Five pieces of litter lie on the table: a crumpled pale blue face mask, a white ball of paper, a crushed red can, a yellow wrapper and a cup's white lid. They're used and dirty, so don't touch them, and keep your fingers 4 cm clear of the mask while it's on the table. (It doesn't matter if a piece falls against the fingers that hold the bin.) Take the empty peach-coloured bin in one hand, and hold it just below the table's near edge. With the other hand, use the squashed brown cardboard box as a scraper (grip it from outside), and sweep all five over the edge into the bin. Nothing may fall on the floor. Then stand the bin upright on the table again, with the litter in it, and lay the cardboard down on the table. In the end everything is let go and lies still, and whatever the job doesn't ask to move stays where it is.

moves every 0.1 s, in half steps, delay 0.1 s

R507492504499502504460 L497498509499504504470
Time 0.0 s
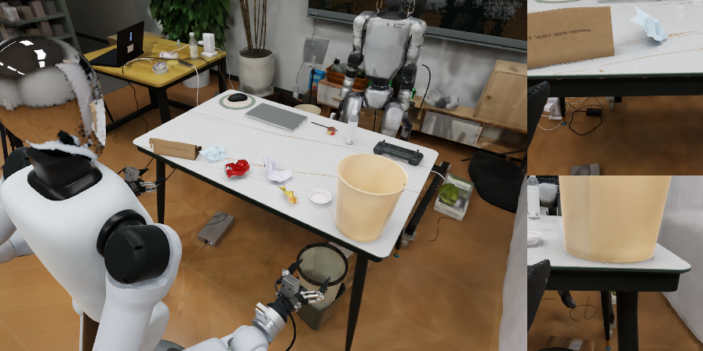C537 R542711419566486574574493433101e422696313 L396709533555511583583505445101e304684396

R513484507497502506460 L492494517497506509470
R527456515496504513460e545486460 L483484539495514520478
R545440520492506520479e569486449 L478480553493522529494
R542420537491502522491 L470468568493524534500
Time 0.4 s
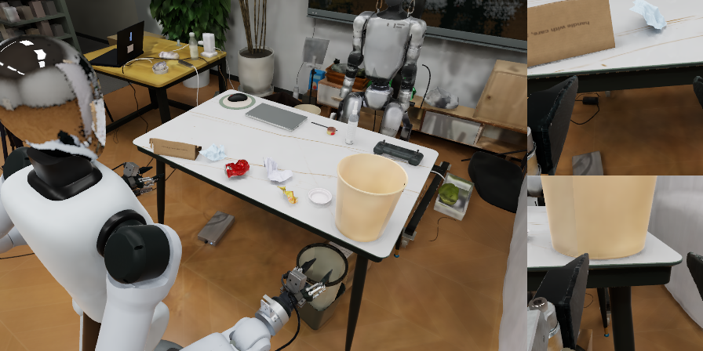C537 R549707420570497572571499430053e428696311 L394707539561522576576513436071e297680407

R545414537491506524500 L466472572490526537500
R554404533492508523500e590520512 L465472576490526540500
R556402533494508521500e610524526 L462474579491526539500
R556404533491506522500 L462472579490526537500
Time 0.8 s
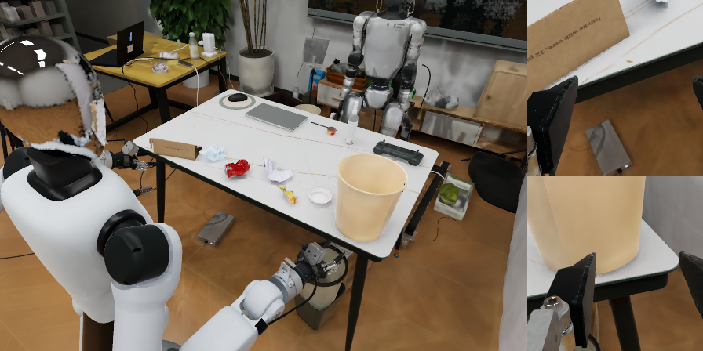C537 R559694427572519567567508426051e446698312 L388702552566545560555525421071e287666432

R556404533491506522500 L458476581489524539500
R561400532494508521500e704458510 L459474582489524539500
R563402532491508522500e748384465 L458476584489524539500
R562416530484508523500e749344473 L455478584490524537500
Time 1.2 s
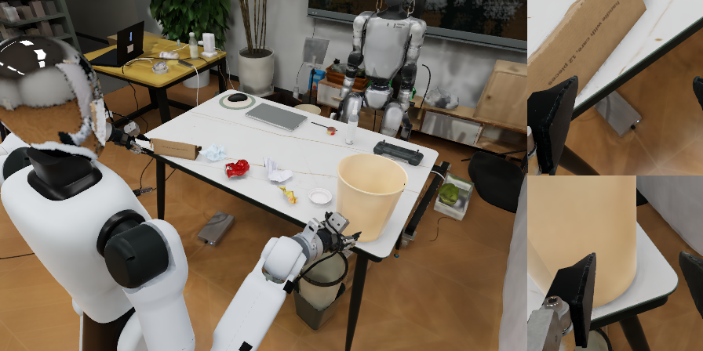C537 R569679433570535563561518422051e477693318 L382697567561568542530529409071e288644459

R569414529481508526500e723336510 L455478584490524537500
R577410528481510529500e691340544 L456488579489522539500
R584408527483512528500e655350568 L459492579490522540500
R589426534485514527500 L464506573489524541500
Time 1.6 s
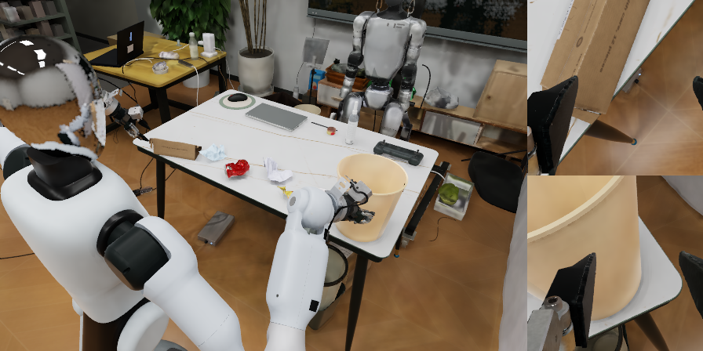C537 R580665440562556554552522417051e512668323 L377693581547584525503527404071e302620482

R586448542487514529500 L470514573487522540500
R578484548488512527500e568396582 L478530564490520537500
R574504544488510524500e549404570 L487542559491518536500
R553516528492508517500 L491540539494512524500
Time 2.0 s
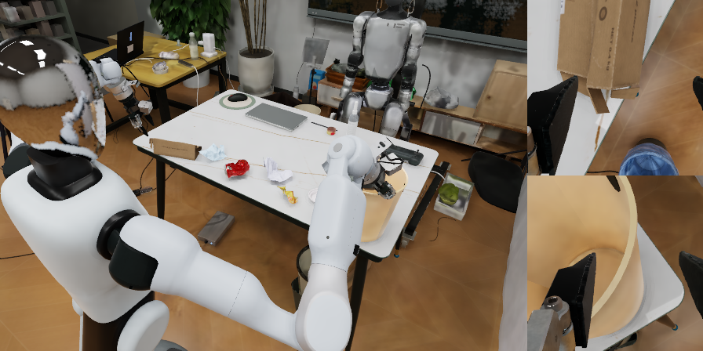C537 R594661449552573544541524412051e527649338 L376699592527596511479516404071e326607499

R535514519495506509500 L498528528496508516500
R513510509 L492514514499502507500
R503506503e503488500 L499504507
Re500490494 L497498503
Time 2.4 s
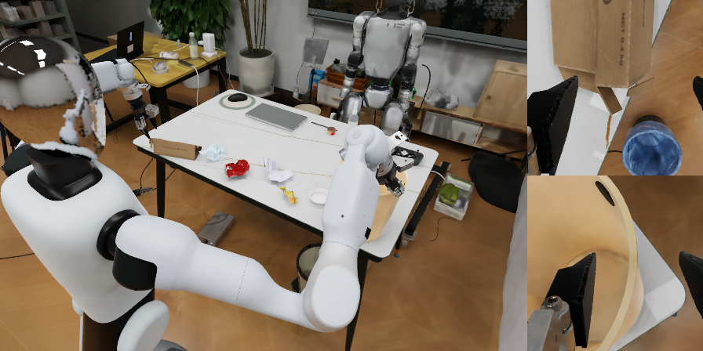C537 R598663452550576542538524411051e530643344 L376702595520597509475514404071e338608504

hold
hold
hold
R516522512 L503526506
R532546524 L509552511
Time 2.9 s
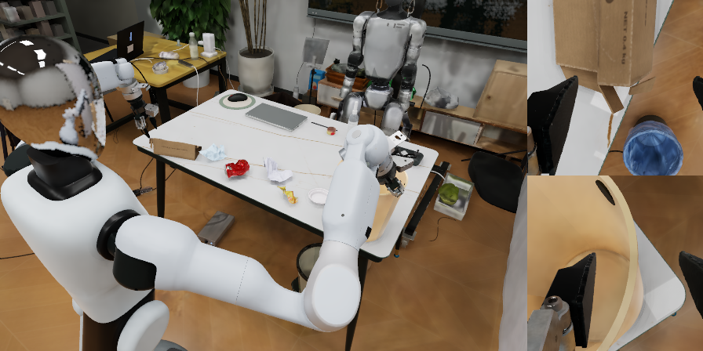C537 R599663452551575542538524411051e530643345 L376703596521597509476514404071e339610505

R535564530 L513564509
R535568530e505492518 L515560511
R528552523e506482511 L510546510
R524538512 L506536505
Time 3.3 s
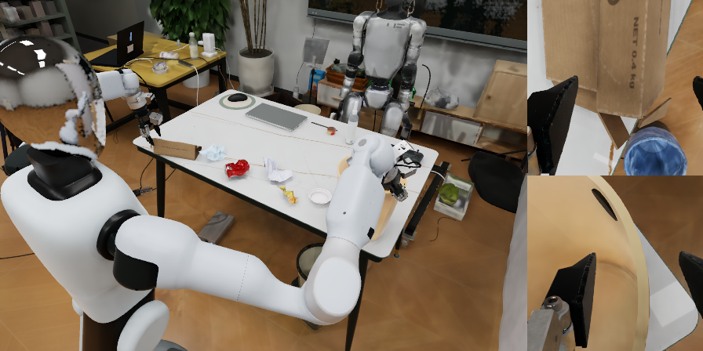C537 R606675458550576542538524411051e531643348 L378716597520598508475513404071e344615507

R514516508500500500460 L506516505501500501460
R502508507501500501460 L504506501500500500460
R499502501500500500460 L506500500500502500460
R499502501500500500479 L503500500500502500460
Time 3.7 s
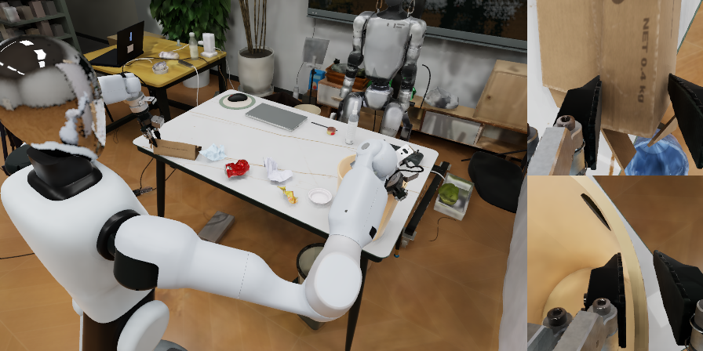C537 R608677459550575542538524411010e531643349 L378718598520598509475514404039e345617508

R499502501500500500491 L503502500500500500463
R499502501500500500492 L503502500500500500464
R499502501500500500492 L503502500500500500464
hold
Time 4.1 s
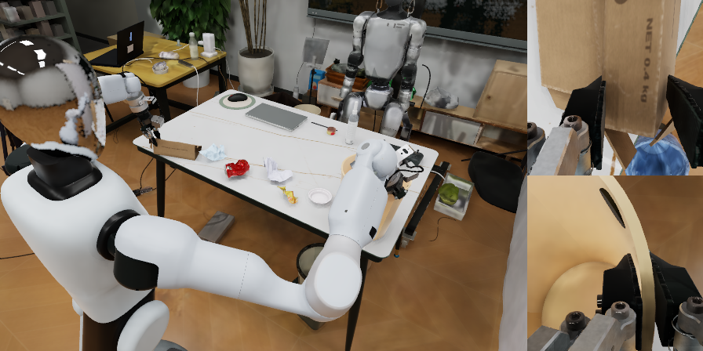C537 R608677459551575542538524411010e531643349 L379717598520598509475514404037e345617508

R499494501 L501488499
R499486501 L501474499
R500474500e506468497 L501450499
R501462501e507458496 L496434502500500500466
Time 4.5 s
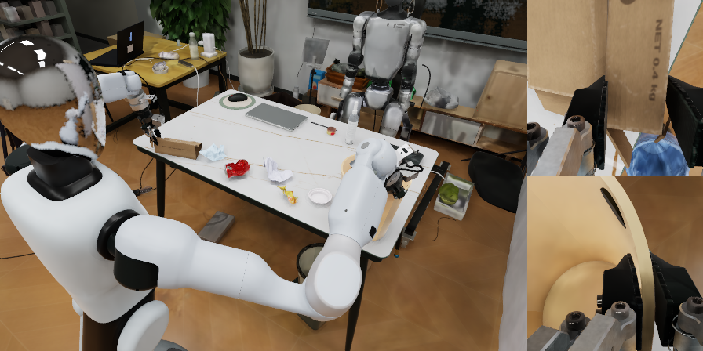C537 R607676460549576542538524411010e531641349 L379713598520598509475514404034e345615507

R506452497 L497428503500500500468
R508450497 L497428503500500500468
R506468500 L497456503501498499469
R506482500e501486499 L500482503
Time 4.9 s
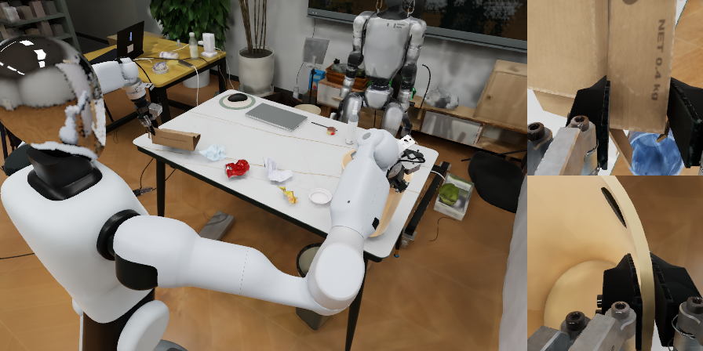C537 R608670459550576541538523410010e532636349 L379700598520598509475514404033e344610506

R501490501e500488497
R503490500
R504488498 L497498503
R503490500 L497498503
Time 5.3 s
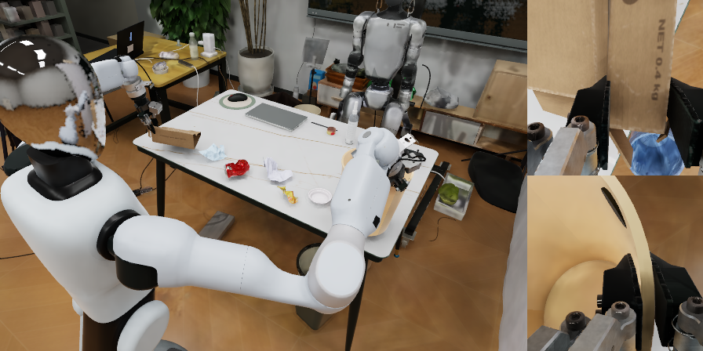C537 R607670459550576541538523411010e532635349 L379701598520598509475514404033e343609506

R503490500 L497498503
R503494500
R500496500
hold
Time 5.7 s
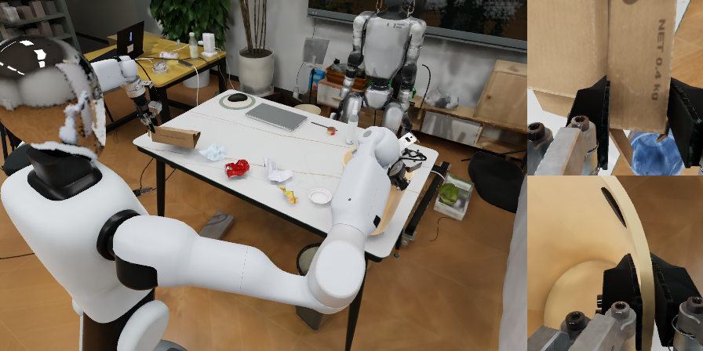C537 R608669459550576542538524411010e532635348 L379700598520598509475514404033e343609506

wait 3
R488498492500498500492 L500494500
R477498484 L501490499
R452502461499494499492 L508480500503496500490
R427504443499490499492e481482409 L513474501506494500490
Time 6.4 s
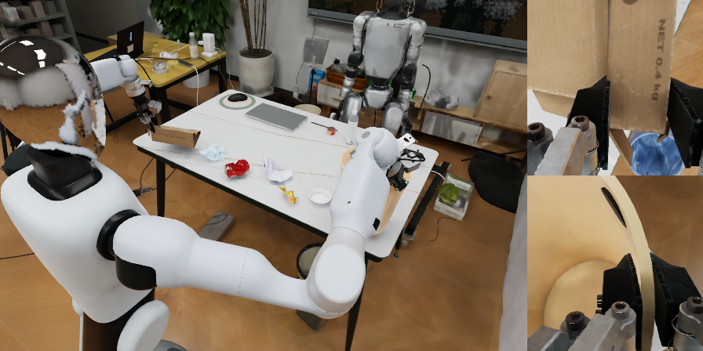C537 R603668456549575543540525412010e531634342 L379698598520597510477515404033e342608505

R411502428499488499492e472476389 L523478499508492500490
R405502423497488497492 L527486498511488500490
R400504423497488497492 L531494493510488498490
R397506423499488499492 L532496492508490500490
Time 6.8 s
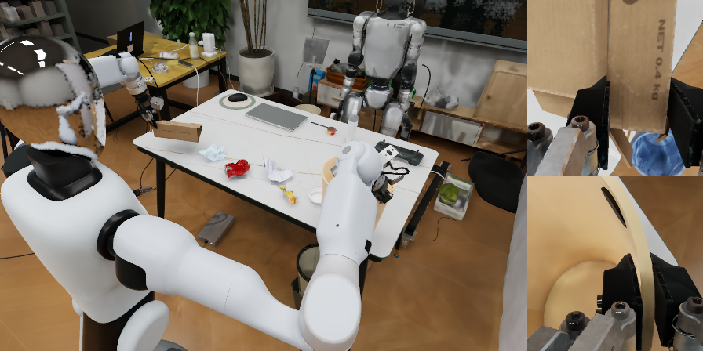C537 R585668441547575546546524415010e524630321 L383695599519596519486522404033e337603503

R397506426500488497492 L530498495508490500490
R397508429500488497492 L528498496511490500490
R388526453499486499492 L527498495511488500490
R383542476497488500492 L531498493510490498490
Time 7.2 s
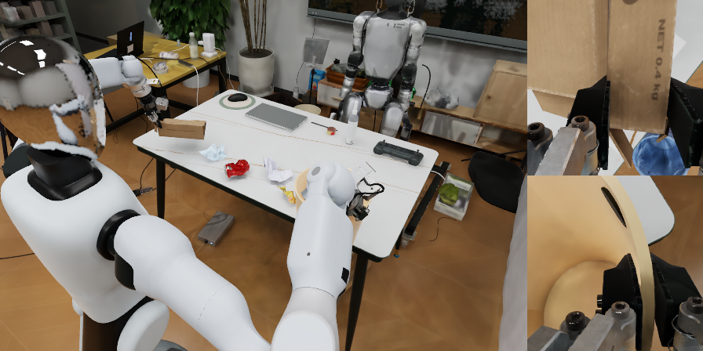C537 R565668428545573551553524419010e514625305 L387694600517594529495530405033e333602501

R384560513496490502492 L532500495510490498490
R394566538497490500492 L531500496510488498490
R399572556499490501492 L532500495510488498490
R400576560497490503492 L531500496510488498490e507486498
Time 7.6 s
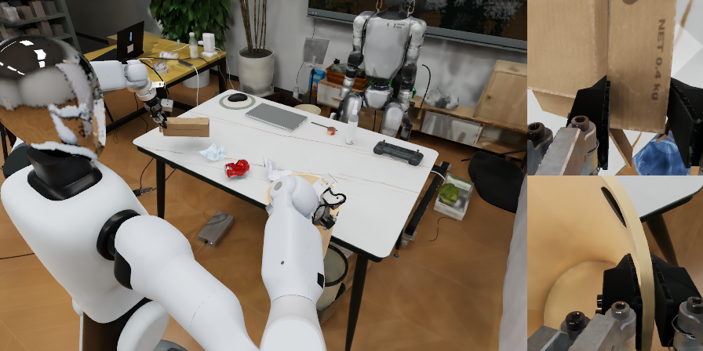C537 R545679434542573553557524422010e514625305 L393694600515592537505537407033e332601500

R403576563497490503492 L530502495508490500490e511484500
R403576563497492503492 L525504496511490502490
R402576564497492503492e544578590 L530508498511488500490
R402576564497490503492e536590596 L532514495508488500490e519492504
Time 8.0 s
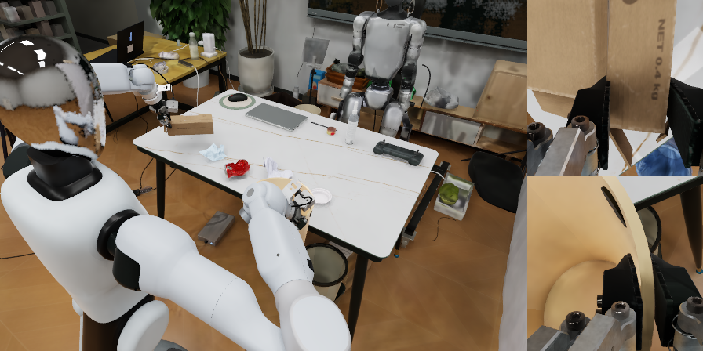C537 R529692447541574554561523424010e522634319 L398694600512588546514544411033e333599500

R401574566499492504492 L527520495508490500490e524488506
R403572563499492504492 L523522496509492503490
R402574564497492503492 L514526497507494501490
R407576561499492501492 L515528495504496501490
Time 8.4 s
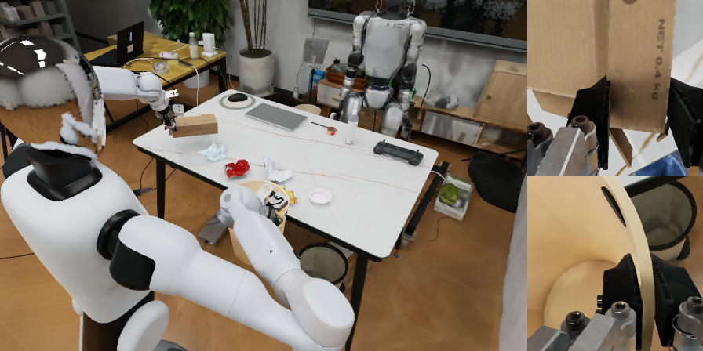C537 R511704460538574556564523426010e526651339 L402699600508585552520549416033e337599501

R405576564499492501492 L511528497e528486505
R406578560496492502492 L507528498e533480503
R405576562497492503492 L500526503
R407574561497494503492 L497526503
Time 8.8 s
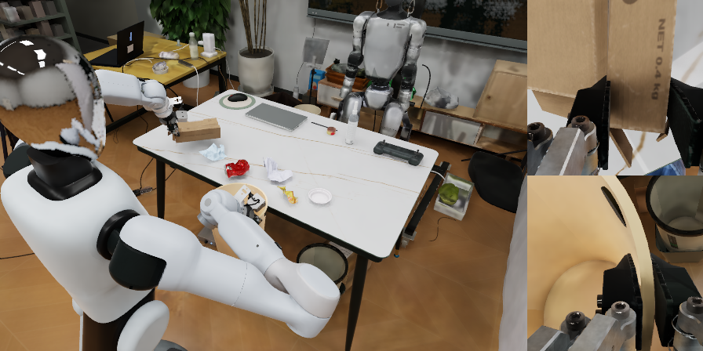C537 R494717473535574558567524430010e523665359 L403704600507585552522550416033e341599502

R409574560497494500492 L501530499
R407574561497492500492 L503528500e533484503
R407576559496492502492 L504524501e540478501
R409574560499494501492 L497518506
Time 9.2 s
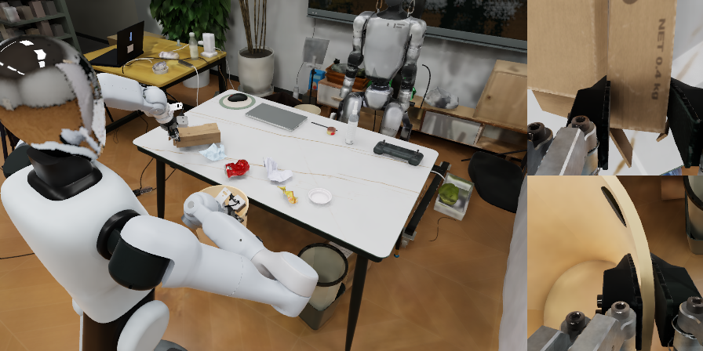C537 R477731486532574559570523432010e514676376 L404711599508585552521549416033e344599503

R410572561500494500492e429558568 L496516504
R409574560497494500492e424554564 L500516500
R409574560497494500492 L504508501e528482499
R412570565499492499492 L506504500e534476499
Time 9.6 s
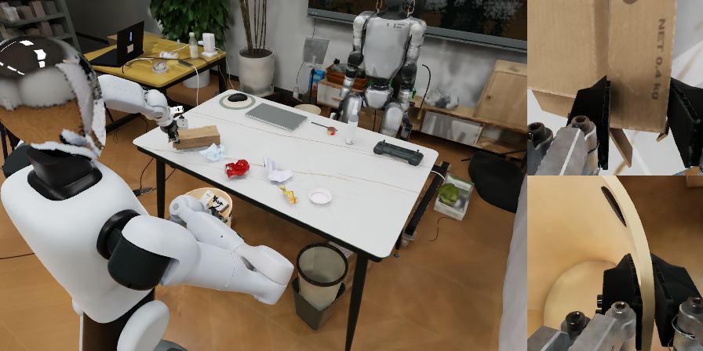C537 R460744499530574560572524435010e502685389 L403714599508585552522549416032e347598504

R446552570497494500492 L502496504
R477534577 L497498503
R510512575
R521500569501500499492 L503498500e523482496
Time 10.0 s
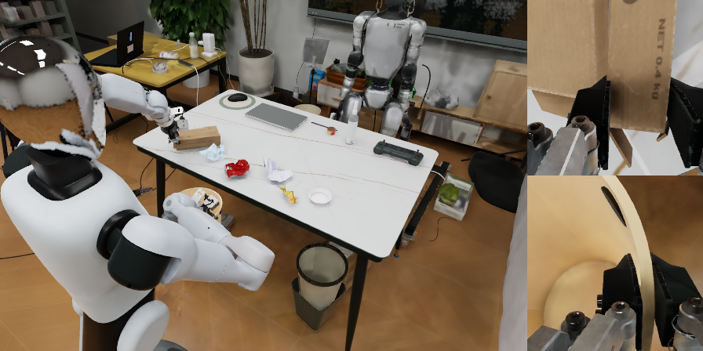C537 R453751513528575560574524437010e493687400 L403714599507585552521550416032e351595503

R519498547 L503498500e528480496
R514498529 L500496503
R502500513
R495500506
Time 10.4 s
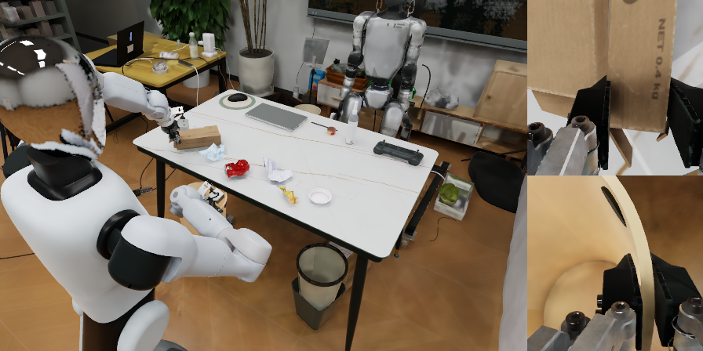C537 R457751520528574560573523436010e491686404 L404714600507585552521550416032e353594503

R493500502
R493500502
R493500502
R494500500
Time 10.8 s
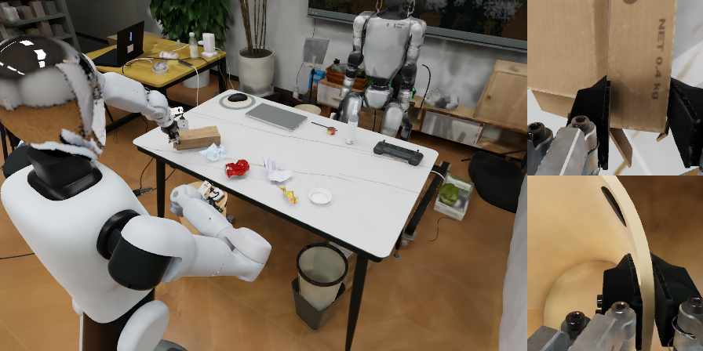C537 R457751520528574560574524436010e491686404 L403714600507585552521550416032e354594503

R496500502
hold
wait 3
L504500490500498497490
L506500479
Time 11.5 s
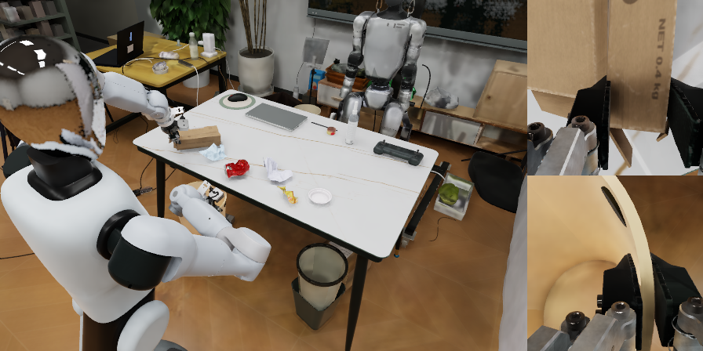C537 R456751520528574561574524437010e491686404 L404713600507585553522550416032e354593503

L510504463
L514506453497502497490e502476489
L514506458497514497490e502474489
L507504471499524501490
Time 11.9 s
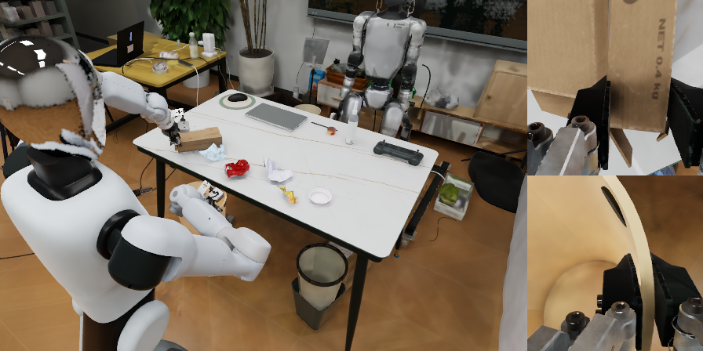C537 R456751520528574561574524437010e491686404 L407713593511585552520550415032e352590501

L501504476499526501490
L503504476499526501490
L501504476499526501490
L501504476499526499490
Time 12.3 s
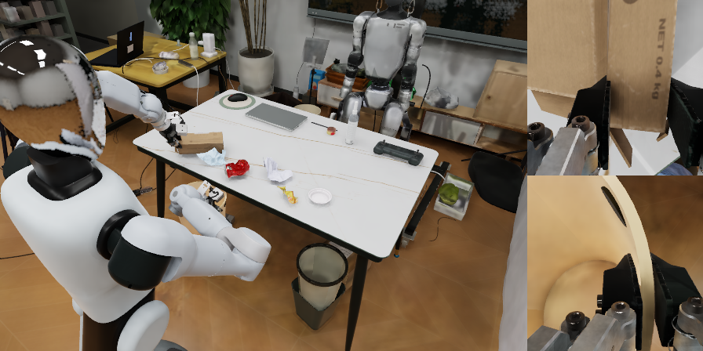C537 R456751520528574561574524437010e491686404 L408713589520585549502550413032e350587500

L496504458499514499490
L493506437
L501506422
L500506421
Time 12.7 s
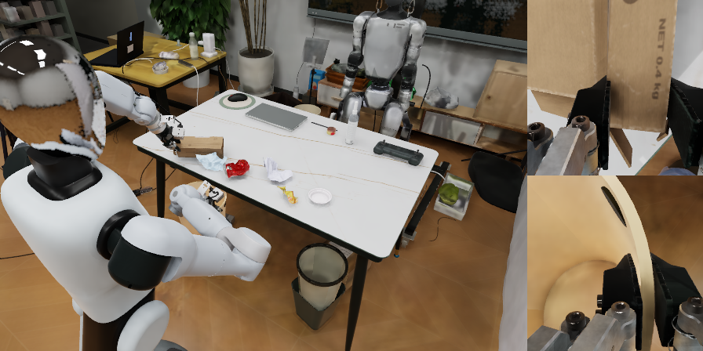C537 R456751520528574561574524437010e491686404 L408713579524584548497550414032e345584497

L497506421
L499506422e461494486
L497508421e463496487
L503506421
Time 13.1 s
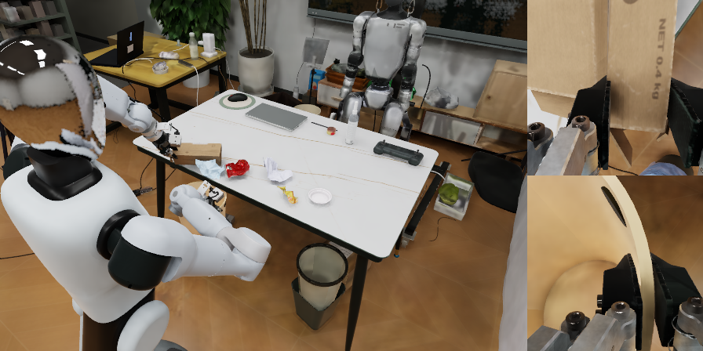C537 R456751520528574561574524437010e491686404 L407713565524585548497550413032e340581494

L503504421
L499504422
L499504422
L500506421
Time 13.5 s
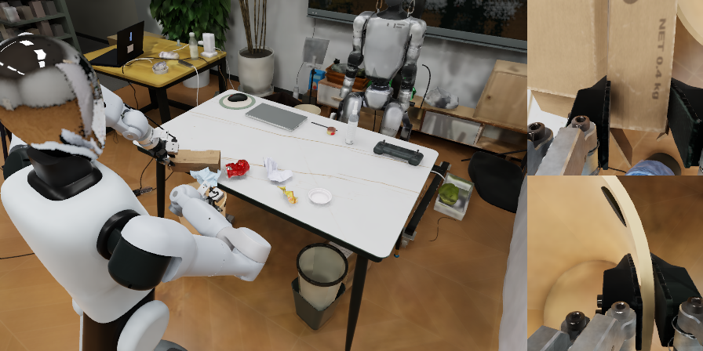C537 R456751520528574561574524437010e491686404 L407713552524584548497550413032e336579491

L500506435
L500504448e512482492
L499502475e515484495
L500502489
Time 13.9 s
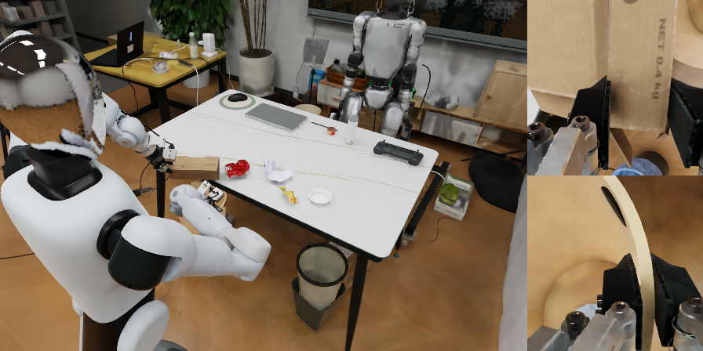C537 R456751520528574561574524437010e491686404 L407714542524585547497549413032e335578490

hold
hold
hold
R504500496 L500488497
R507500493 L499474499
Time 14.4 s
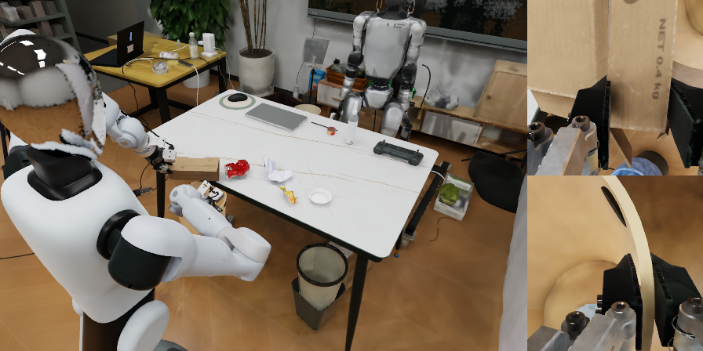C537 R456751520528574561574524437010e491686404 L407713542524585547497549413032e335575488

R518500484 L501438501
R530502476 L503412503e495436444
R537502472499504499492 L526400525501506501490e515436446
R537500469 L543406542501512501490
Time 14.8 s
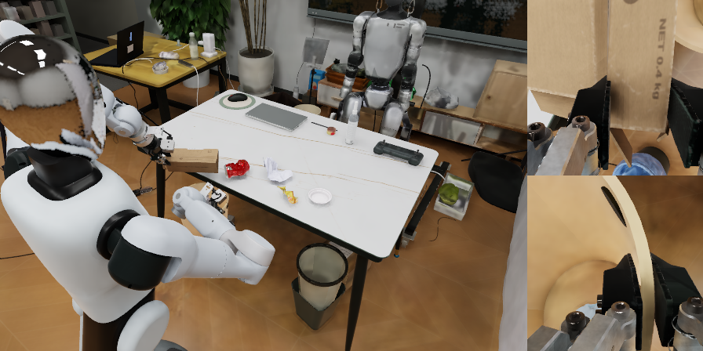C537 R461751516529575560574523436010e494685400 L409699542524586545495548412032e336569482

R536498470500504500492 L564436573503516500490
R540498469501506501492 L580464590501518499490
R537498472 L583490593500518500490
R534498475 L584492597503518500490
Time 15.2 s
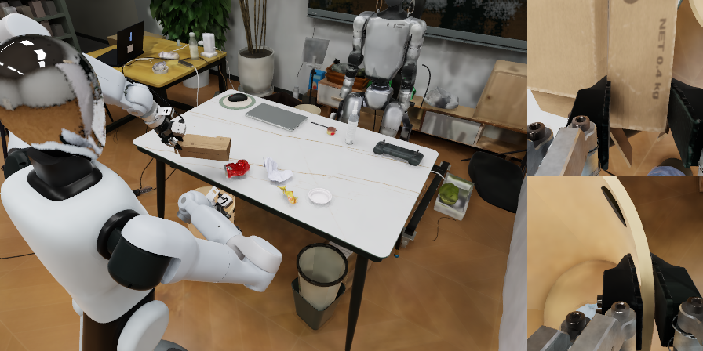C537 R468751510530575559572523434010e499685395 L423691556530586542483548414032e345567484

R525498482 L584494597503520500490
R517498488500504500492 L584492597503520500490
R508498494 L584492597503518500490
R503496497 L586492599500518500490e572562545
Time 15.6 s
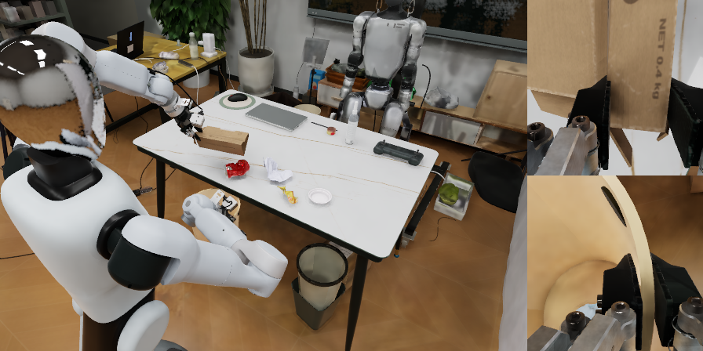C537 R471751508531575559571523433010e501685392 L440691573535586537470547417032e361575493

R503496500 L584496597500520500490e572576545
R503496500 L584496600504518498490
R503498500 L564524578504512498490
R503498500 L543552556503508500490
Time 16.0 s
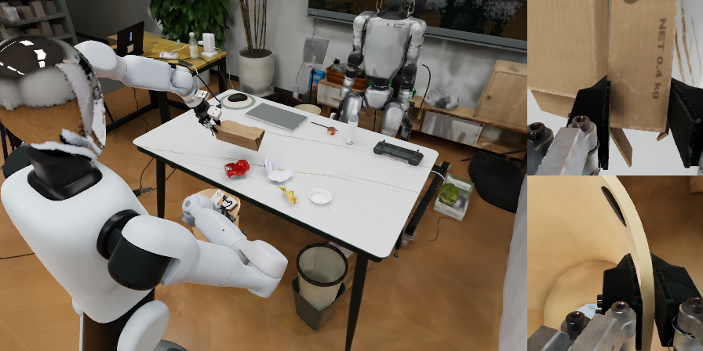C537 R471751508531575559571523433010e501685392 L457693590540586532459548422032e375589500

L515574528
Re509490503 L506576511
Re507490504 L502566504
L503560500
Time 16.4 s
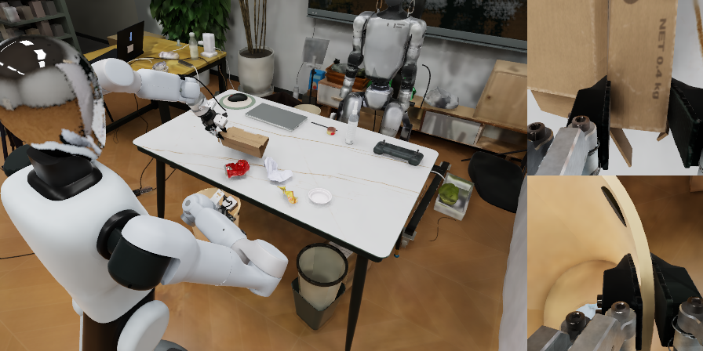C537 R471751508531574559571523433010e501684392 L458709593539587531457547423032e382600504

L504538498
L504520498
L504504501
L504500501
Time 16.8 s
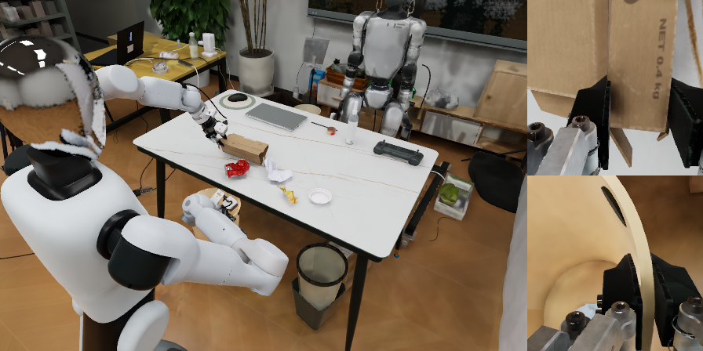C537 R471751508531574559571523433010e502684392 L458714593539587531457547423032e383604505

L506498500
L504498498
L504498498
hold
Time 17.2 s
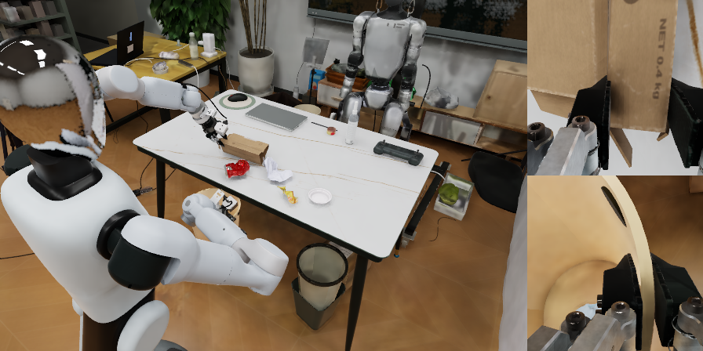C537 R471751508531574559571523433010e502684393 L458714593539586531457547423032e383604505

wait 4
L494500489
L489500479
L476502461499500499490
L466504452
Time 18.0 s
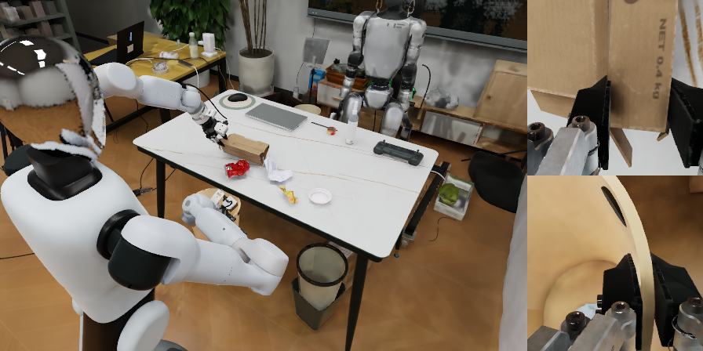C537 R471751508531574559571523433010e502684393 L457713590541586531458548423032e380600504

L458506434
L456506421
L453508418
L453510418
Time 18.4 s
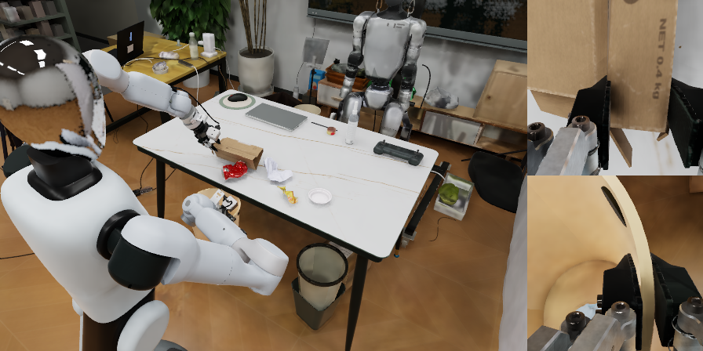C537 R471751508531574559571523433010e502684393 L450713577541586532458549423032e370591502

L456508424e442470489
L461506428e442476489
Re507490504 L464504431
Re507490504 L464504431
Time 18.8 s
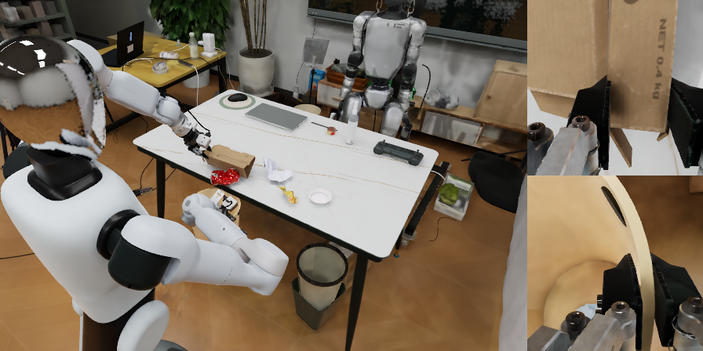C537 R471751508531575559570523433010e502683393 L442713564541586531458548423032e360585499

L461506434
L462506432
L462504432
L459504432
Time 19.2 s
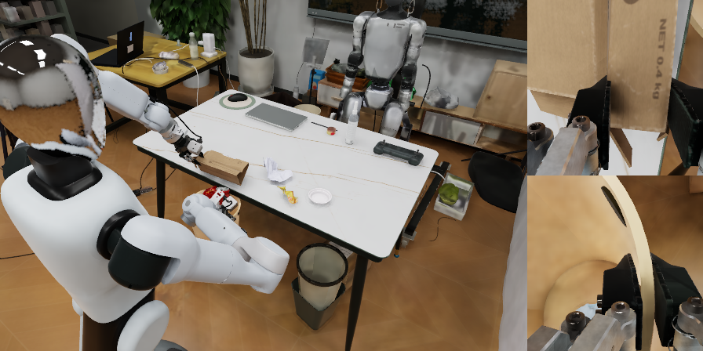C537 R471751508531574559571523433010e502683393 L435713552541586531458548423032e352581496

L467504445
L477504457e464498491
L498494485e481502496
L517484502501500499490
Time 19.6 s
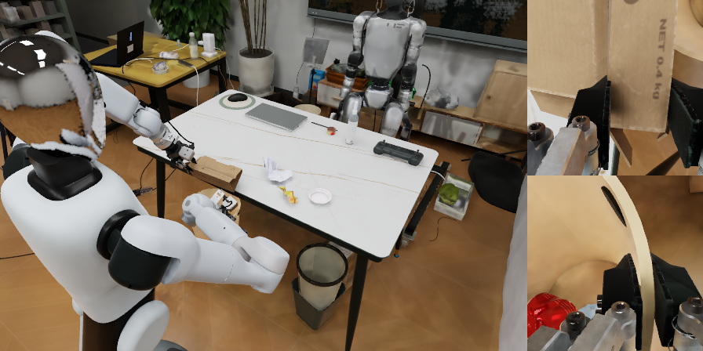C537 R471751508531574559571523433010e503683393 L430713544540586530457547423032e348578494

L546456527506502497490
L564440540506504497490
R507500496 L580422555507504496490
R512500490e514490491 L584420559507504496490
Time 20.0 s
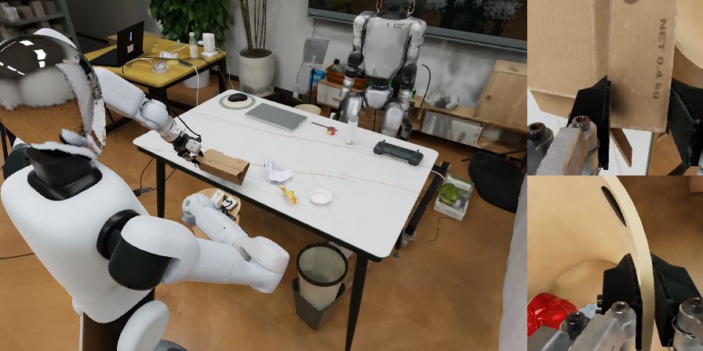C537 R471751508531574559571523433010e504682392 L442703550543585532457550425032e352577494

R529500478500502500492 L590422562508504494490
R540498469500504500492 L591428563508504494490
R550498461 L599446567508504494490
R551498460500506500492 L606460571508504494490e569532520
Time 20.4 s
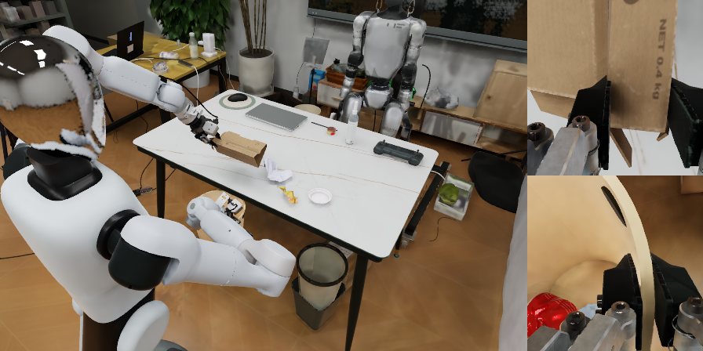C537 R478751502532575558570523432010e508680387 L461689561547581534456555429032e363577495

R555498458500506500492 L607480573507504496490e577548525
R552500458501506501492 L606488577508504494490
R554500457501506501492e518500443 L608494578511504494490
R554498457500506500492e515500443 L606494580510504495490
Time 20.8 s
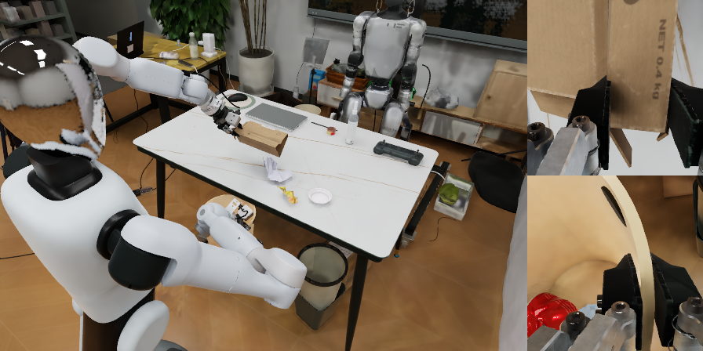C537 R489751494535574557567523429010e513678378 L483687574551578536455560434032e381587498

R551498460500506500492 L606504577508504494490
R547498464 L603510580510502493490
R532498475500504500492 L563542559507500496490
R522498482 L531562537
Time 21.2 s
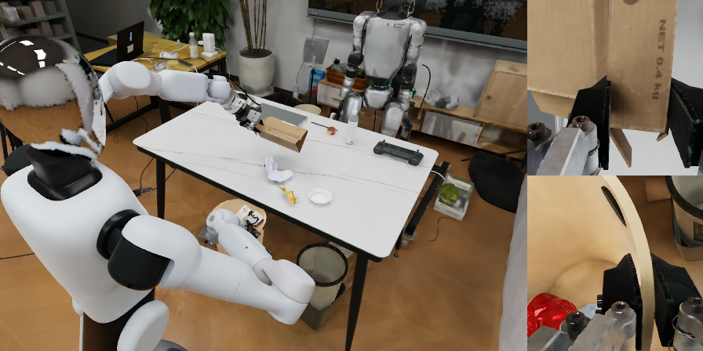C537 R499751486537574556564523427010e516677369 L504692585555575537454564439032e397604499

R508498494 L504578520e512574511
R504498498 L500584508e505568510
L500576503
L495568506
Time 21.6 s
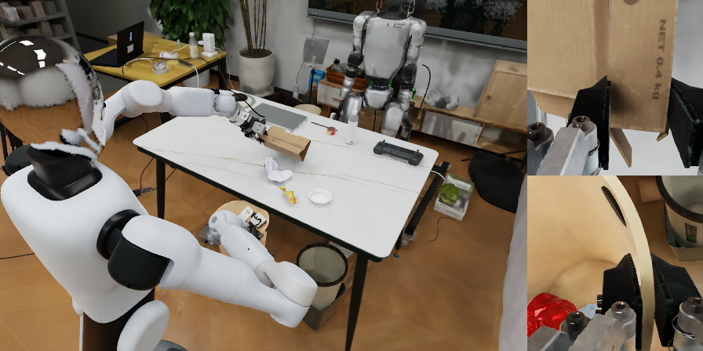C537 R499751486537574556564523427010e516676368 L504708588555575538455565438032e402617500

L500540503
L500520503
L500504506
hold
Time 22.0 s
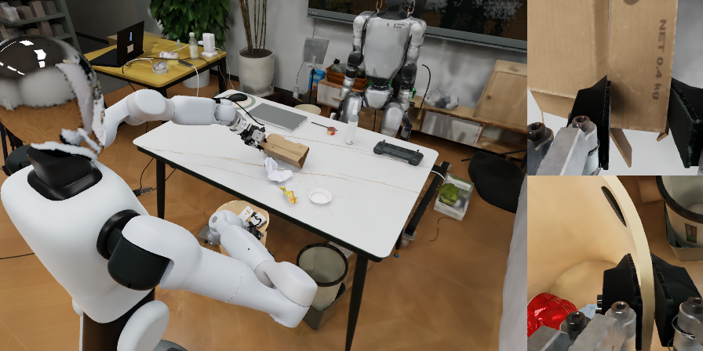C537 R499751486537574556564523427010e516676368 L504714588555574538455565438032e403622500

hold
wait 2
L491500492
L484500482499500501490
L468502467494500503490
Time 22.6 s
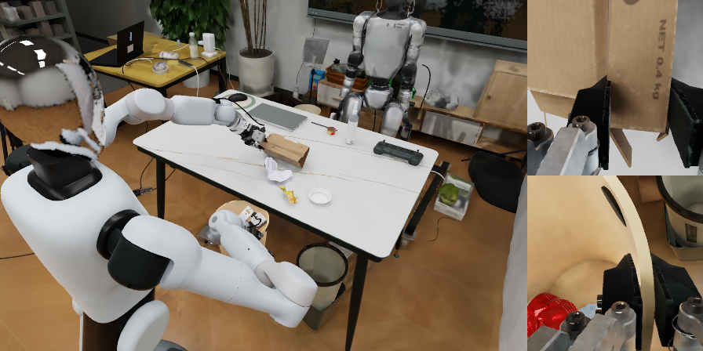C537 R499751486537574556564523427010e516676368 L503713586555574538455565439032e401619501

L460502458493500504490
L453504442493500507490
L449506431493502507490
L443506423492502506490e431450512
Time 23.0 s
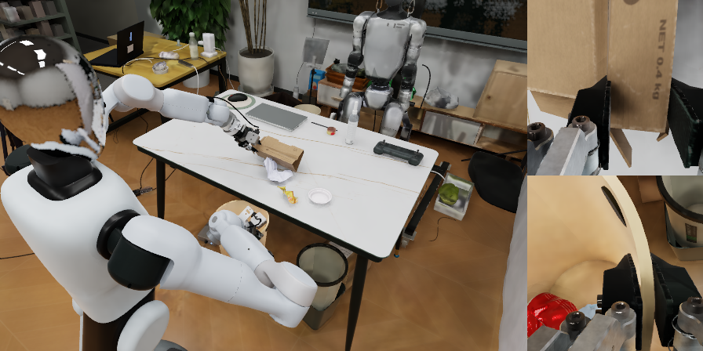C537 R499751486537574556564523427010e516676368 L495713577553577536453561436032e392609503

L439508422492502506490e430456511
L445506419490502505490
L447504418492502506490
L444504426492500506490
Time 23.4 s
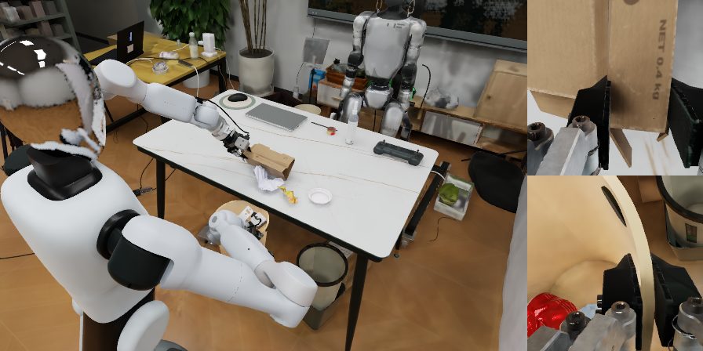C537 R499751486537574556564523427010e516676368 L484713563550581532451557434032e380600504

L445506427493500504490
L451506432494500503490
L452506437493502504490
L453504439496502504490
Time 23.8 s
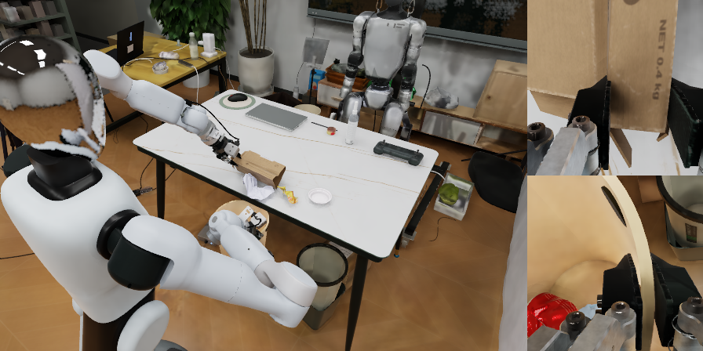C537 R499751486537574556564523427010e516676368 L474713550548583529449553432032e371594503

L453502442496500504490
L454504438494500503490
L454502441494500503490
L453504439496500504490
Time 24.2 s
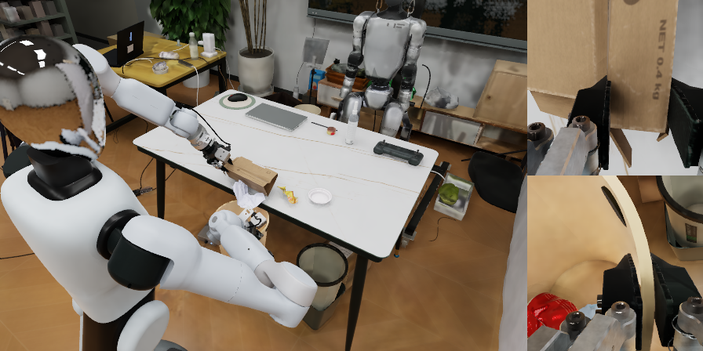C537 R499751486537574556564523427010e516676368 L465713540546585527448550430032e363590502

L454504441496500504490e455494496
L463504449e459498497
L473502461
L495486482497500500490
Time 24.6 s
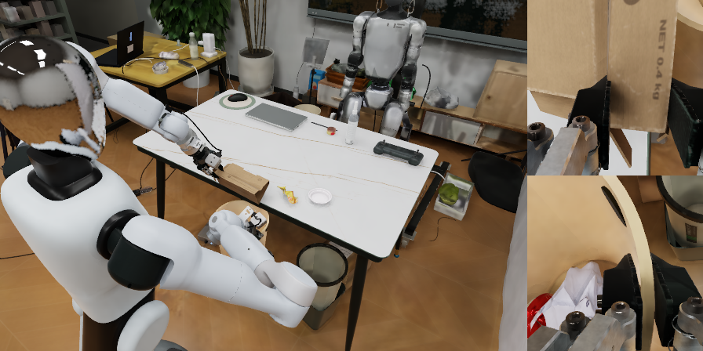C537 R499751486537574556564523427010e516676368 L459713531545586525448548430032e357589501

L507476498497498500490
L540446516500492500490
L563426520501486501490
R508500494 L600430530501484499490
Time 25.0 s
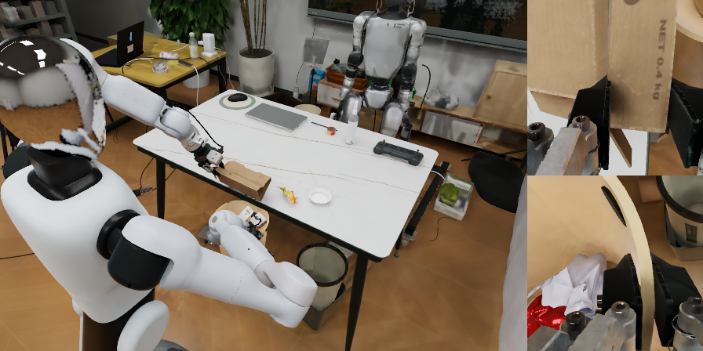C537 R499751486537574556564523427010e517676367 L465705531542587526451546426032e362586500

R515500487500502500492 L615450538501480499490
R537502472500504500492 L623478544501476499490e632498484
R552502458500506500492 L626492544501476499490e641510475
R567500448500508500492 L604524544504480501490
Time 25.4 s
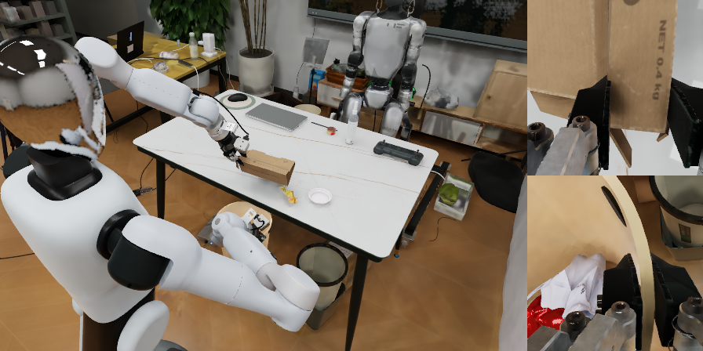C537 R505751481538575555563523426010e518674362 L490699537538587532463546420032e382587498

R570500445500508500492 L579550541503482500490
R572498444500508500492e507482433 L538564524500490500490
R572500444500508500492e505484433 L513564512
R567500448500508500492 L500542508e517518499
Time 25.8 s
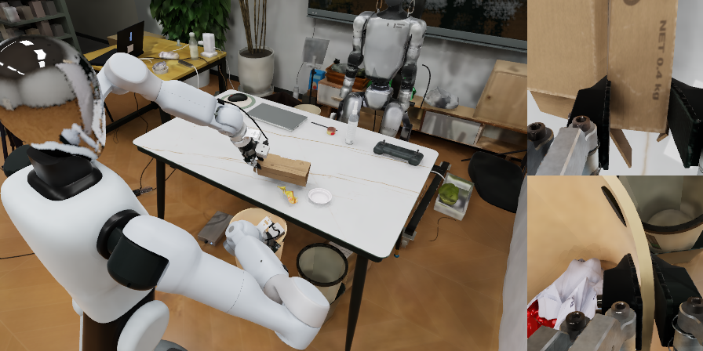C537 R519751470540575553559524422010e521670350 L500710542536586536469547417032e398595496

R563500450500508500492 L497526503e515504495
R545498463 L499506504
R530500476 L497500506
R511500491
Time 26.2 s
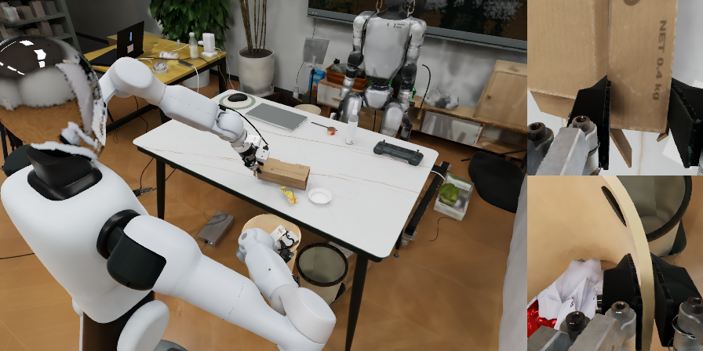C537 R528751463542575552556524421010e522666343 L500714542536586535469547417032e400597496

R506500497
hold
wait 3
L494500489
L491500478
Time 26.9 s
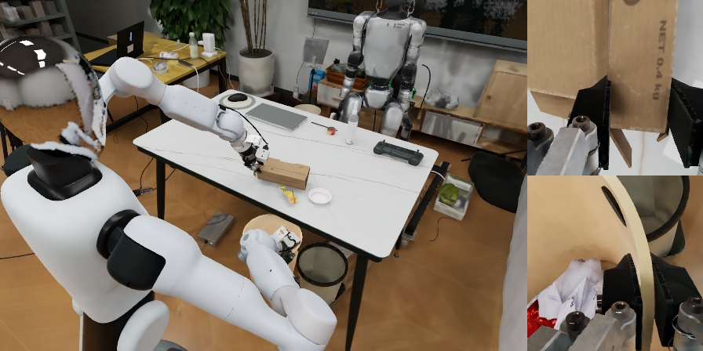C537 R529751462542575552556524421010e522665342 L500713542536586536469548418032e399596496

L483504460
L478504450
L475504439
L473502432e490470490
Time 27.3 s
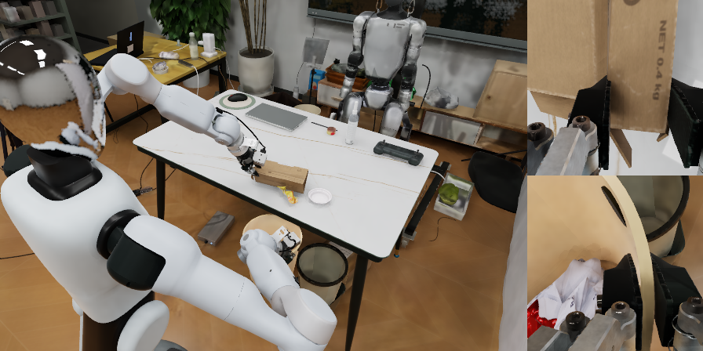C537 R529751462542575552556524421010e522665342 L496713534536586537469548418032e397593496

L472504430e494466486
L472504433
L472506433
L471504432
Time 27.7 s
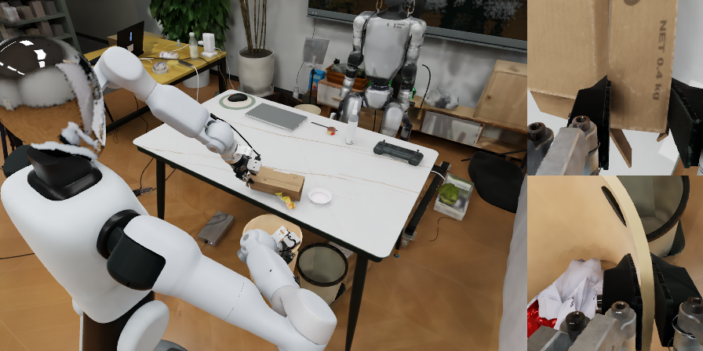C537 R529751462542575552556524421010e522665342 L491713521536586536469548418032e396588494

L471502435e499472486
L472502433e505470480
L472502436
L472504433
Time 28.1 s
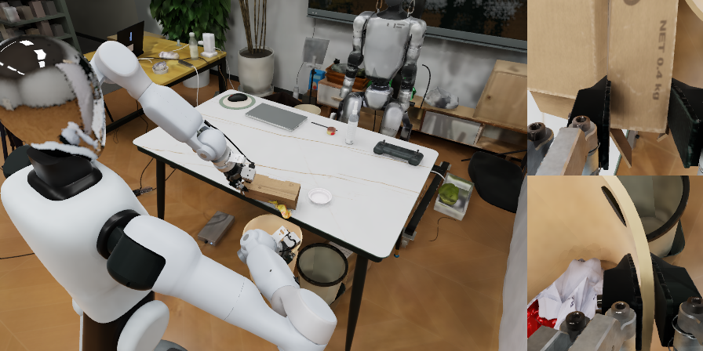C537 R529751462542575552556524421010e522665342 L486713509536586537470548417032e395584492

L478504444
L483502457e507482487
L499498486e512484484
L517494508501504499490
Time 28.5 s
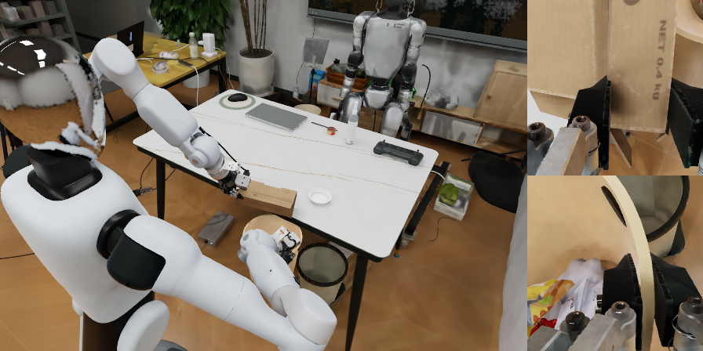C537 R529751462542575552556524421010e522665342 L483714501536586535469547417032e396582490

L547486541506506497490
L567480557506510497490
R501500499 L582476571507510496490
R504500496 L589472580508510494490
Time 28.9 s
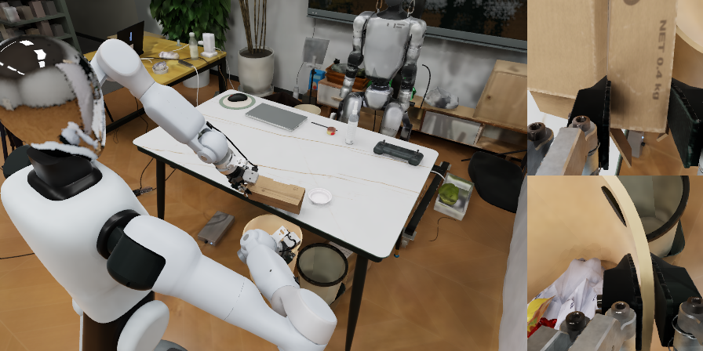C537 R529751462542575552556524421010e522665341 L495710510540584536464550421032e400583489

R512500490500502500492 L592474580510510493490
R518500487 L592472583510510493490e529540507
R522500485 L591478582508510494490e527552512
R525502482 L594482581508510494490
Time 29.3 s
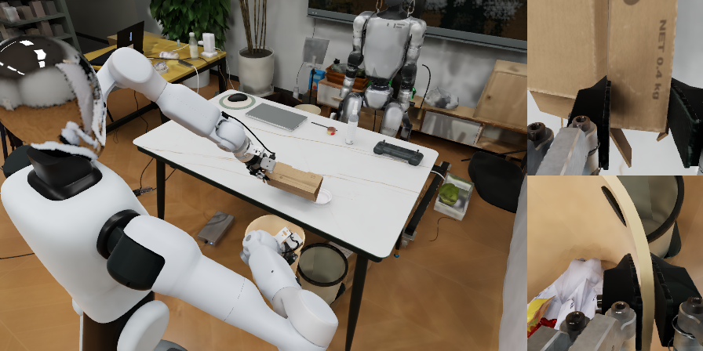C537 R532751460542575552555524420010e522664339 L513706525546581537459556428032e407590488

R525502479 L596486581508510494490
R525502479499502499492 L594490584510510493490e544578503
R525502479 L587504586510508493490e540598507
R523502481 L579522576505506494490
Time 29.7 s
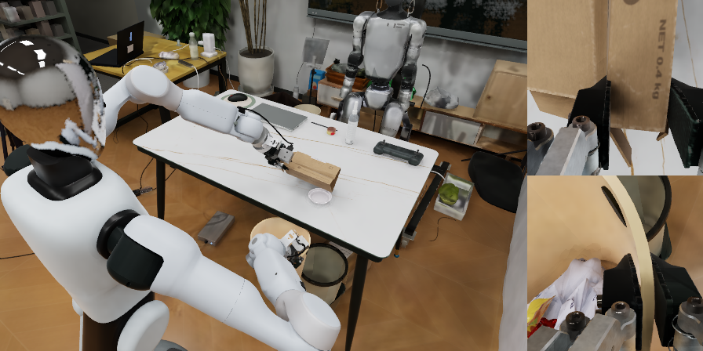C537 R537750457543574551555524420010e522661336 L532705540552576538455562436032e415604489

R523502481 L551538545504504496490
R522502482 L521546528
R515502487 L505534510
R511502491 L501522501
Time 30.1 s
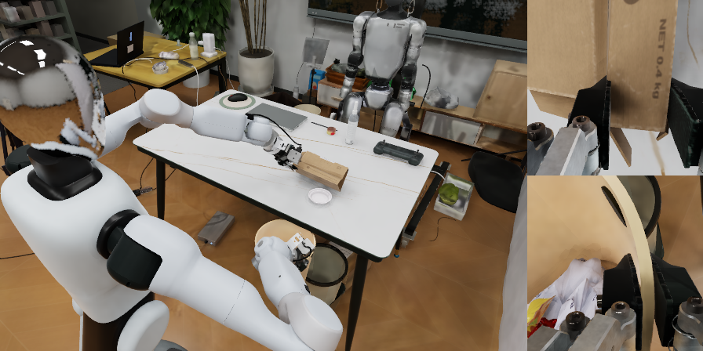C537 R541750454543574551555523420010e523659334 L539713546554575538455564438032e419619490

R504502496 L500506503
L499504501
Re494508497
Re494510497
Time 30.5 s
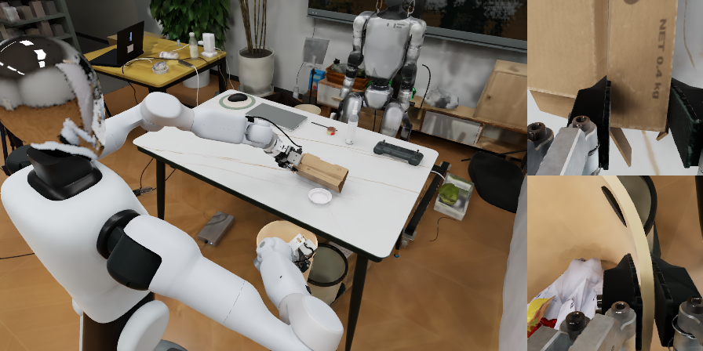C537 R542750454543574551555523420010e522659333 L539714546555575538455564438032e419621490

hold
hold
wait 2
R500502497 L490500490499500501490
R504502496 L482500481497500503490
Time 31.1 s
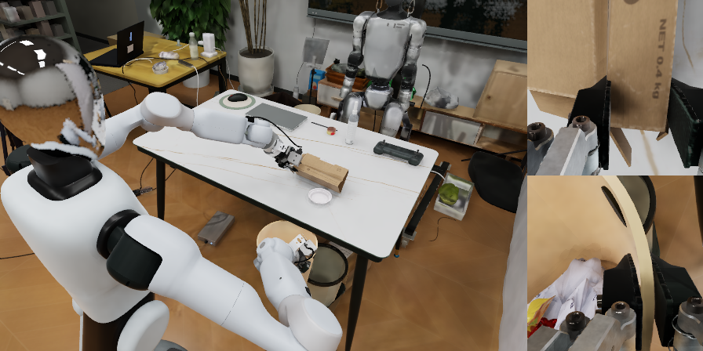C537 R542751453543575551555523420010e522659332 L538714546554575538455564438032e418620491

R507502496 L473498464494502503490
R510500493 L469498452493502504490
R508500494 L457498438492502506490e454474529
R506500497 L451500424490502507490e450474530
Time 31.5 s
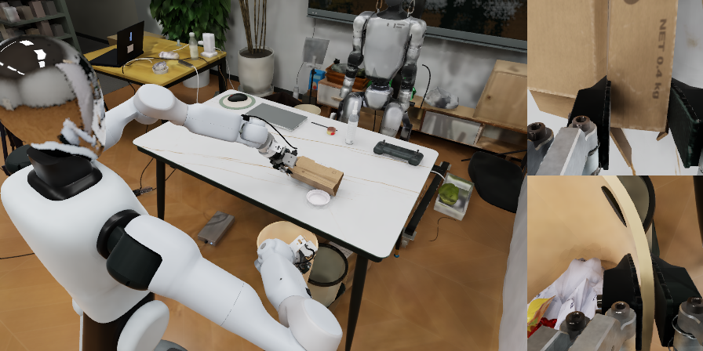C537 R542751452543575551555523420010e522659332 L531713539551578535453560435032e412615494

L449500414489502506490
L452500414492504506490
L452500423493504504490
L455502431493502504490
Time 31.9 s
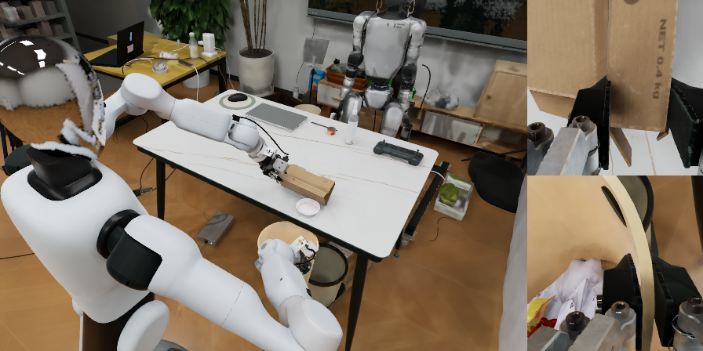C537 R543751452543575551555523420010e522659332 L520713525548582530451554432032e403610498

L458502434494502503490
L459500435496502504490e482462499
L457500435496502504490e487456493
L457498441496504504490
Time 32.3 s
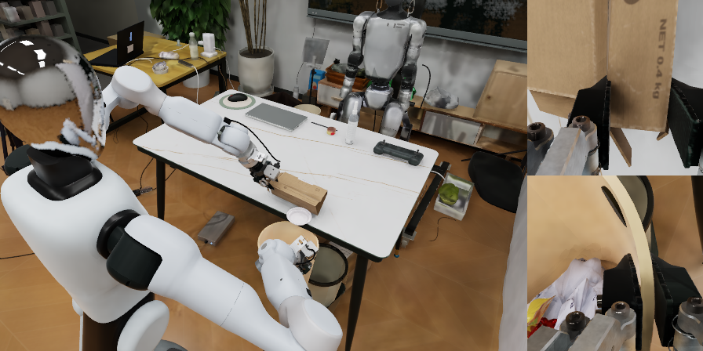C537 R543751452543575551555523420010e522659332 L512713513546584528450550430032e398605500

L452502437495502506490
L453502439496502504490e488462492
L467500445e499454483
L472500463499502501490
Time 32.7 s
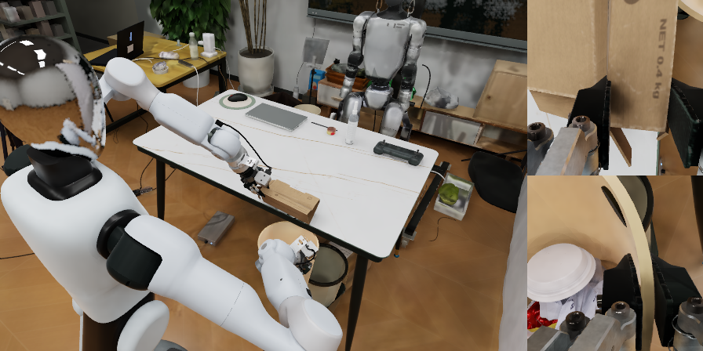C537 R543751452543575551555523420010e522659332 L503713502544586524448547429032e395599499

L484502479
L494500492e504488493
Le507488493
hold
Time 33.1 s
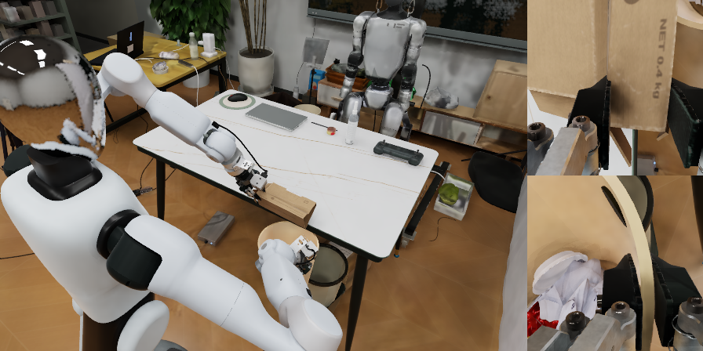C537 R543751452543575551555523420010e522659332 L501713500544587524448546428032e395595498

hold
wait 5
R495498490 L499498510499500501490
R491498481 L499496521497500503490
R477498460 L499488551495498506490e508472486
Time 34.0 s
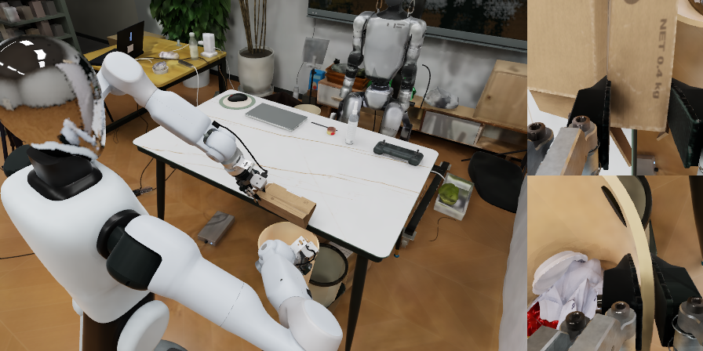C537 R543751450543575551554523419010e522657330 L501713500543588522446544428032e396594497

R467500445 L497482571490498507490e508470483
R465482435 L498474593489496509490
R469460433 L495476602489496509490
R487418458500500500492 L485480601488496510490
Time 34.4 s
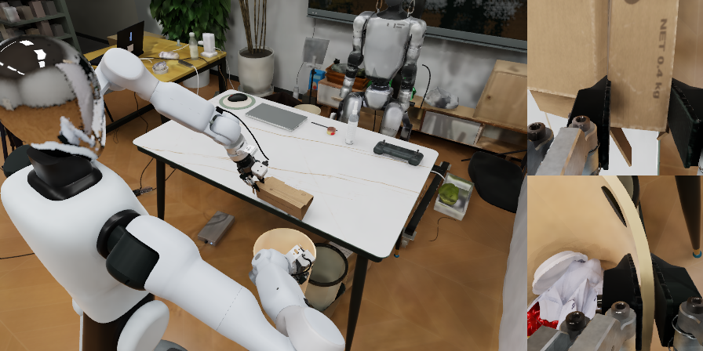C537 R538747438543575551555523419010e521650322 L500710514536592514444533424032e397591495

R503390479500502500492 L469486595484494515490
R514368497 L451494585481494515490
R518368498 L442498577481494515490
R517372494503502497492 L430504572479492516490
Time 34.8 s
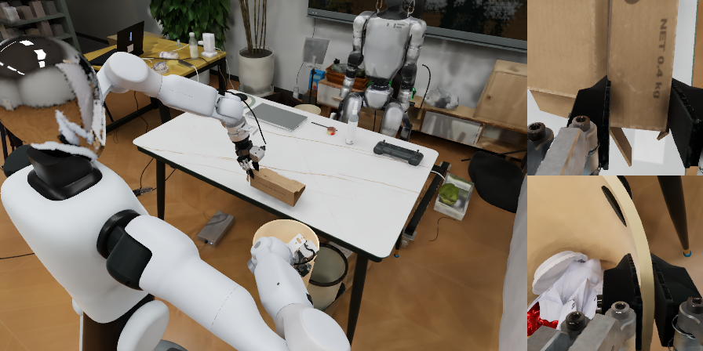C537 R539725434543576549553523419010e519637313 L490709528525597500442515420032e398595497

R518372492 L430504572479492516490e499556521
R517370494 L430506572479494516490e505570521
R518368492503502497492 L433508569478494515490
R521368492 L457512553486494509490
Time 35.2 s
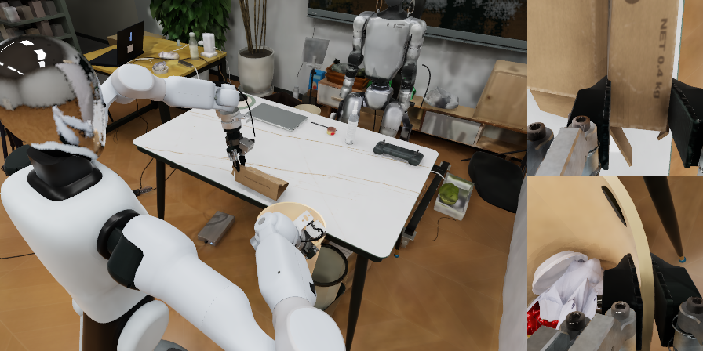C537 R542702431544576549551523417010e516627307 L475711539512598484443493418032e399606499

R520368494 L477516539495494506490
R524370495 L489518517
R527370498503504497492 L495520509
R549392529504506496492 L496514504
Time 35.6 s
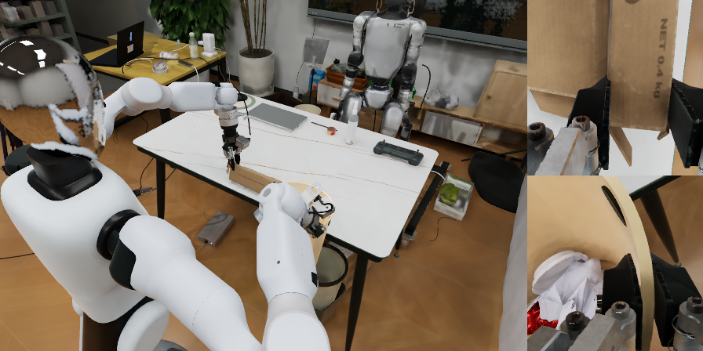C537 R545678429544576548551523417010e515625306 L472715544510598481446490417032e402614500

R567414563504504496492 L497508503
R570460589 L499504504
R573486601503502500492e558600628
R570504601501504501492e547590631
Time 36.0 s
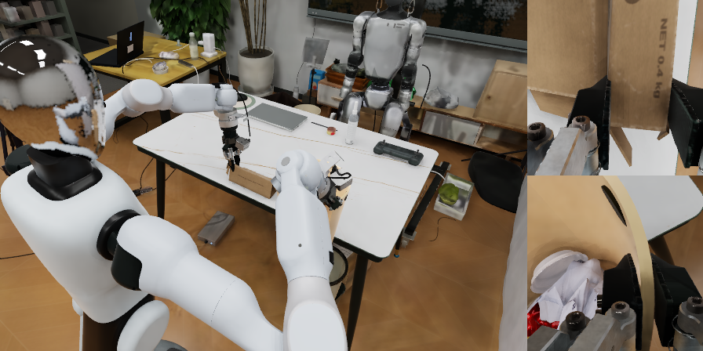C537 R560667443548574547550521416010e523635321 L472716544510598482446490417032e402615500

R566510602503504506492
R570506601
R572506599500504500492
R569510599499504501492e518492604
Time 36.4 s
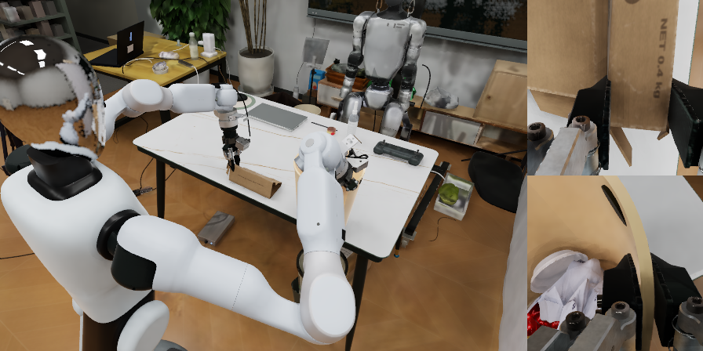C537 R574668463549574547548523415010e529645344 L472716544510598482446490417032e403615500

R567512601500504503492e514476600
R552520567
R531532537 Le493506504
R512540517 Le492506506
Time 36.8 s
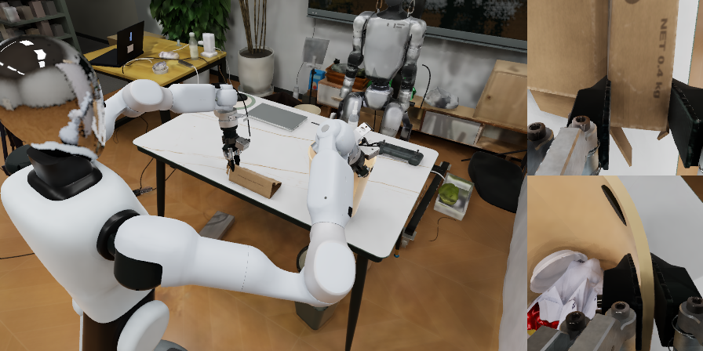C537 R584671478549574547546524414010e531644358 L472716545509598482445490417032e402615500

R503538508e504484496
R497526503e507474490
R501514496
R503502497
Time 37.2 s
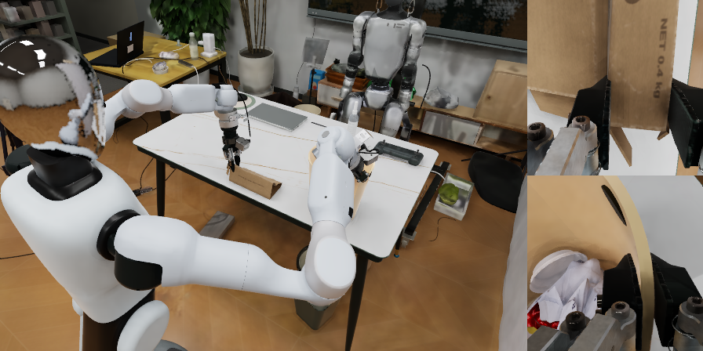C537 R585677479548574546546524414010e532643358 L472716544510598481446490417032e402616500

hold
hold
hold
hold
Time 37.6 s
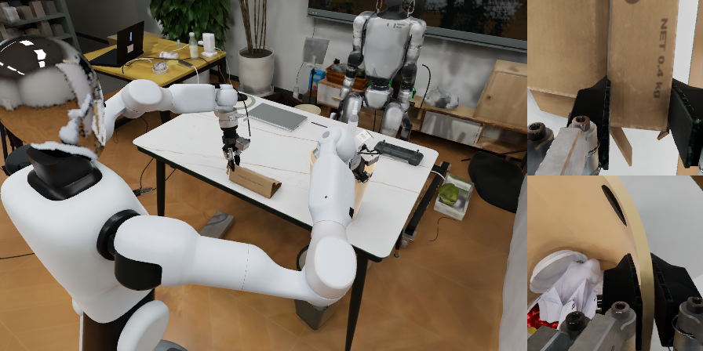C537 R585677479548574546546524414010e532642358 L472716544510598482446490417032e402616500

R499502501500500500537 L499500499500500500534
R499502501500500500537 L499500499500500500534
R500502500499500499530 L500500500500500500530
R500502500499500499511 L501500501500500500512
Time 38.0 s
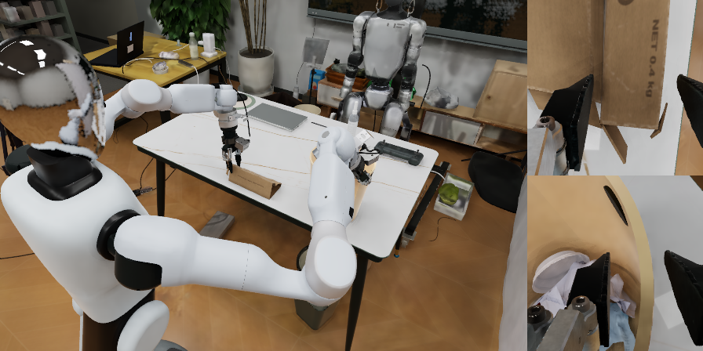C537 R585676479549574547546524414043e532642358 L472716544510598481446490417063e401616500

hold
hold
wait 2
R496494496 L500492500
R493488490 L499482501
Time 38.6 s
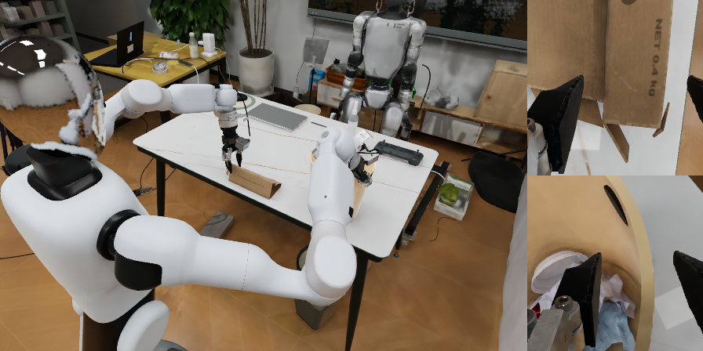C537 R584676479549574546546523414045e532642357 L472716544510598481446489417065e401615500

R479468481 L497460509
R476452470e505466469 L495442514
R468436464e504458460 L492430514
R466436455 L488424513
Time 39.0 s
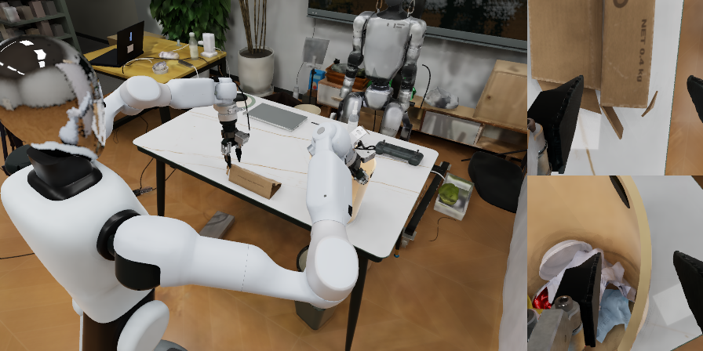C537 R579669474548574546546523414045e532638353 L471706545510598481445489417065e400610500

R460444443 L479424494
R457448438 L472426474
R470458450 L476448470
R480470468e496468461 L484470477
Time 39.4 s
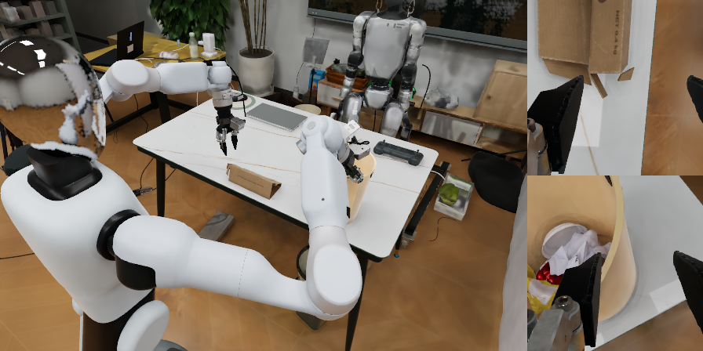C537 R571660463549574546546523414045e532633344 L468691543511598482446490416065e394600500

R491486483e498474476 L490490488
R501494490 L494496497
L496500502
L496502504
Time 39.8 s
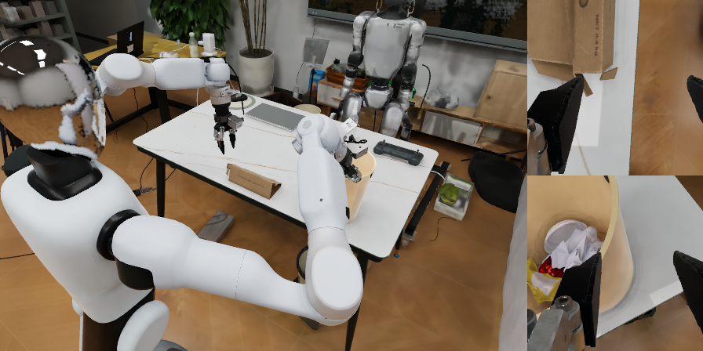C537 R569658461549574546546523414045e531631341 L467690540510598481445489417065e391596500

L497500506
L497500506
L497500503
hold
hold
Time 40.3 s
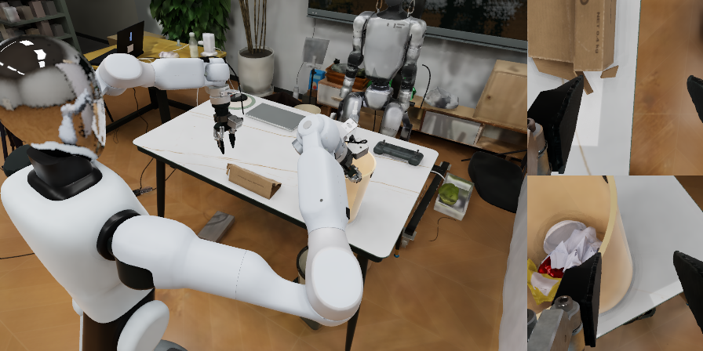C537 R570658461549574546546523414045e531631341 L466690541510598481446490417065e391596500

hold
hold
hold
hold
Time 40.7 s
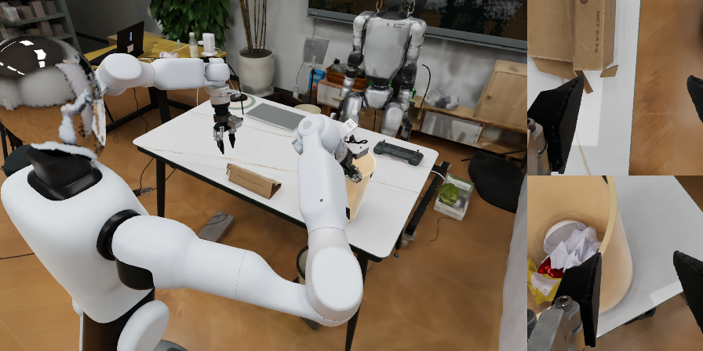C537 R570658461549574546546523414045e531631340 L466690541510598481446489417065e391596500

hold
hold
hold
hold
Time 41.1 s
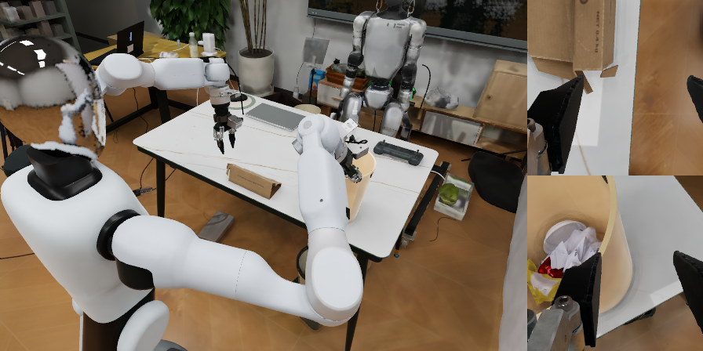C537 R570658461549574546546523414045e531631340 L466690541510598481446490417065e391596500

hold
hold
hold
hold
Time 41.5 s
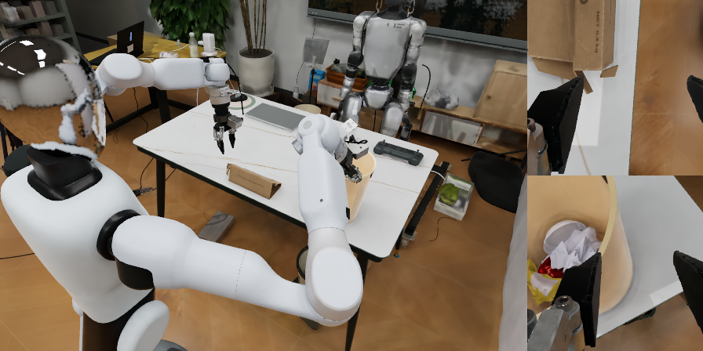C537 R570658461549574546546523414045e531631340 L466690541510598481446490417065e391596500

done
